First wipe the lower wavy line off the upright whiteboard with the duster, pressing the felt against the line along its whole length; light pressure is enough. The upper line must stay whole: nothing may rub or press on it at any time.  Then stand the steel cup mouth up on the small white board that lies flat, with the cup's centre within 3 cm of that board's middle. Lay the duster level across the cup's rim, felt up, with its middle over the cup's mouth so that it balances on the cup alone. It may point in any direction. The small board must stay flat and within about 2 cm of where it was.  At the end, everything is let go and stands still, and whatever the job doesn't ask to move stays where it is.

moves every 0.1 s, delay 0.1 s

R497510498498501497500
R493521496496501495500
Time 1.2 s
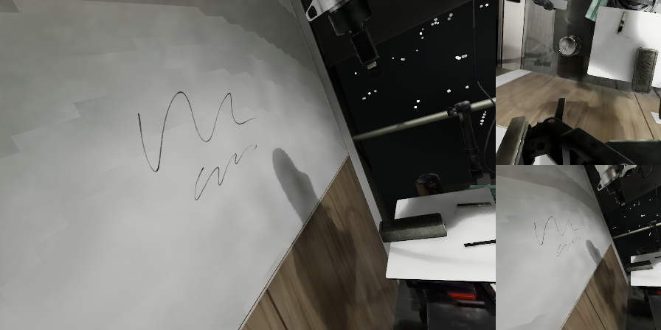C512 R573518406513598512458516411089e655444322

R489534493493502492500
R485543490491503489500
R483542489492503490500
R480543489491504490500
R479542490491504490500
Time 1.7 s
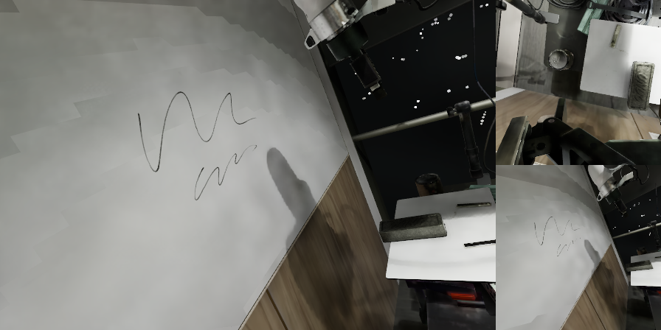C512 R571530403524597504459514410089e648441328

R479540491491504490500
R477540492491504489500
R476541491491505489500
R476540492491505489500
R476542491491505489500
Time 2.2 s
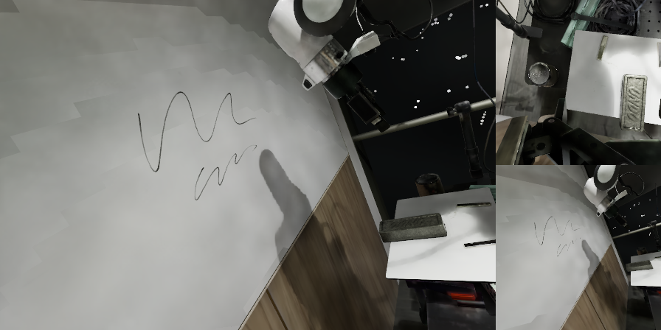C512 R566546399537592492458510410089e632438340

R476543491491505489500
R477541491491504489500
R477541491491504489500
R477542491491505488500
R478540490491505488500
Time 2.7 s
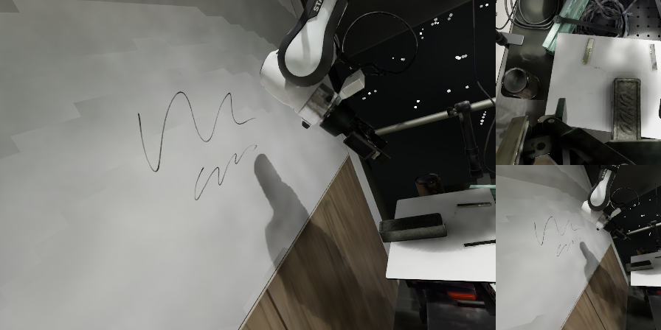C512 R560564396550585481456506411089e611441354

R478540490490505488500
R479540490490505487500
R480537490491505488500
R483526492493504490500
R484521493494504491500
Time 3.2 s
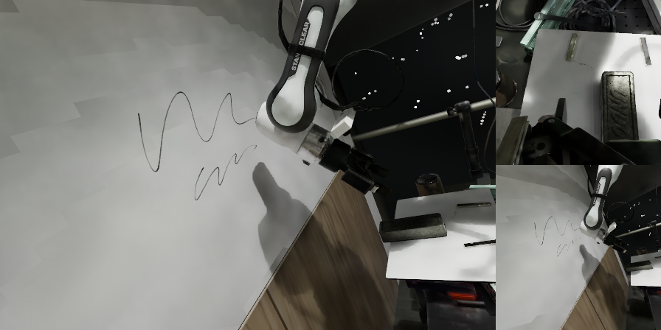C512 R555580393559575470453502412089e594450366

R486516493495503493500
R486514493496503493500
R488512493496503494500
R490510494497503494500
R491508494497503495500
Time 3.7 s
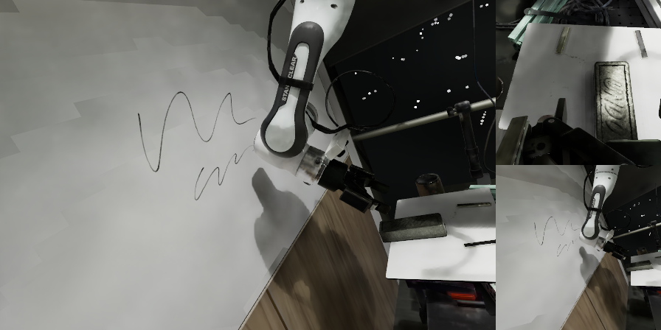C512 R552587392564569466452501412089e585457371

R492506494497503496500
R492505494497503496500
R492505494498503496500
R493504494498503496500
R494501495498503497500
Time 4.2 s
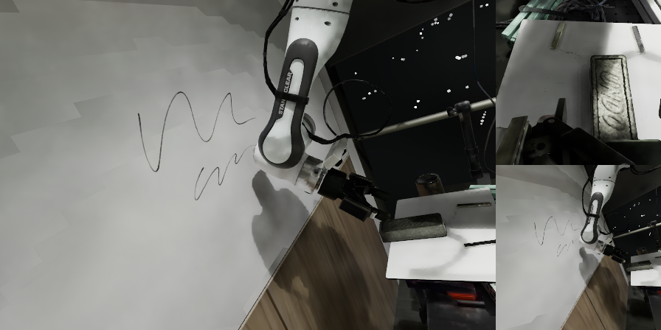C512 R551590391565566463451500413089e581461374

R495499495499502497500
R496497495499502498500
R496496495500502498500
R497495495
R497496496
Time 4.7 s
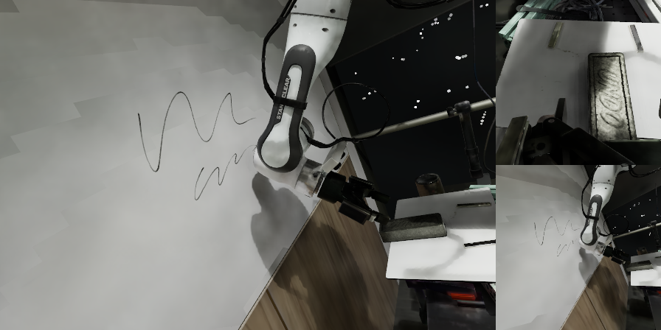C512 R550591391566565462451500413089e580463374

R498498498
hold
hold
hold
hold
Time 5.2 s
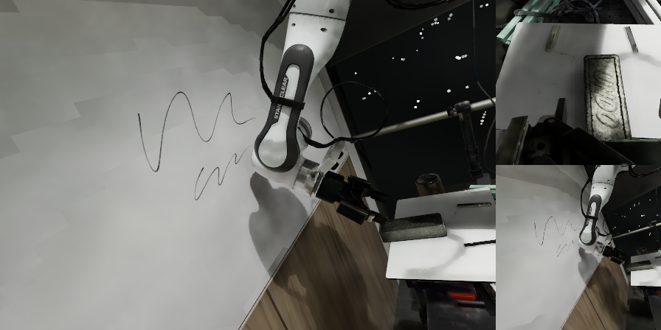C512 R549590390566564462450500414089e579463374

hold
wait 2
R502509499500500500489
R503517498500501500489
R503518499500501500492
R503522499
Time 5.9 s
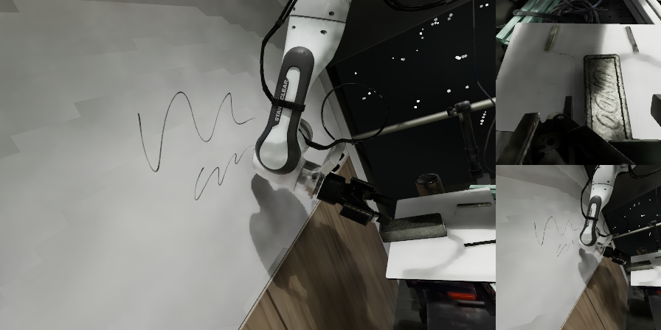C512 R550592389567563461449500414077e578464375

R502522500
R502520500
R501518501
R501516501
R501514501
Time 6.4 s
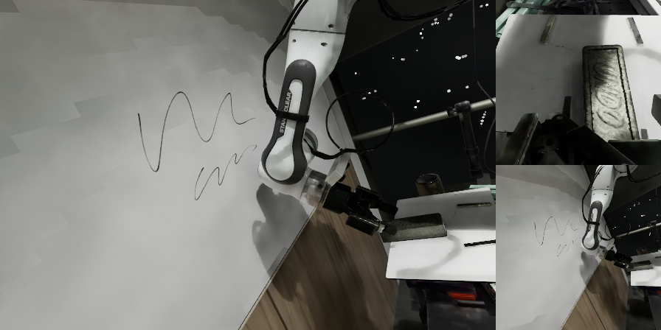C512 R551598389567563461449500414078e576467376

R501514501
R502513501
R502512501
R501509502
R501507502
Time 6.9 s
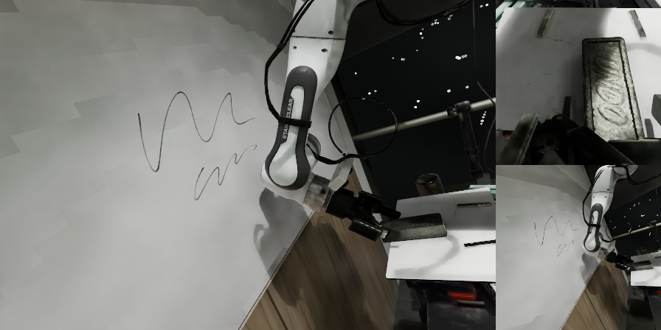C512 R551601388567563460449500414078e575468377

R500505502
R500504502
R500504502
R500504502
R501503502
R502502501
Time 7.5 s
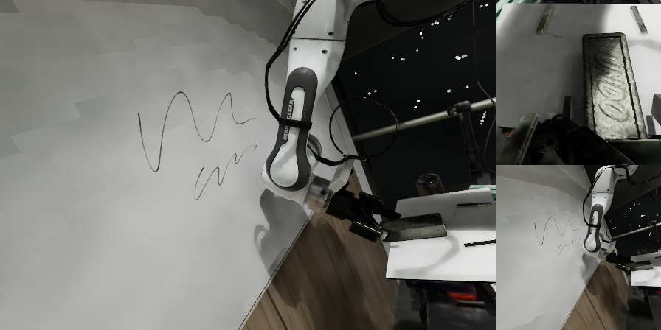C512 R550602389566564461449500414078e575469377

R503501500
R503501499
R502500499
hold
hold
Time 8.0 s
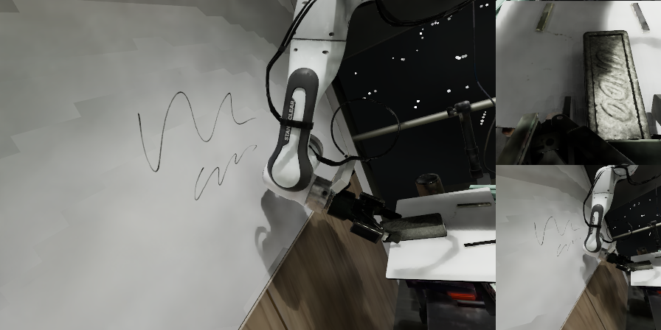C512 R551603389566564461449501414078e575469377

hold
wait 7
R501499500499500500460
R501499499499500500460
R501499499499500500460
R501498499499500500460
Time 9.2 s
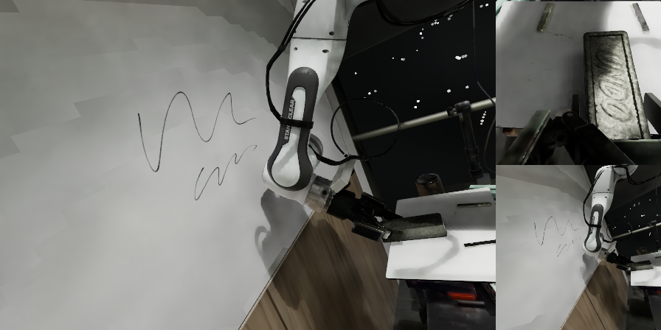C512 R551603389566564461449501414059e575468377

R501498500499500500460
R500498500500500500460
R500486499500500500460
R500475499500500500460
R497454502501499502490
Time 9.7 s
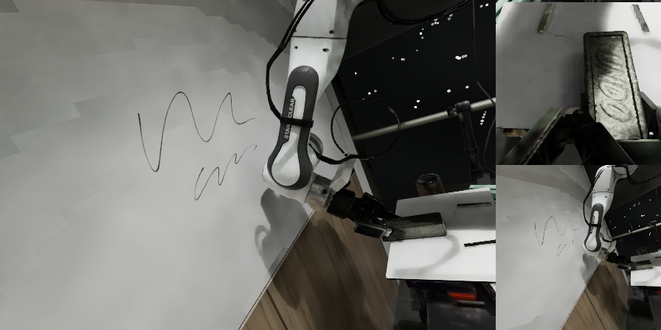C512 R551602389566564461449500414050e576467376

R494438505503499505490
R487435511508499511490
R483438516512499515490
R481448519514499518490
R480459521516498520490
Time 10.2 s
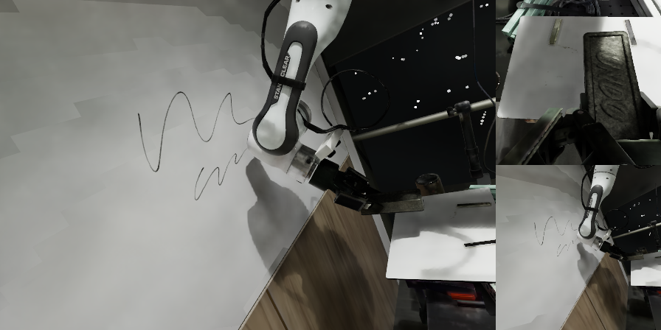C512 R544580394556576468449501414050e588455369

R481467523517498520490
R481471525518498520490
R481471526518498520490
R480470526518499520490
R479469527518499520490
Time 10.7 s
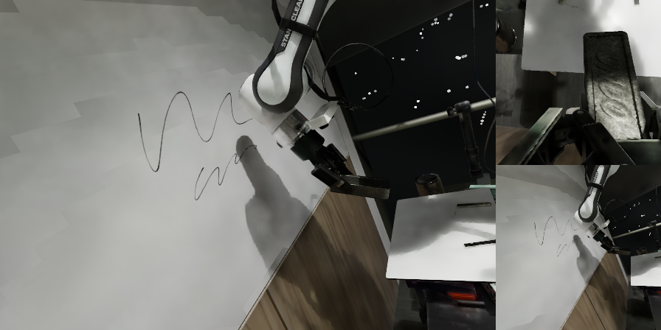C512 R535569402535592484450504414050e601445360

R479468527519499520490
R479468527519500520490
R479467526518500520490
R478467526518500520490
R478467527518500520490
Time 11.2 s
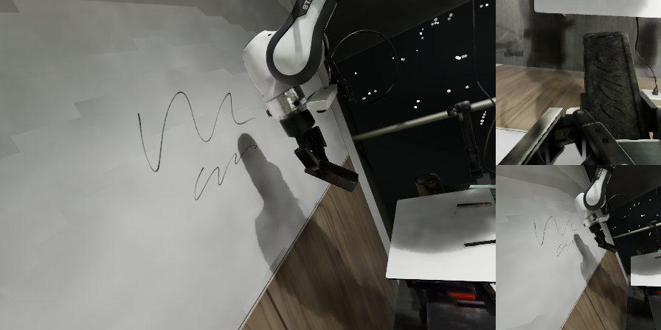C512 R525555413505600508449510414050e614439352

R477467527518500520490
R477468526517500520490
R477468526517500520490
R477468526517500520490
R476467526517500520490
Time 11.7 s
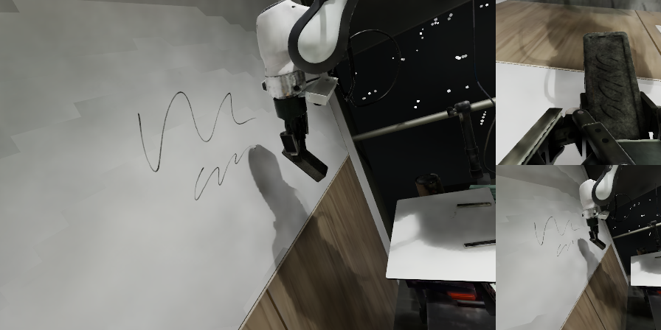C512 R515543423478593530447514416050e621438347

R475467526516500520490
R471472527514500518490
R467478528511500515490
R465483527509500513490
R470492521505500508490
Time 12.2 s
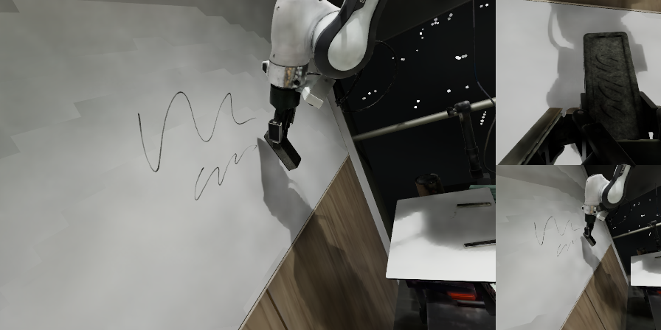C512 R507532432458578546444517419050e622438347

R469497522503500505490
R468499521501500504490
R467499522501500503490
R469500521
R471501520501500502490
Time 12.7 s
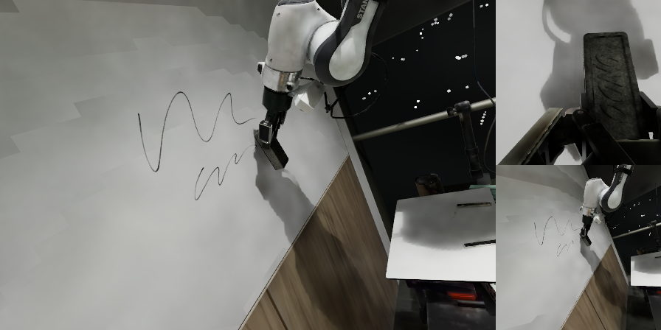C512 R500530437454575547443516419050e618439351

R474501518
R477501516
R479501515501501502490
R479501515
R480501515
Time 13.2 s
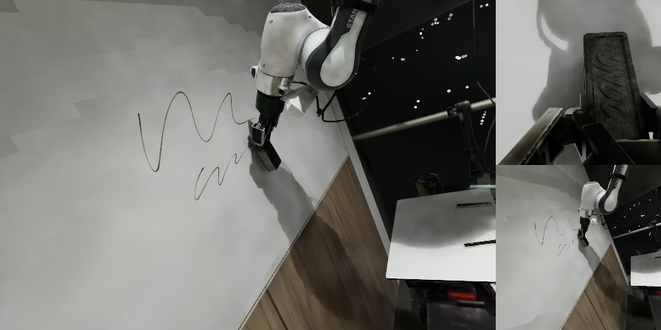C512 R496530439452574548443516419050e615440354

R482501513
R484502512
R486502510
R488502509
R489502508
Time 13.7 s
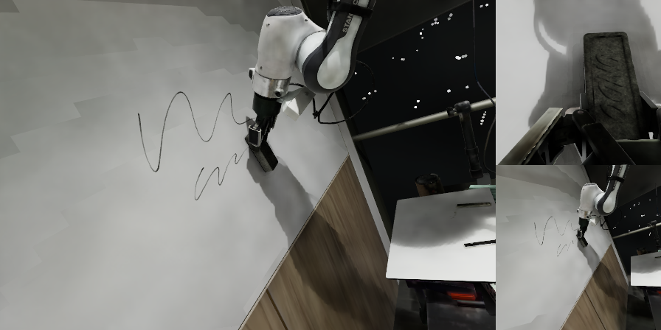C512 R494530441452573548443515420050e613440356

R489502508
R490502508
R490501507
R490501507
R488501504
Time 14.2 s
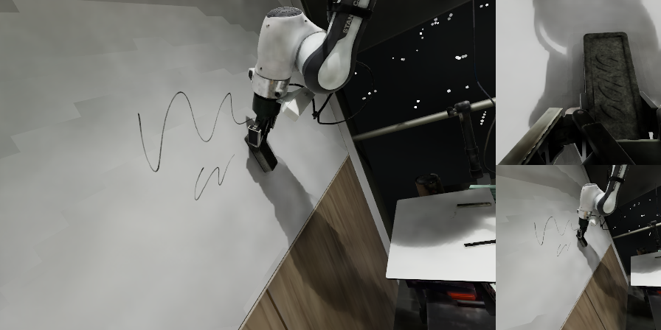C512 R494530441452573548442515420050e613440356

R485501500
R477501489499500501490
R470500478
R462499468498499502490
R458496463498499502490
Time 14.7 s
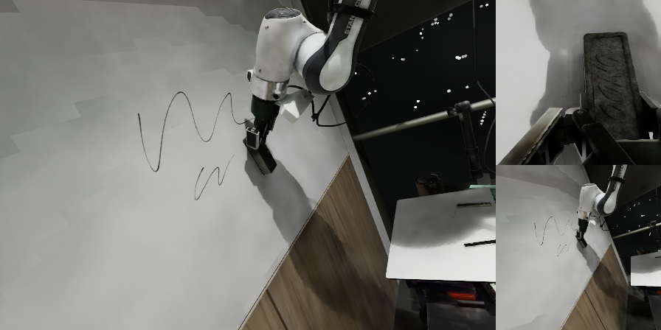C512 R491531437452573548442514420050e612440356

R461495467
R461494467499499502490
R461494467498499502490
R464495471
R462495469498500502490
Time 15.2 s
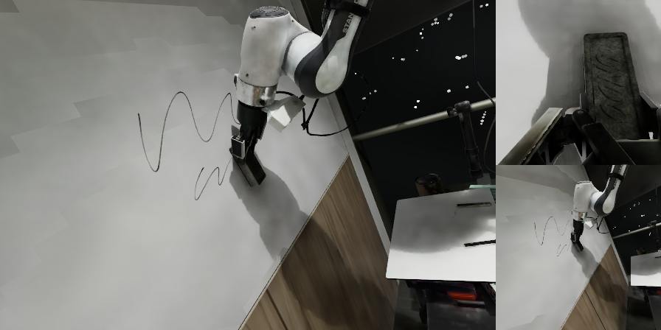C512 R481531423450574545442510419050e610441354

R461495467
R463495470499500502490
R462495469499500502490
R462495468498500503490
R464495472
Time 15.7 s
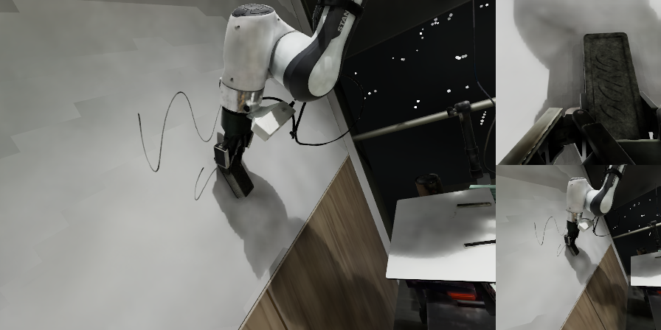C512 R471530409449574543442506419050e606441353

R463495470
R462495468499500502490
R464495471
R462496469499500502490
R462496468498500502490
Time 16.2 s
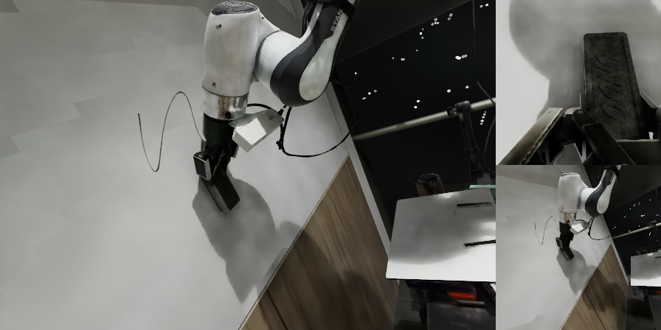C512 R463529397447574541442503419050e603442353

R466497474
R468497476
R469497478499500501490
R480497494
R492497510501500500490
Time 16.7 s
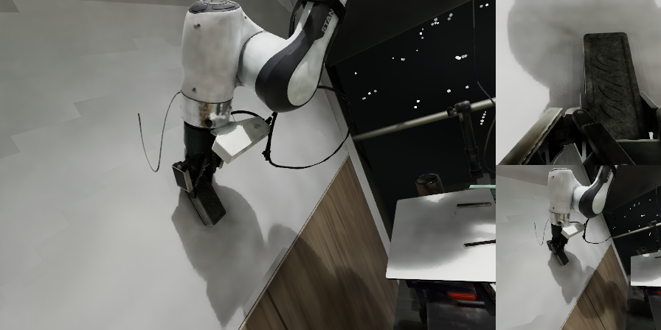C512 R455529386446574539442500419050e599444352

R505498528
R514498540503500499490
R514498540503500499490
R521498550504500499490
R525496556504501498490
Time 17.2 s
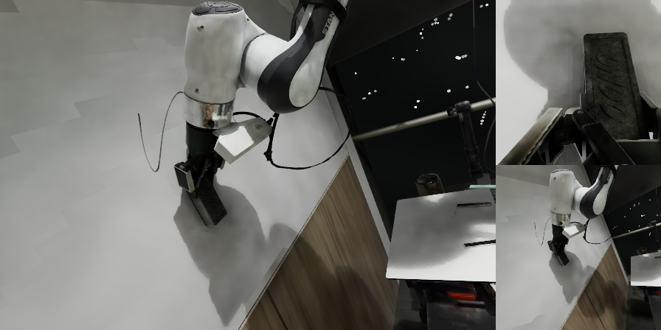C512 R457530389445574538442500418050e600444353

R522495551504501498490
R523493554504501498490
R523492553504501499490
R520491550504501499490
R520491548504501499490
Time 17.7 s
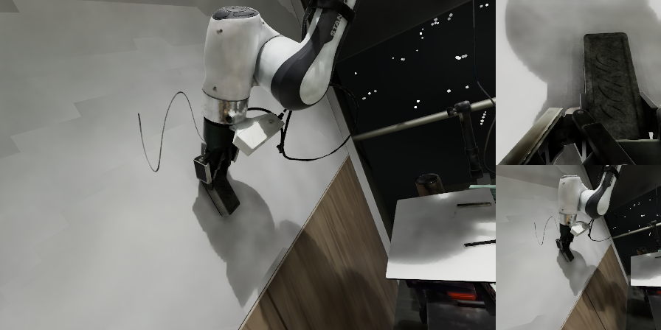C512 R463532399447575540442503418050e602443353

R517490545503501499490
R515490542503501500490
R513490539
R510490535
R509490533
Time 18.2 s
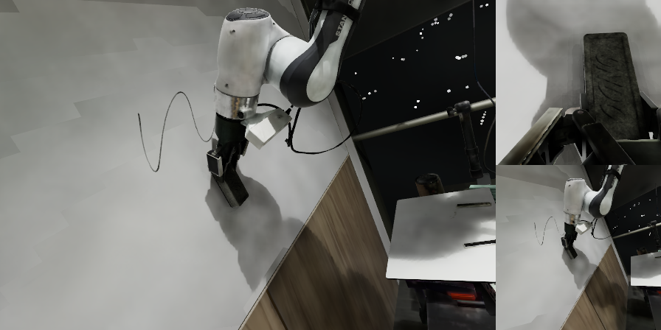C512 R469532406447574541442504419050e605442354

R508490531
R508490531503500499490
R508490531
R508489531
R506489529
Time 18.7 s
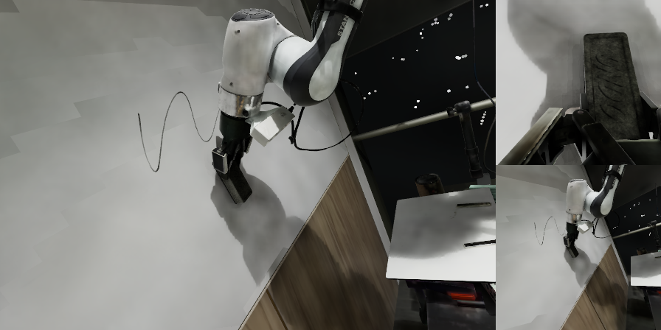C512 R471532409448574542443506418050e606442354

R504489526
R502489524
R502489523
R501489523
R501489523
R501489523
R501489523
R501489522
R511489515
R521489508
R533492499502502501490
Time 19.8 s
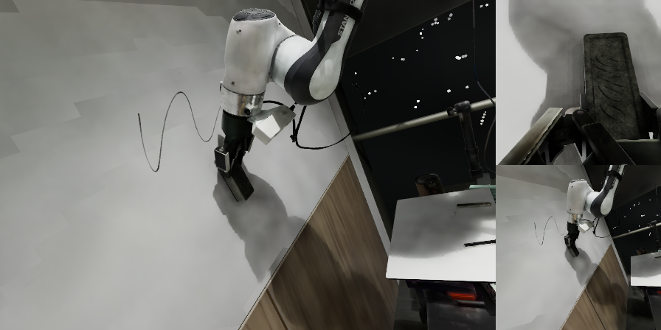C512 R473532412448574542442506419050e608441353

R542496488501504500490
R546501478501505500490
R548510473500510500490
R549516472500515500490
R544517476500516499490
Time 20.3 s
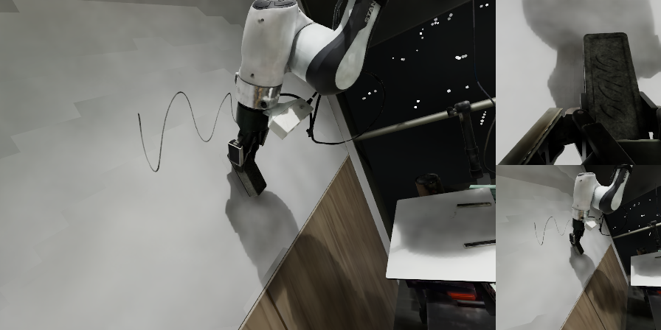C512 R484534406451574546436505423050e614439348

R543518478500518499490
R543519480500521500490
R536515484501518500490
R537517483501518500490
R539518482501520500490
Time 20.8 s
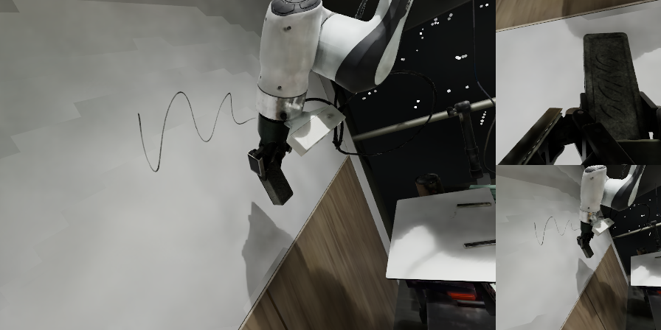C512 R496542399462575555421504439050e619438342

R534515484501517500490
R536516482501518500490
R538518481501520500490
R534515483501517500490
R536518480500518500490
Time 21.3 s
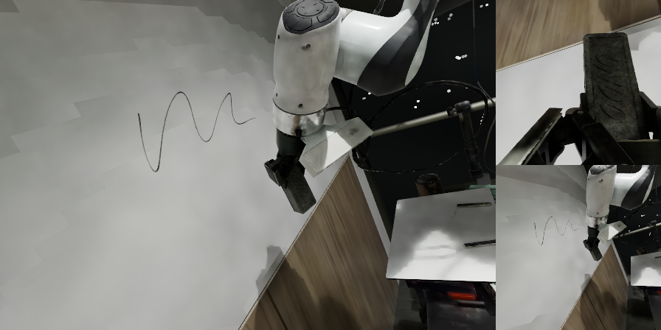C512 R505549393474574561410504456050e620438340

R539519479499520500490
R535516482499518499490
R536518480499519499490
R538520478499520499490
R533518481499517499490
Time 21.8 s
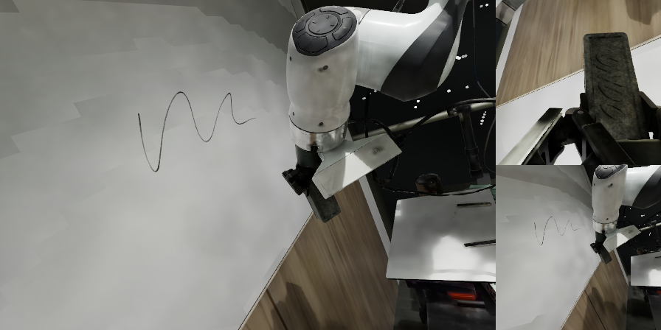C512 R516556386488575565402503480050e620438338

R534522478499518499490
R537525477498520499490
R532522480498518499490
R534524478498519499490
R536525477498520499490
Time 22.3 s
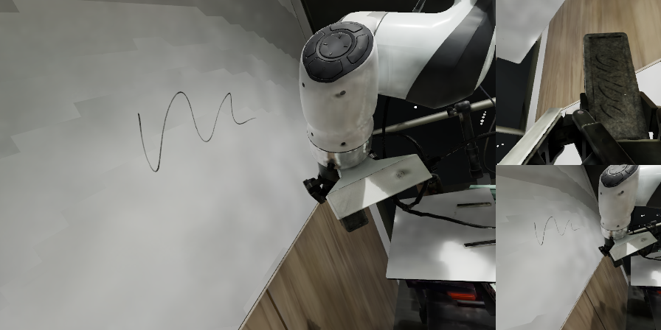C512 R526564380501575566400501501050e617438337

R532521479498517498490
R533525478499518498490
R533527479499518498490
R532527479498517498490
R525529483498513497490
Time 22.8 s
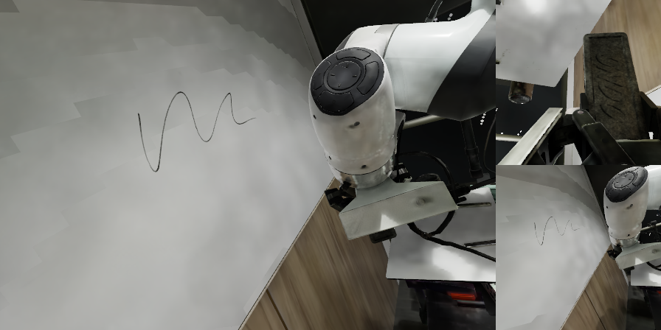C512 R535572374513576563402500520050e613439339

R519527488499509497490
R514525491499506497490
R511521493500504498490
R507516495500503498490
R504513496
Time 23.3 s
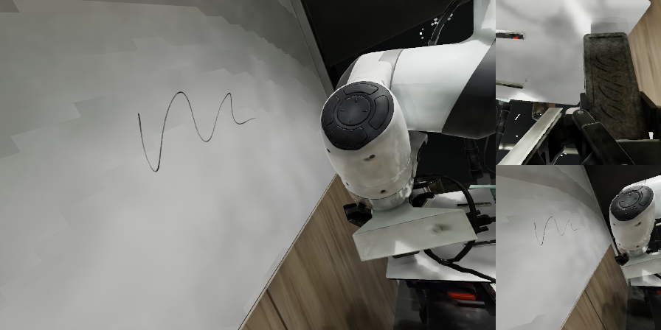C512 R541582370520577560405502530050e606441343

R502511497
R501510498
R501511498
R501510498
R501508498
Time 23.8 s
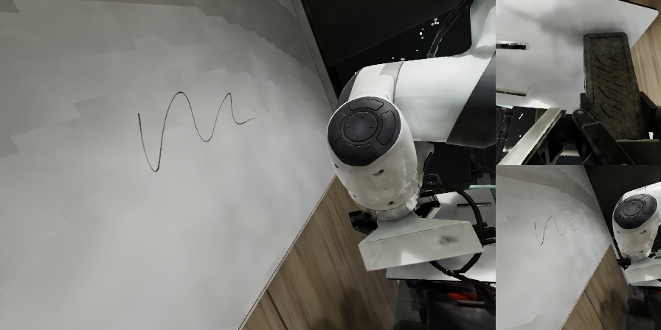C512 R541585370521577560405502531050e603442344

R501505499
R500503499
R500503499
R500503499
R501503499
R501503499
R501503499
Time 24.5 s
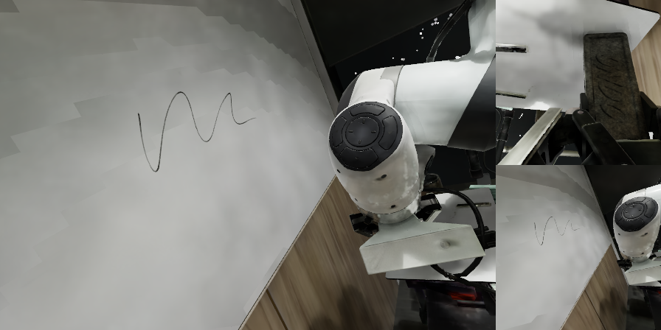C512 R541586370521577560405502531050e601442345

R501503499
R501503499
R501503499
R502503499
R502503499500501500539
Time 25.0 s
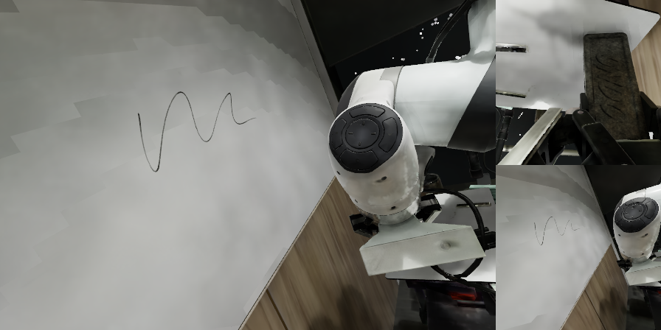C512 R541586370521577560405502531050e601442345

R502502499500501500539
R502502499500501499539
R501500500500501500531
R499488500496500502521
R499476500492500504511
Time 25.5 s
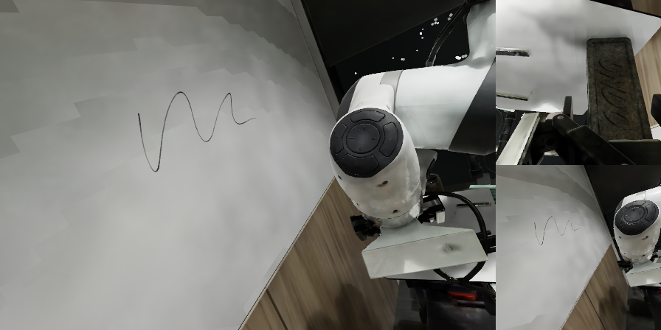C512 R541587369522577560405503532082e601442345

R500458500486500506500
R503441502482500508500
R508435507479499510500
R513436511478497512500
R520452517478495511500
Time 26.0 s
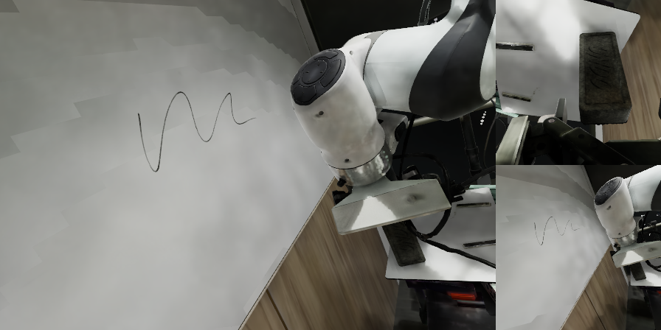C512 R539575369519589542406505534089e616439339

R525468520477494511500
R528484522476493509500
R528494523475493509500
R527497523475493508500
R524498522475492508500
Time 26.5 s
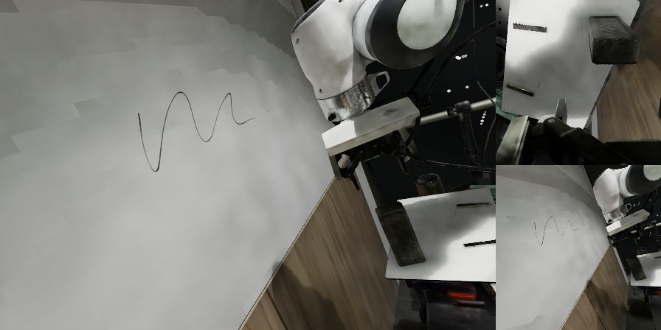C512 R546565380509599514404505528089e636438336

R522497521475492509500
R521497520474492509500
R520498520474493507500
R518498521473493507500
R516501524473493506500
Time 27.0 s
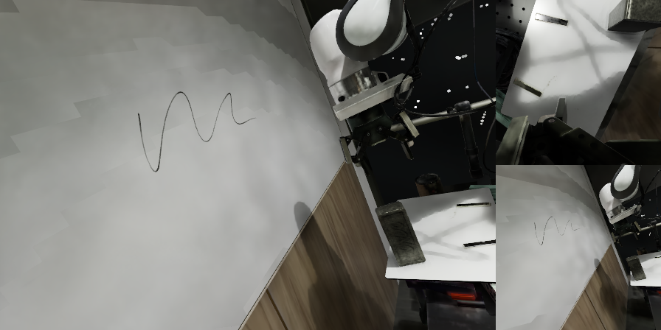C512 R557566391501598483402504519089e638438343

R515504526473493506500
R515508529473493505500
R515511531473494504500
R516515533473494504500
R516518535473494504500
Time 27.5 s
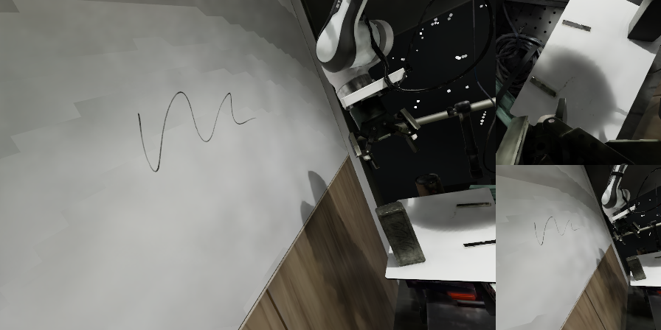C512 R567569400499587451401504511089e625439355

R516521536474494504500
R515523536474495504500
R507517527480496504500
R507518527480496504500
R508518527479496505500
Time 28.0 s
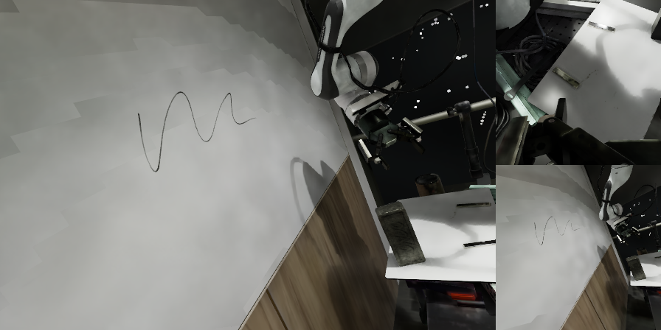C512 R578578412502568427400507503089e601452377

R504512523482498505500
R506517527481498505500
R508519528480498506500
R505516525482499506500
R507520527481499506500
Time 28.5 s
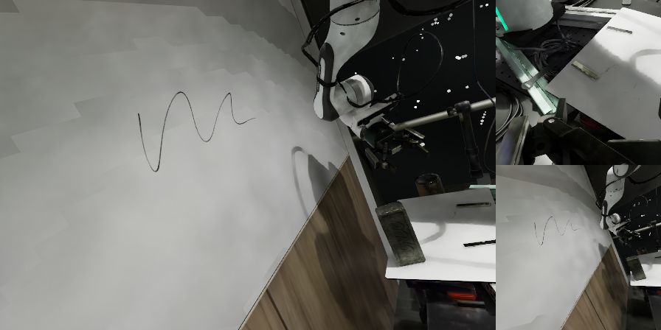C512 R584584419506552414400507497089e592467392

R507519527482499505500
R506518527482499505500
R502512521487499505500
R502510519489499505500
R501506517490498505500
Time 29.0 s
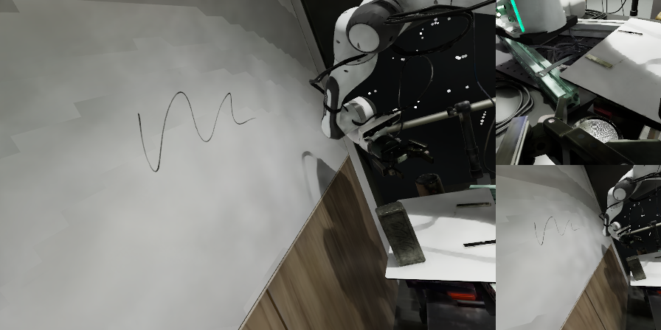C512 R590594426507533406400506495089e591489407

R501503517491498505500
R501502516492499505500
R502501514493499505500
R502500513494499505500
R502499512494500505500
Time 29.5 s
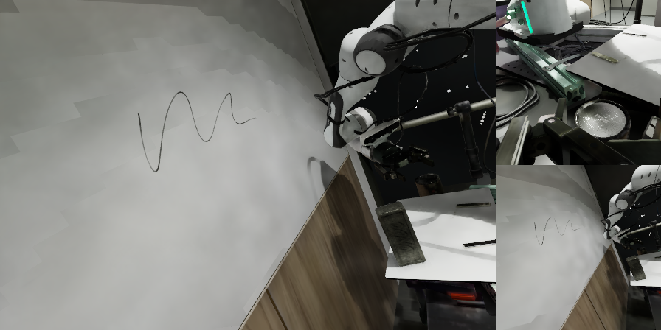C512 R592597430508525403400505493089e593500412

R501499511495500505500
R501499511495500505500
R500497509496500505500
R499496507497500505500
R498494506498500505500
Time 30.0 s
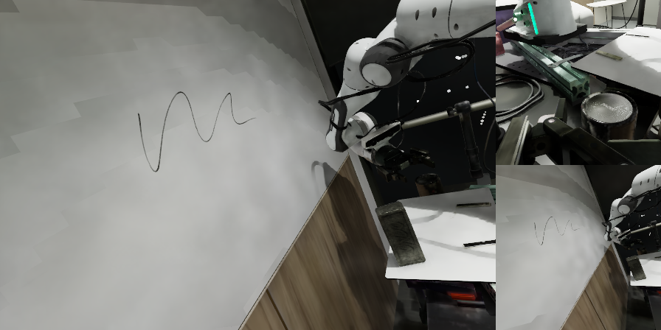C512 R594599432509520402400505492089e595508415

R497492505498500505500
R496491504499501506500
R496491504499501506500
R498493503499501505500
R499494502499501503500
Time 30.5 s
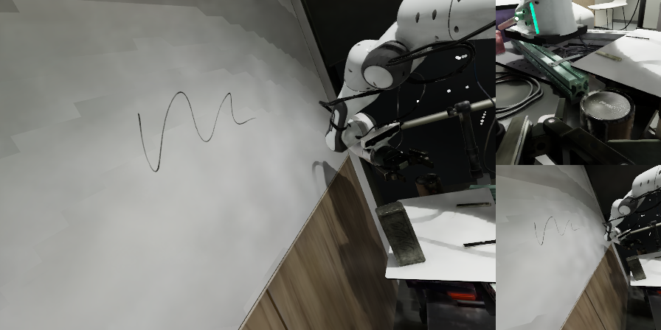C512 R593598433509519402400501491089e596509416

R499496500
R499497499
R499498498
R499498498
R499498498
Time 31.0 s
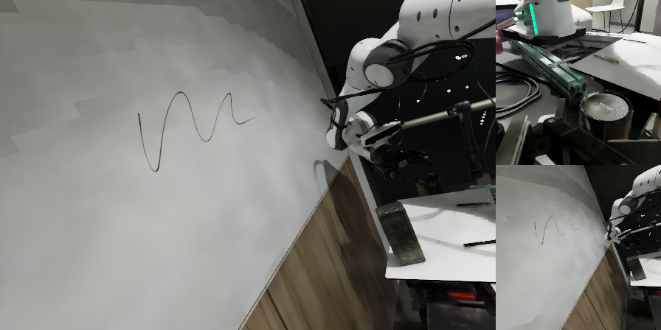C512 R593597434508519402400500492089e598509416

hold
hold
R500500498
R500500498
R500500498
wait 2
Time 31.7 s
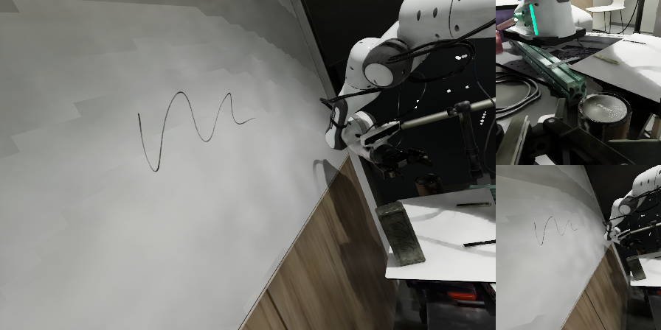C512 R593597433508518402400500492089e597509416

hold
hold
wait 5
R501511494497500499491
R502519488494500499491
R502519489494500499493
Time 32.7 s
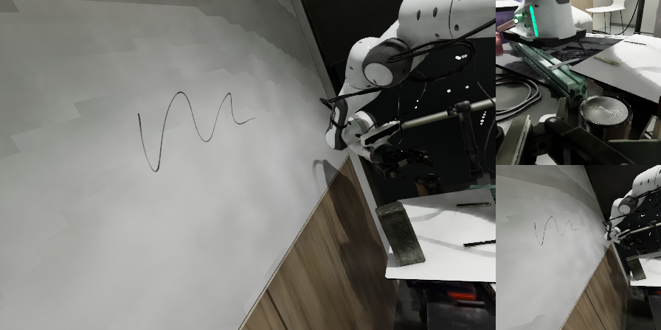C512 R593597432508517402400500492079e597510416

R501523487493500500500
R500522488493500500500
R500520490493501500500
R500518493494501501500
R499515496494501501500
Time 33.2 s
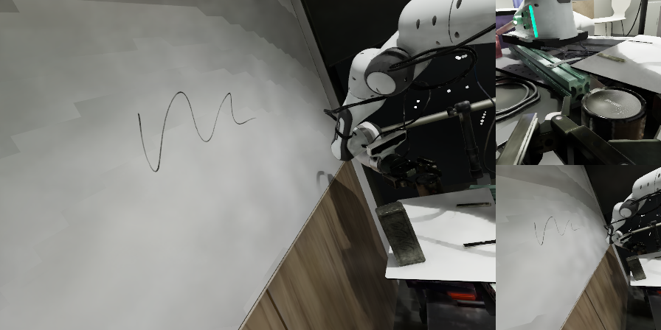C512 R594604427509511401400502491079e597515416

R498513499495501501500
R498511500495501502500
R498511500495501502500
R498511500495501501500
R498510501496501501500
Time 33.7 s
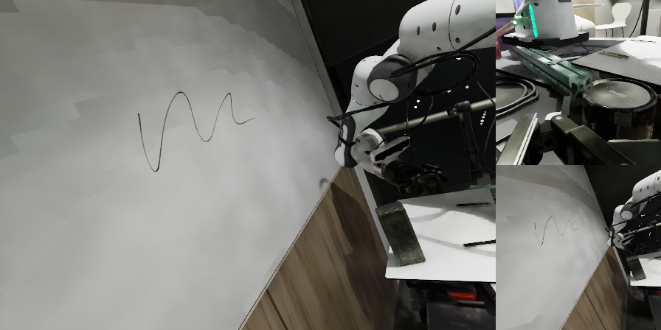C512 R595607424509506401400502491079e597519417

R498508503497501501500
R497506504497502501500
R497504505498502502500
R497503505498502502500
R497503504498502501500
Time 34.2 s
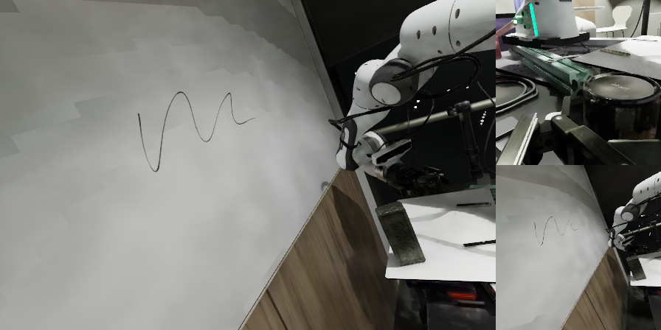C512 R595609424509505401400501491079e598521417

R497503504
R497503504
R496502504
R496501503
R496499502
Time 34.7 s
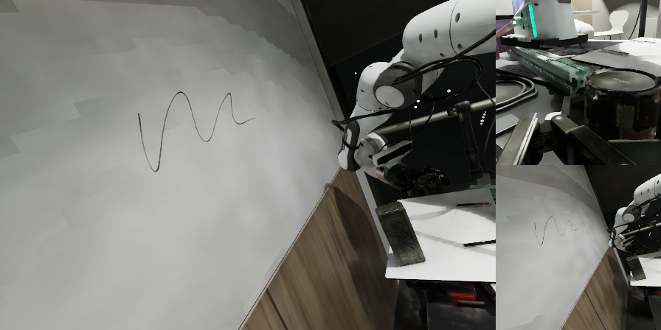C512 R595609424508503400400501492079e600524417

R497499500
hold
hold
hold
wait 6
R500499499500500500460
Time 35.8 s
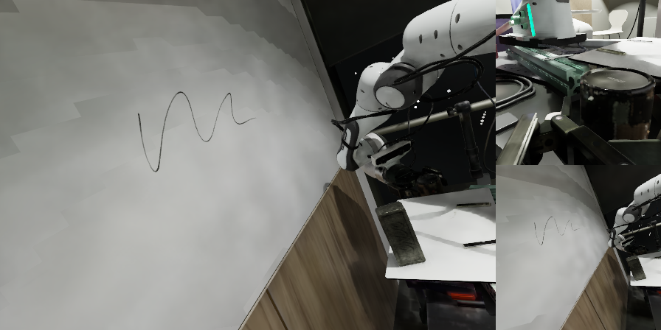C512 R594609425508503400400500493079e600525417

R500499500500500500460
R500498500500500500460
R501498501501500500460
R501497501501500501460
R500497501500500501460
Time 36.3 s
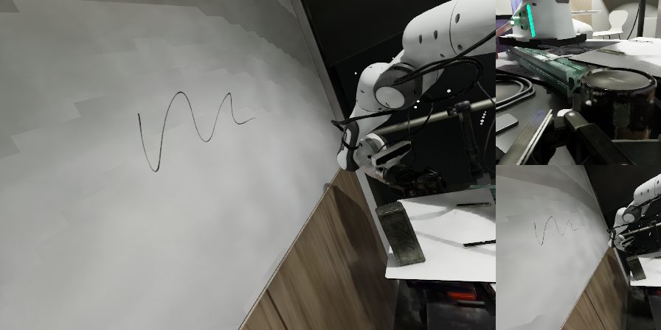C512 R594609424508503400400501492062e599525417

R500486503500500501460
R499476504
R499455506500499501490
R499438507
R496429495501495506490
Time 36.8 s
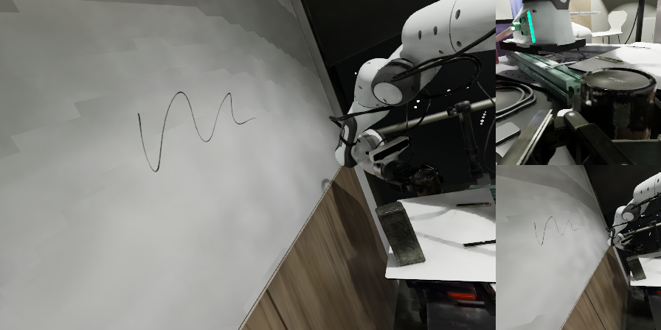C512 R593602426507503400400501493062e598517416

R494426482502491510490
R492429465502486515490
R490434453502483517490
R495455460502486514490
R502474471501491509490
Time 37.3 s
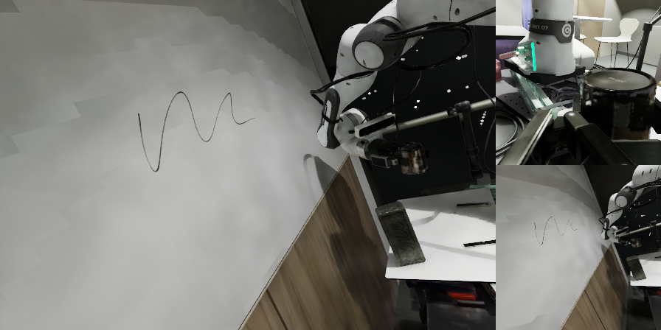C512 R588579420516506401402489483062e593497411

R509490485501495505490
R514499494501498503490
R514502500500498502490
R511502502501498502490
R506500503501498502490
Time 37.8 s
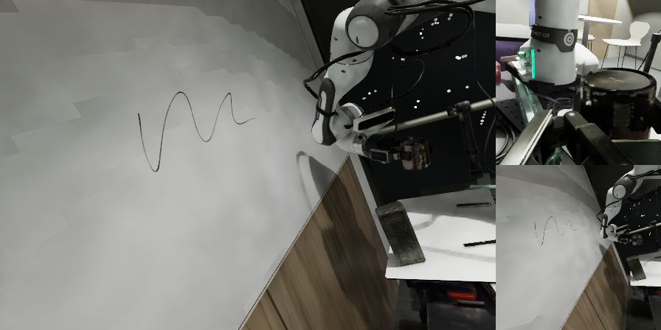C512 R588575414520507402404484479062e591486406

R502498503
R499497503
R498498502
hold
hold
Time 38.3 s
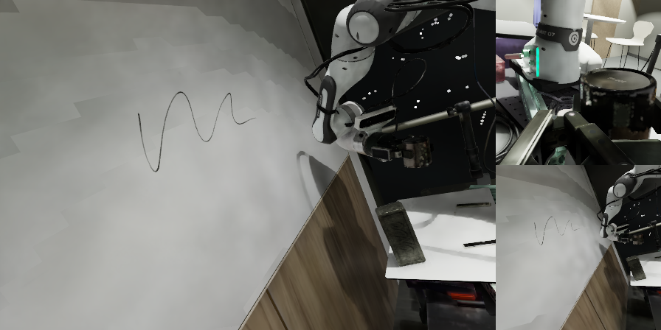C512 R589574415521509403404483477062e592485406

R501502500
R501502500
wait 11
R499500501495498523490
R499500501490496546490
R499499501486494563490
R500497502484494572490
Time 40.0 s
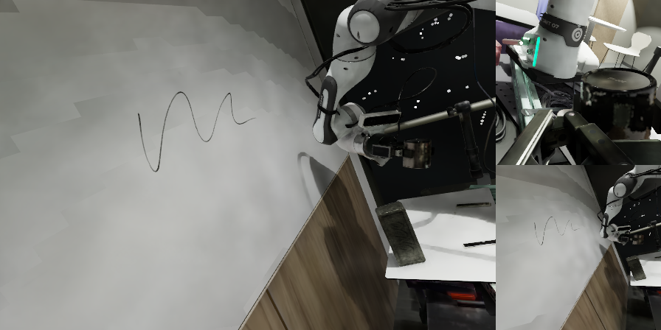C512 R589576414522508403412458477062e594486407

R500495503483494575490
R500494503484494577490
R500495503484494578490
R499495502484493578490
R499495501484493578490
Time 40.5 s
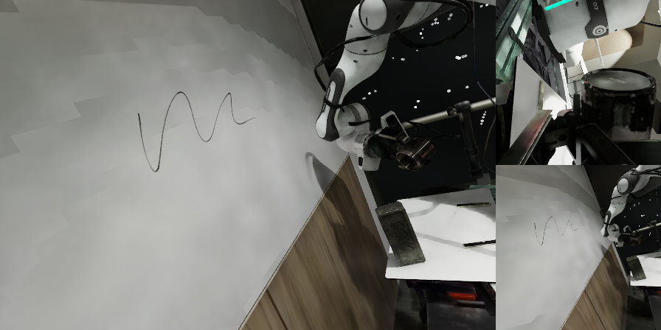C512 R589576415521507403487401490062e605486412

R499496501483493579490
R499497500483493579490
R500499499482493579490
R495502489485493559490
R489505479488492540490
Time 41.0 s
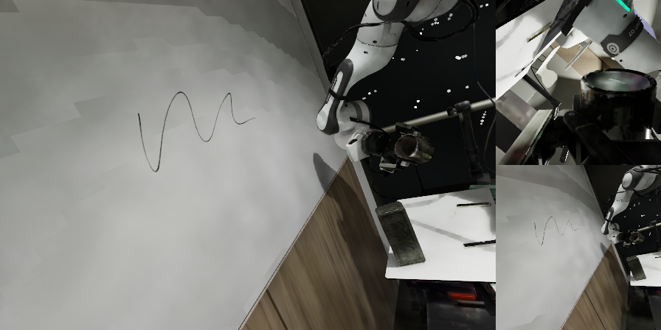C512 R589574415522509403579440512062e614486415

R483507467490490527490
R479508458491487522490
R481506460493488518490
R482506459493487517490
R483506459493487517490
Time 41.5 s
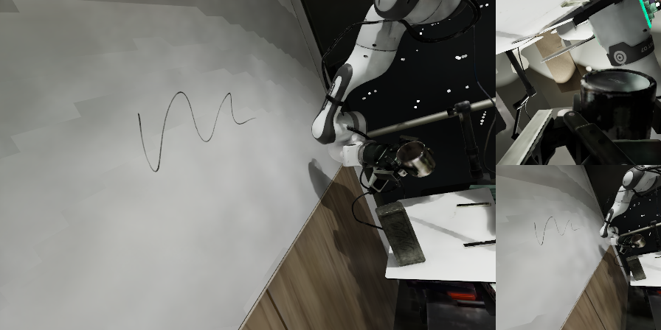C512 R583577404531506405589462526062e614487415

R485505463493488516490
R484506461493488516490
R483506460492488517490
R484506463493489516490
R485512463493489515490
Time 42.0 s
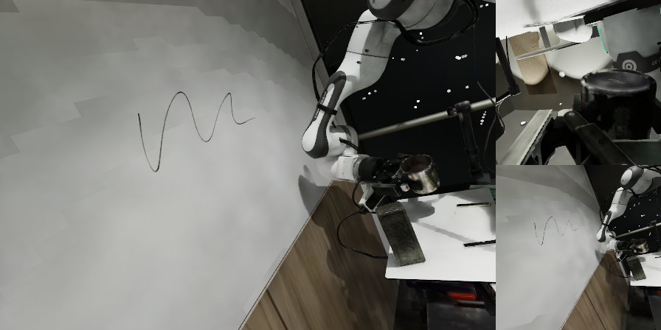C512 R575580390543505410589480542062e609488414

R485518465493489515490e493516504
R486521467493489515490e495522507
R490525476494493511490
R495525486494497508490
R499524495495499505490
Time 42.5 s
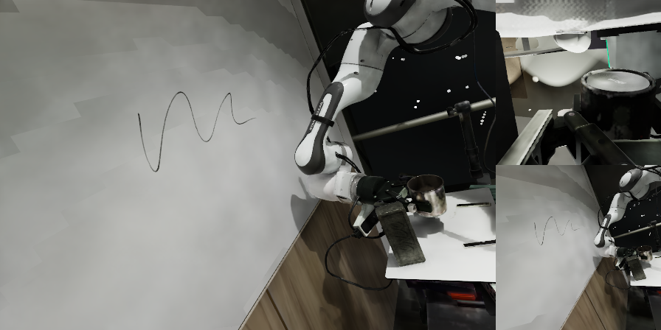C512 R570587378554507416584494554062e605493415

R499521499496500504490e507525510
R498517502497501504490e508524509
R496513502497501504490
R495510502498501503490
R494509501498501502490
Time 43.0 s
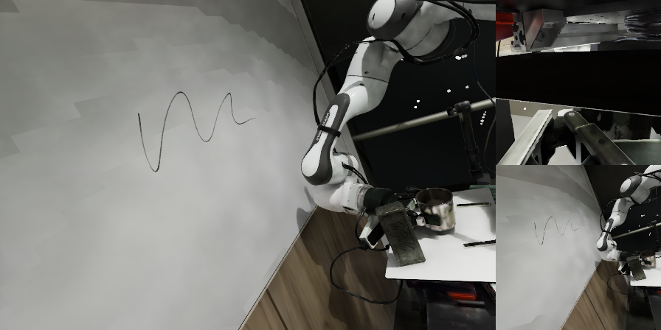C512 R571595377555507417584497555062e606500417

R494509500e506517505
R494509500e507518505
R494506500
R495506500
R495506500
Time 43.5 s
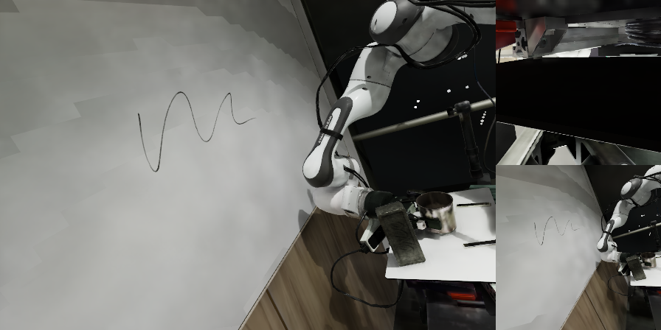C512 R570596377555506417584498555062e607504419

R496506500
R496506500
R496506500
R496506500
R496506500
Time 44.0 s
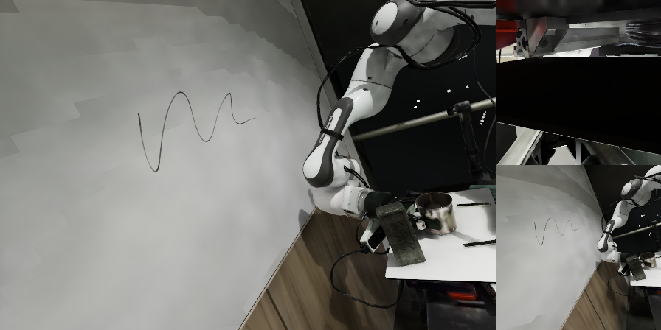C512 R570597377555506416584498555062e608505419

R496505500
R497505500
R497505500
R497505500500500502527
R497504500500500502527
R498503500500500502527
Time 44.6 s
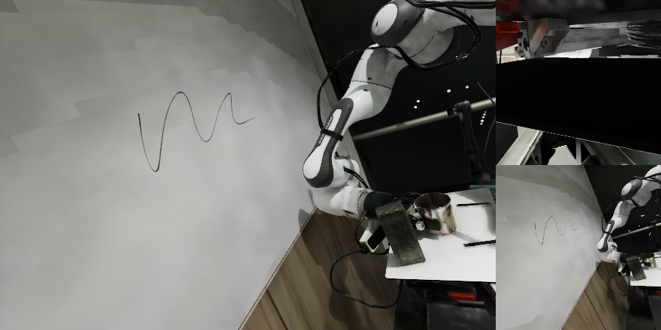C512 R570597377555506416584499555066e608505419

R498501499499500501519
R498487501503502503509e514488501
R497475503506503505500e522471499
R497456506512505507500
R500442507517507509500
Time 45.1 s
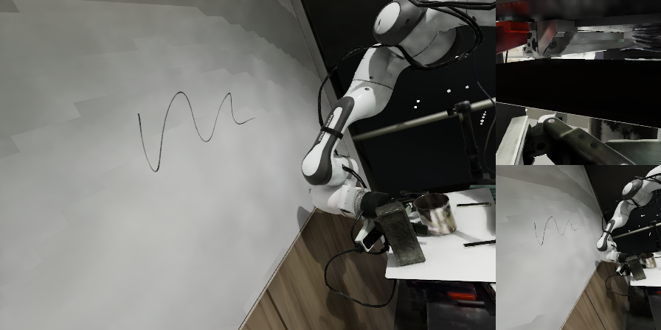C512 R567596378552510415585501553089e611504419

R501441505520510508500
R500445500521513506500
R497461494519517502500
R495477489517520499500
R492489487514522498500
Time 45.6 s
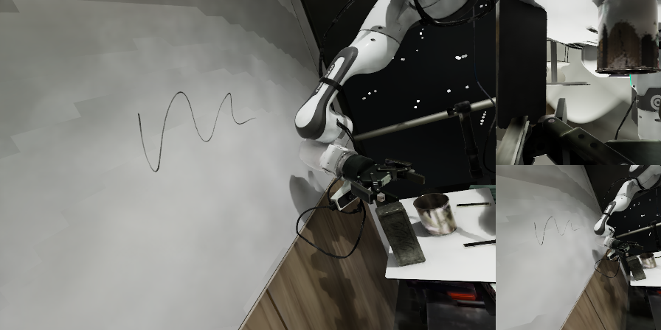C512 R561579382536534413592501539089e624483414

R490494487512524498500
R488495488512524498500
R488495489512525498500
R488495490512524497500
R488496491513524497500
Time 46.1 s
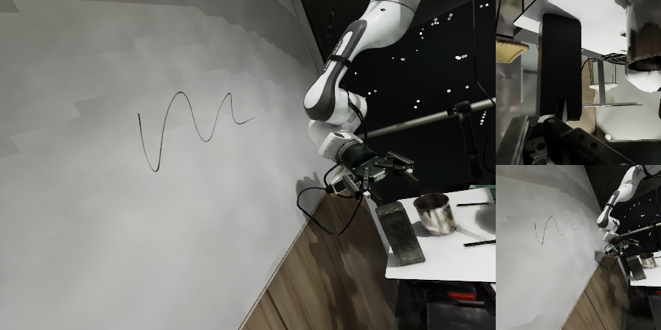C512 R552578381506548412600500507089e632469405

R490497492513523497500
R493498492512520496500
R498500493510517496500
R503502494508512495500
R503503495507511495500
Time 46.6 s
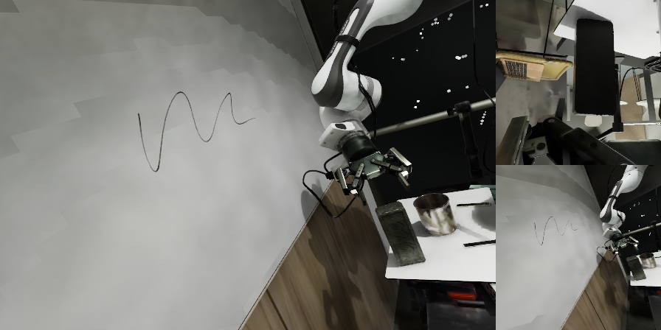C512 R546576379486557419599501484089e636459396

R501503496507511496500
R499502496507512497500
R499502497507512497500
R502503497506510496500
R505504498504507496500
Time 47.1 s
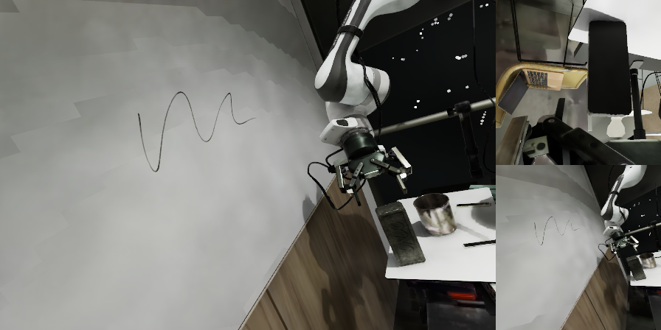C512 R542576379476561425596502472089e636454390

R507505498503505496500
R507504498502503497500e487486480
R506503498502503497500e488488482
R506503499502502497500
R506503500503501498500
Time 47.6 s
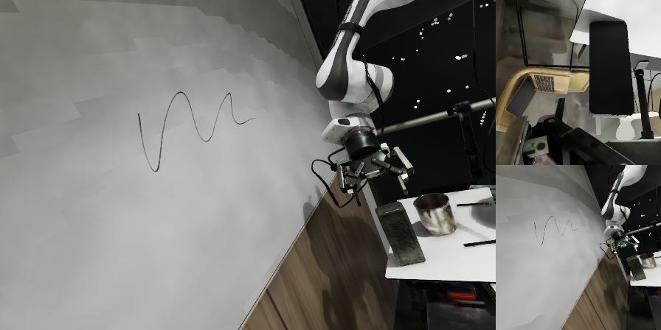C512 R543576378475562426595501469089e635451387

R505503500
R503502500
hold
hold
R498499500
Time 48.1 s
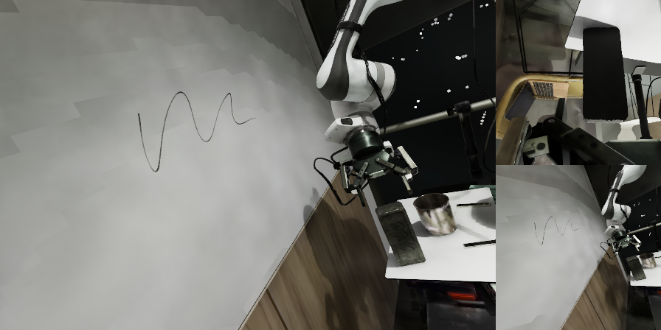C512 R544577378476565428595500468089e632449383

R498499500
R498499500
R498499500
R498499500
R498499500
R498499500
R498499500
R498499500
hold
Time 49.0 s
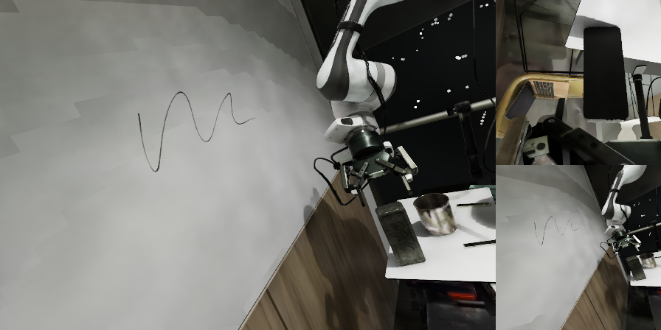C512 R544577378476565428595500468089e633449383

hold
hold
hold
hold
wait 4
R499507492500500499489
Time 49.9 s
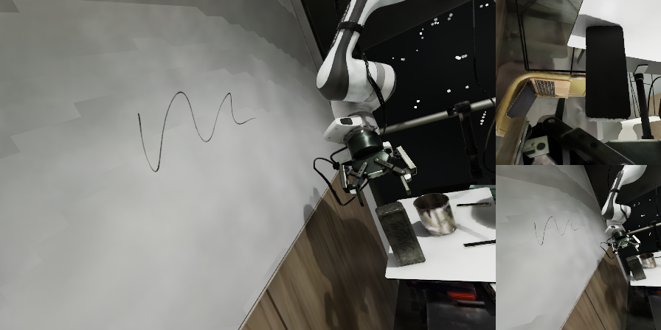C512 R544577378475564428595501468089e633449383

R496513485500500499489
R496514485500500499492
R496516481
R497516482
R497516483
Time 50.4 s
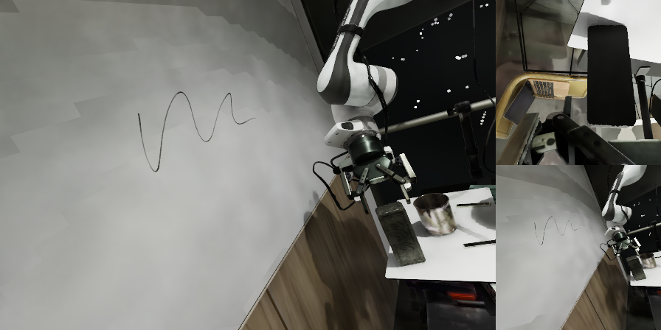C512 R542580374475565428595501469077e632450385

R497515484
R498514486
R498512488
R499511489
R499511489
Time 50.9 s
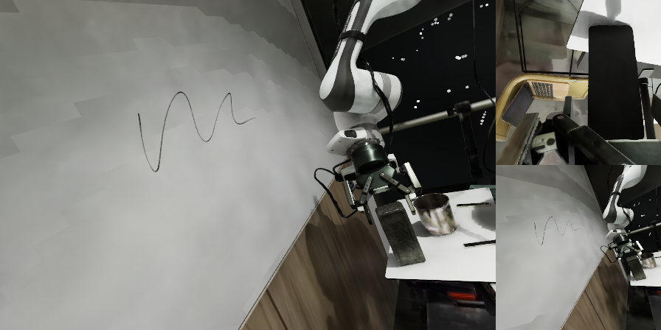C512 R541583371475564428595502469077e631452388

R499511488
R500510490
R501508492
R501506495
R501505496
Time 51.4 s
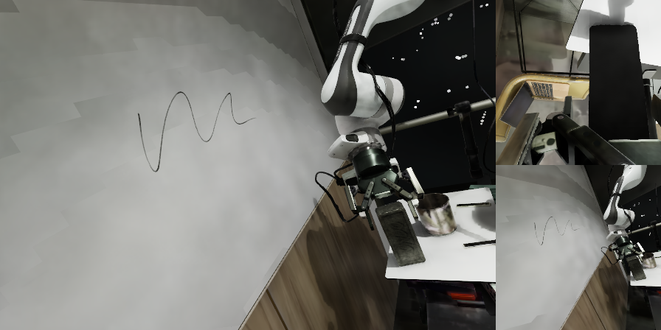C512 R540585369475564427595502469077e631453390

R502505496
R502505496
R502504496
R501503497
R500501498
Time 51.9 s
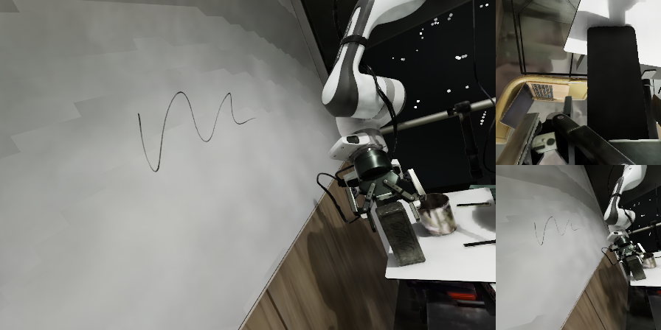C512 R540586368475564427595500468077e631454390

R500500500
hold
R500500501500500500460
R500499501500500500460
R500499501500500500460
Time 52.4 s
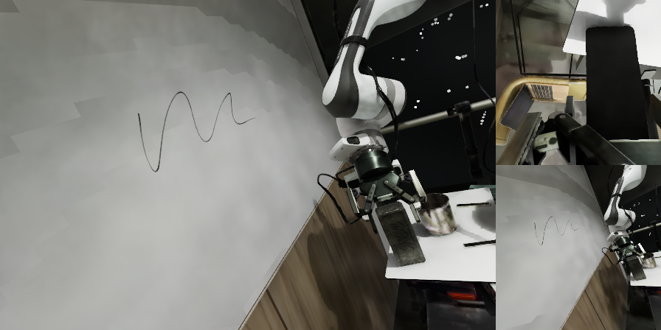C512 R540586368476564427595500468064e630454390

R500498500500500500460
R500498500500500500460
R500498500500500500460
R500491500499501498460
R500485500499503497460
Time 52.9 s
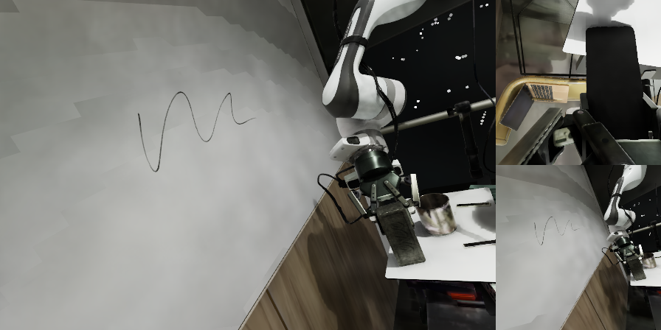C512 R540586368476564427595499468050e631453390

R500472501498505494490
R502462501497507491490
R505470502498505492490
R507483503500503494490
R506492502501501496490
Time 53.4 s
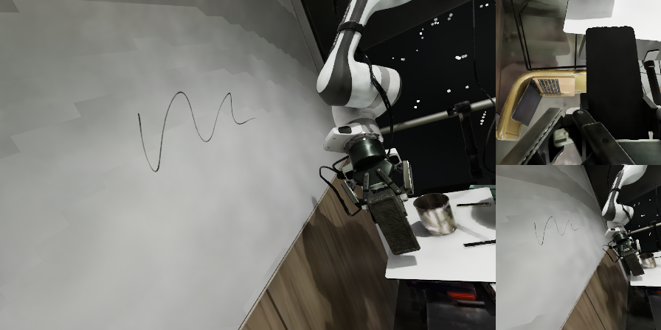C512 R539577368474564427592493461050e632449383

R504495500
R504496499
R504496499
R503497500
R502498500
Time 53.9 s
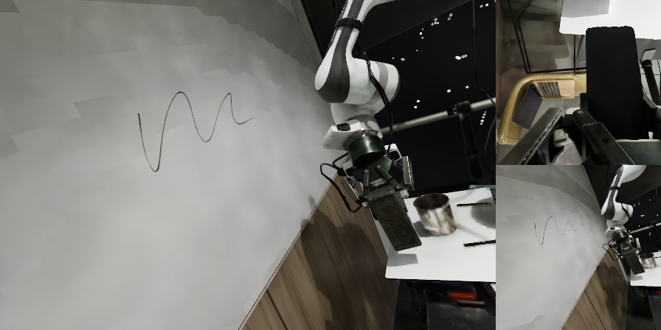C512 R540576368475564427591491461050e630447380

hold
hold
hold
hold
hold
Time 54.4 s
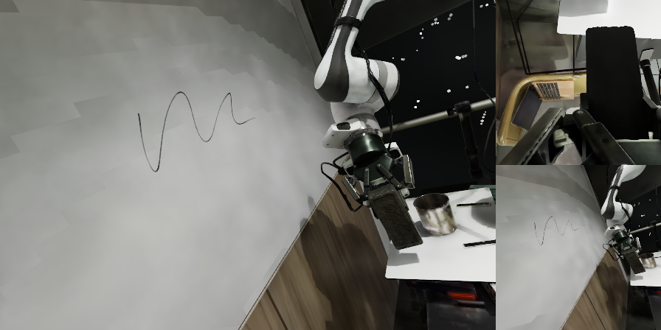C512 R540576368476565428591490461050e630446378

hold
R500500500494515484490
R500500500488530466490
R501501501484541452490
R500502502483546445490
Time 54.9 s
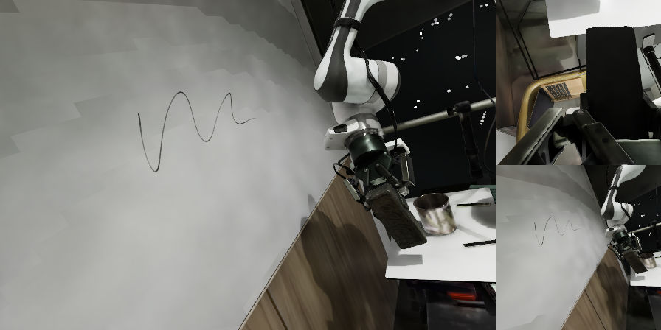C512 R541576367474562426575465444050e627445376

R499501502483548442490
R499500503483548440490
R499499504483549440490
R498499504482549440490
R498499503481550440490
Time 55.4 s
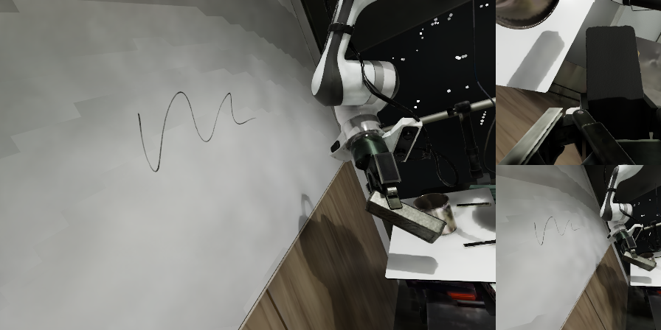C512 R541576367474563427490423437050e621443370

R499499502481551439490
R499499502481550441490e489498490
R499499501486537456490
R499498501486537455490
R506498505491527465490
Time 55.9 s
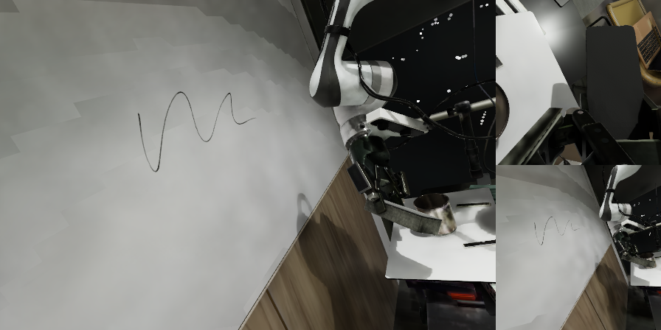C512 R540577368475564427420444479050e618442367

R514498510496518472490
R526499518500510476490
R537499524503505475490
R531500519503502480490
R533499520503501480490
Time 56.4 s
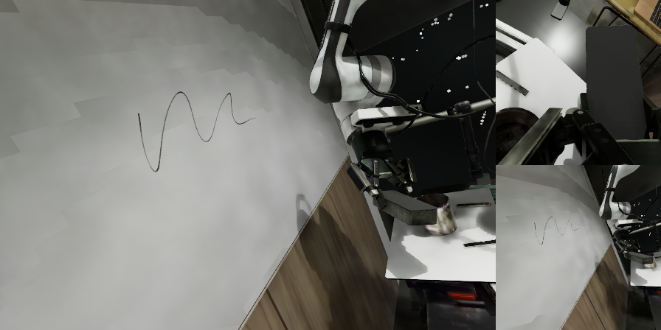C512 R546576372480568429406466494050e617441363

R537499522504501479490
R533500519503501482490
R535501522503501481490
R535502522503501481490
R533502522503501481490
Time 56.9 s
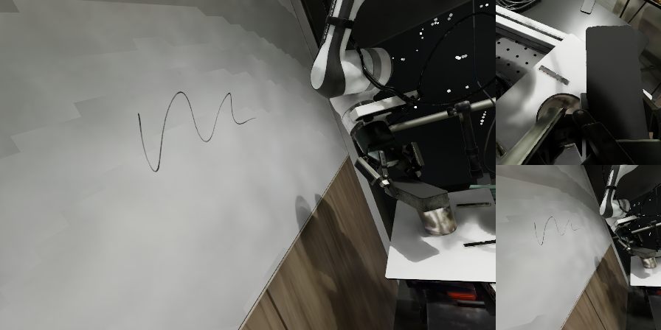C512 R559576380495574433401487493050e617441361

R525509517502501486490
R517514511501501489490
R511518506500501492490
R506520505500501494490
R503521505500502495490
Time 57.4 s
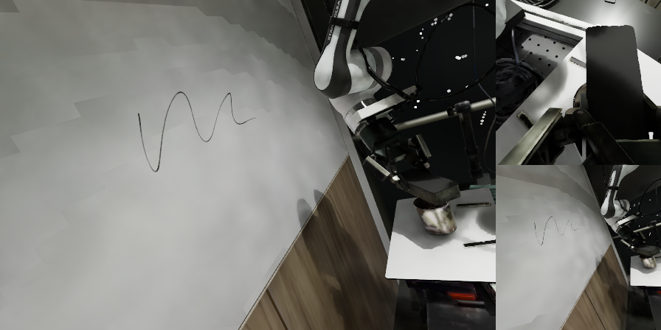C512 R565578383503576435400497492050e618441363

R502520505500502496490
R502519505500501496490
R502519504500501496490
R502518504500501496490
R501516503501501496490
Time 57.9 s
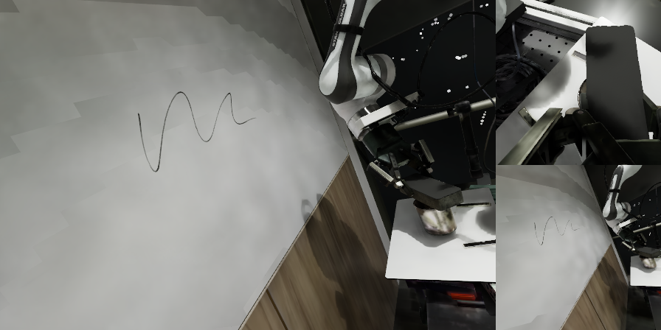C512 R566582384503575434400499493050e620443369

R500513503501500496490
R500511503501500496490
R500509503501500496490
R499509503501500497490
R500509503501501497490
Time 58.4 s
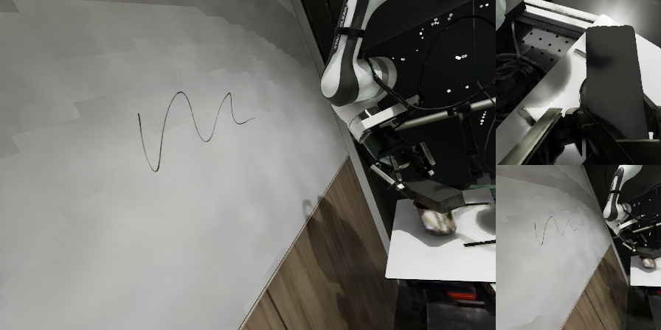C512 R567584384504575434400499493050e620443371

R499507502
R499505501
R499503501
R499502501
hold
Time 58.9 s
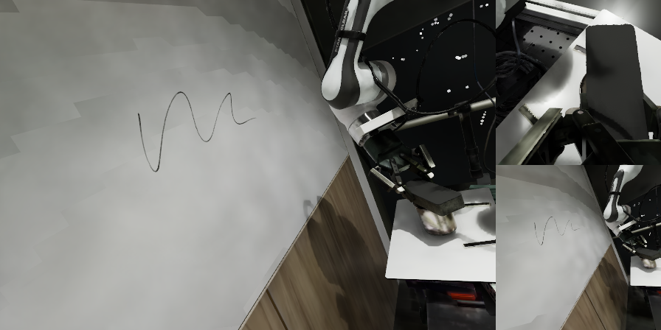C512 R566585385505575434400502494050e621445374

hold
hold
hold
R500500500500499500539
R500500500500499500539
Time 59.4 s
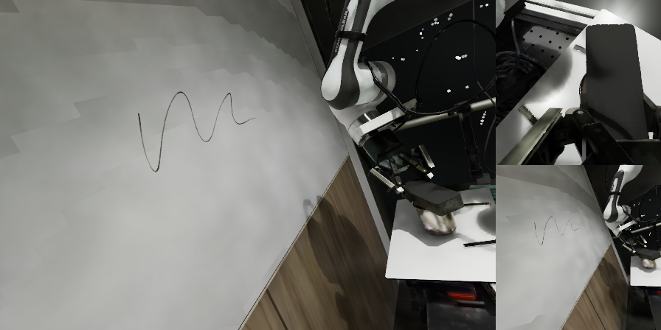C512 R566585385505575434400502494050e621445374

R500500500500500500539
R501498499500500500531
R501490504500500500521
R501482508500500500511
R501467514
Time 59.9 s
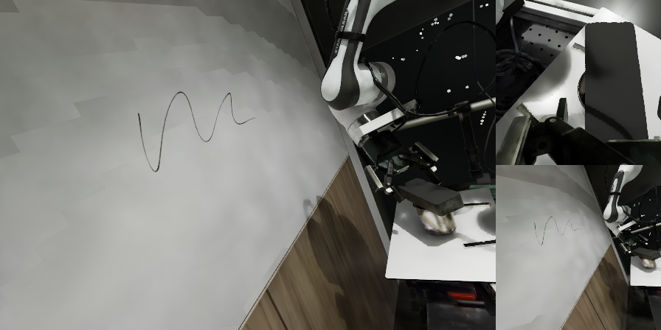C512 R565585386505576435400501494089e621444373

R502454519
R501443523
R500437524
R500451515
R500468506
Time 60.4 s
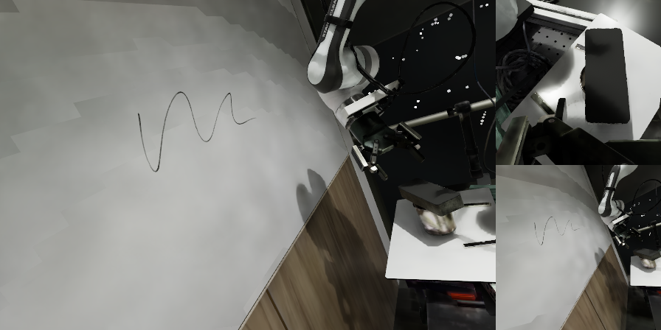C512 R565570396507576435400504494089e620442368

R501483497
R501490493
R500492492497500502500
R500492493497500502500
R501494495
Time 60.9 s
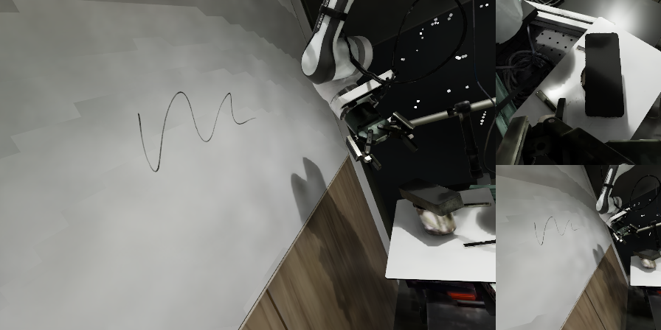C512 R565567396506576435400503494089e619441364

R501495497
R501497498
hold
hold
R501502499
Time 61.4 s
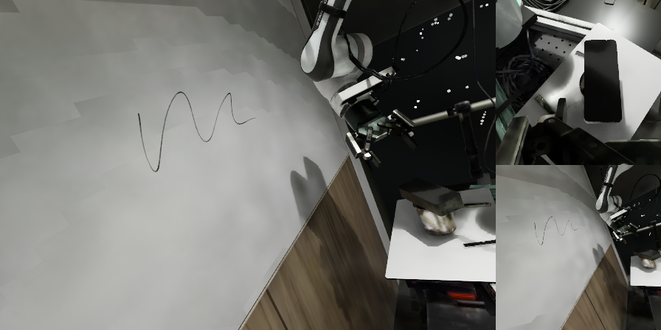C512 R565565395506575434400502494089e619441363

R501502499
hold
hold
hold
hold
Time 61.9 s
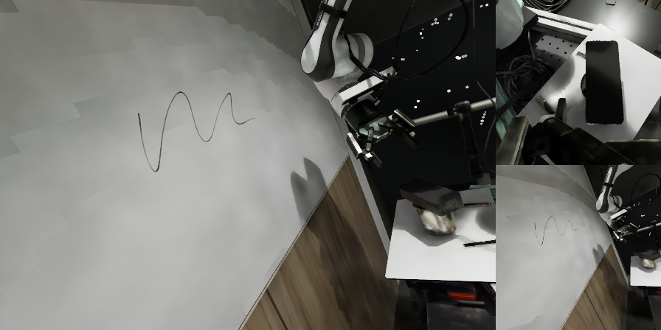C512 R566565395506575434400502494089e619441363

hold
hold
hold
hold
hold
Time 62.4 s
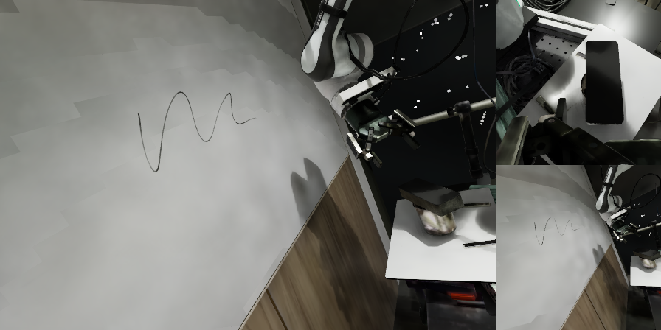C512 R566565395506575434400502494089e619441363

hold
hold
hold
hold
hold
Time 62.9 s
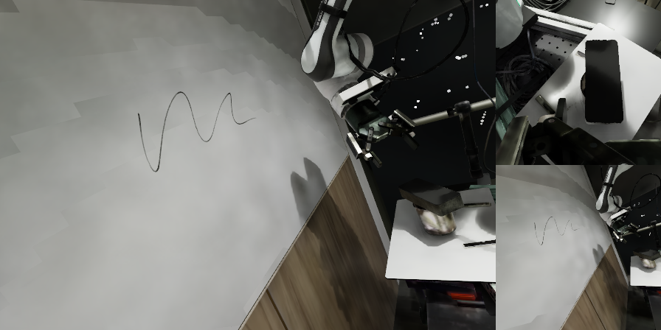C512 R566565395506575434400502494089e619441363

done
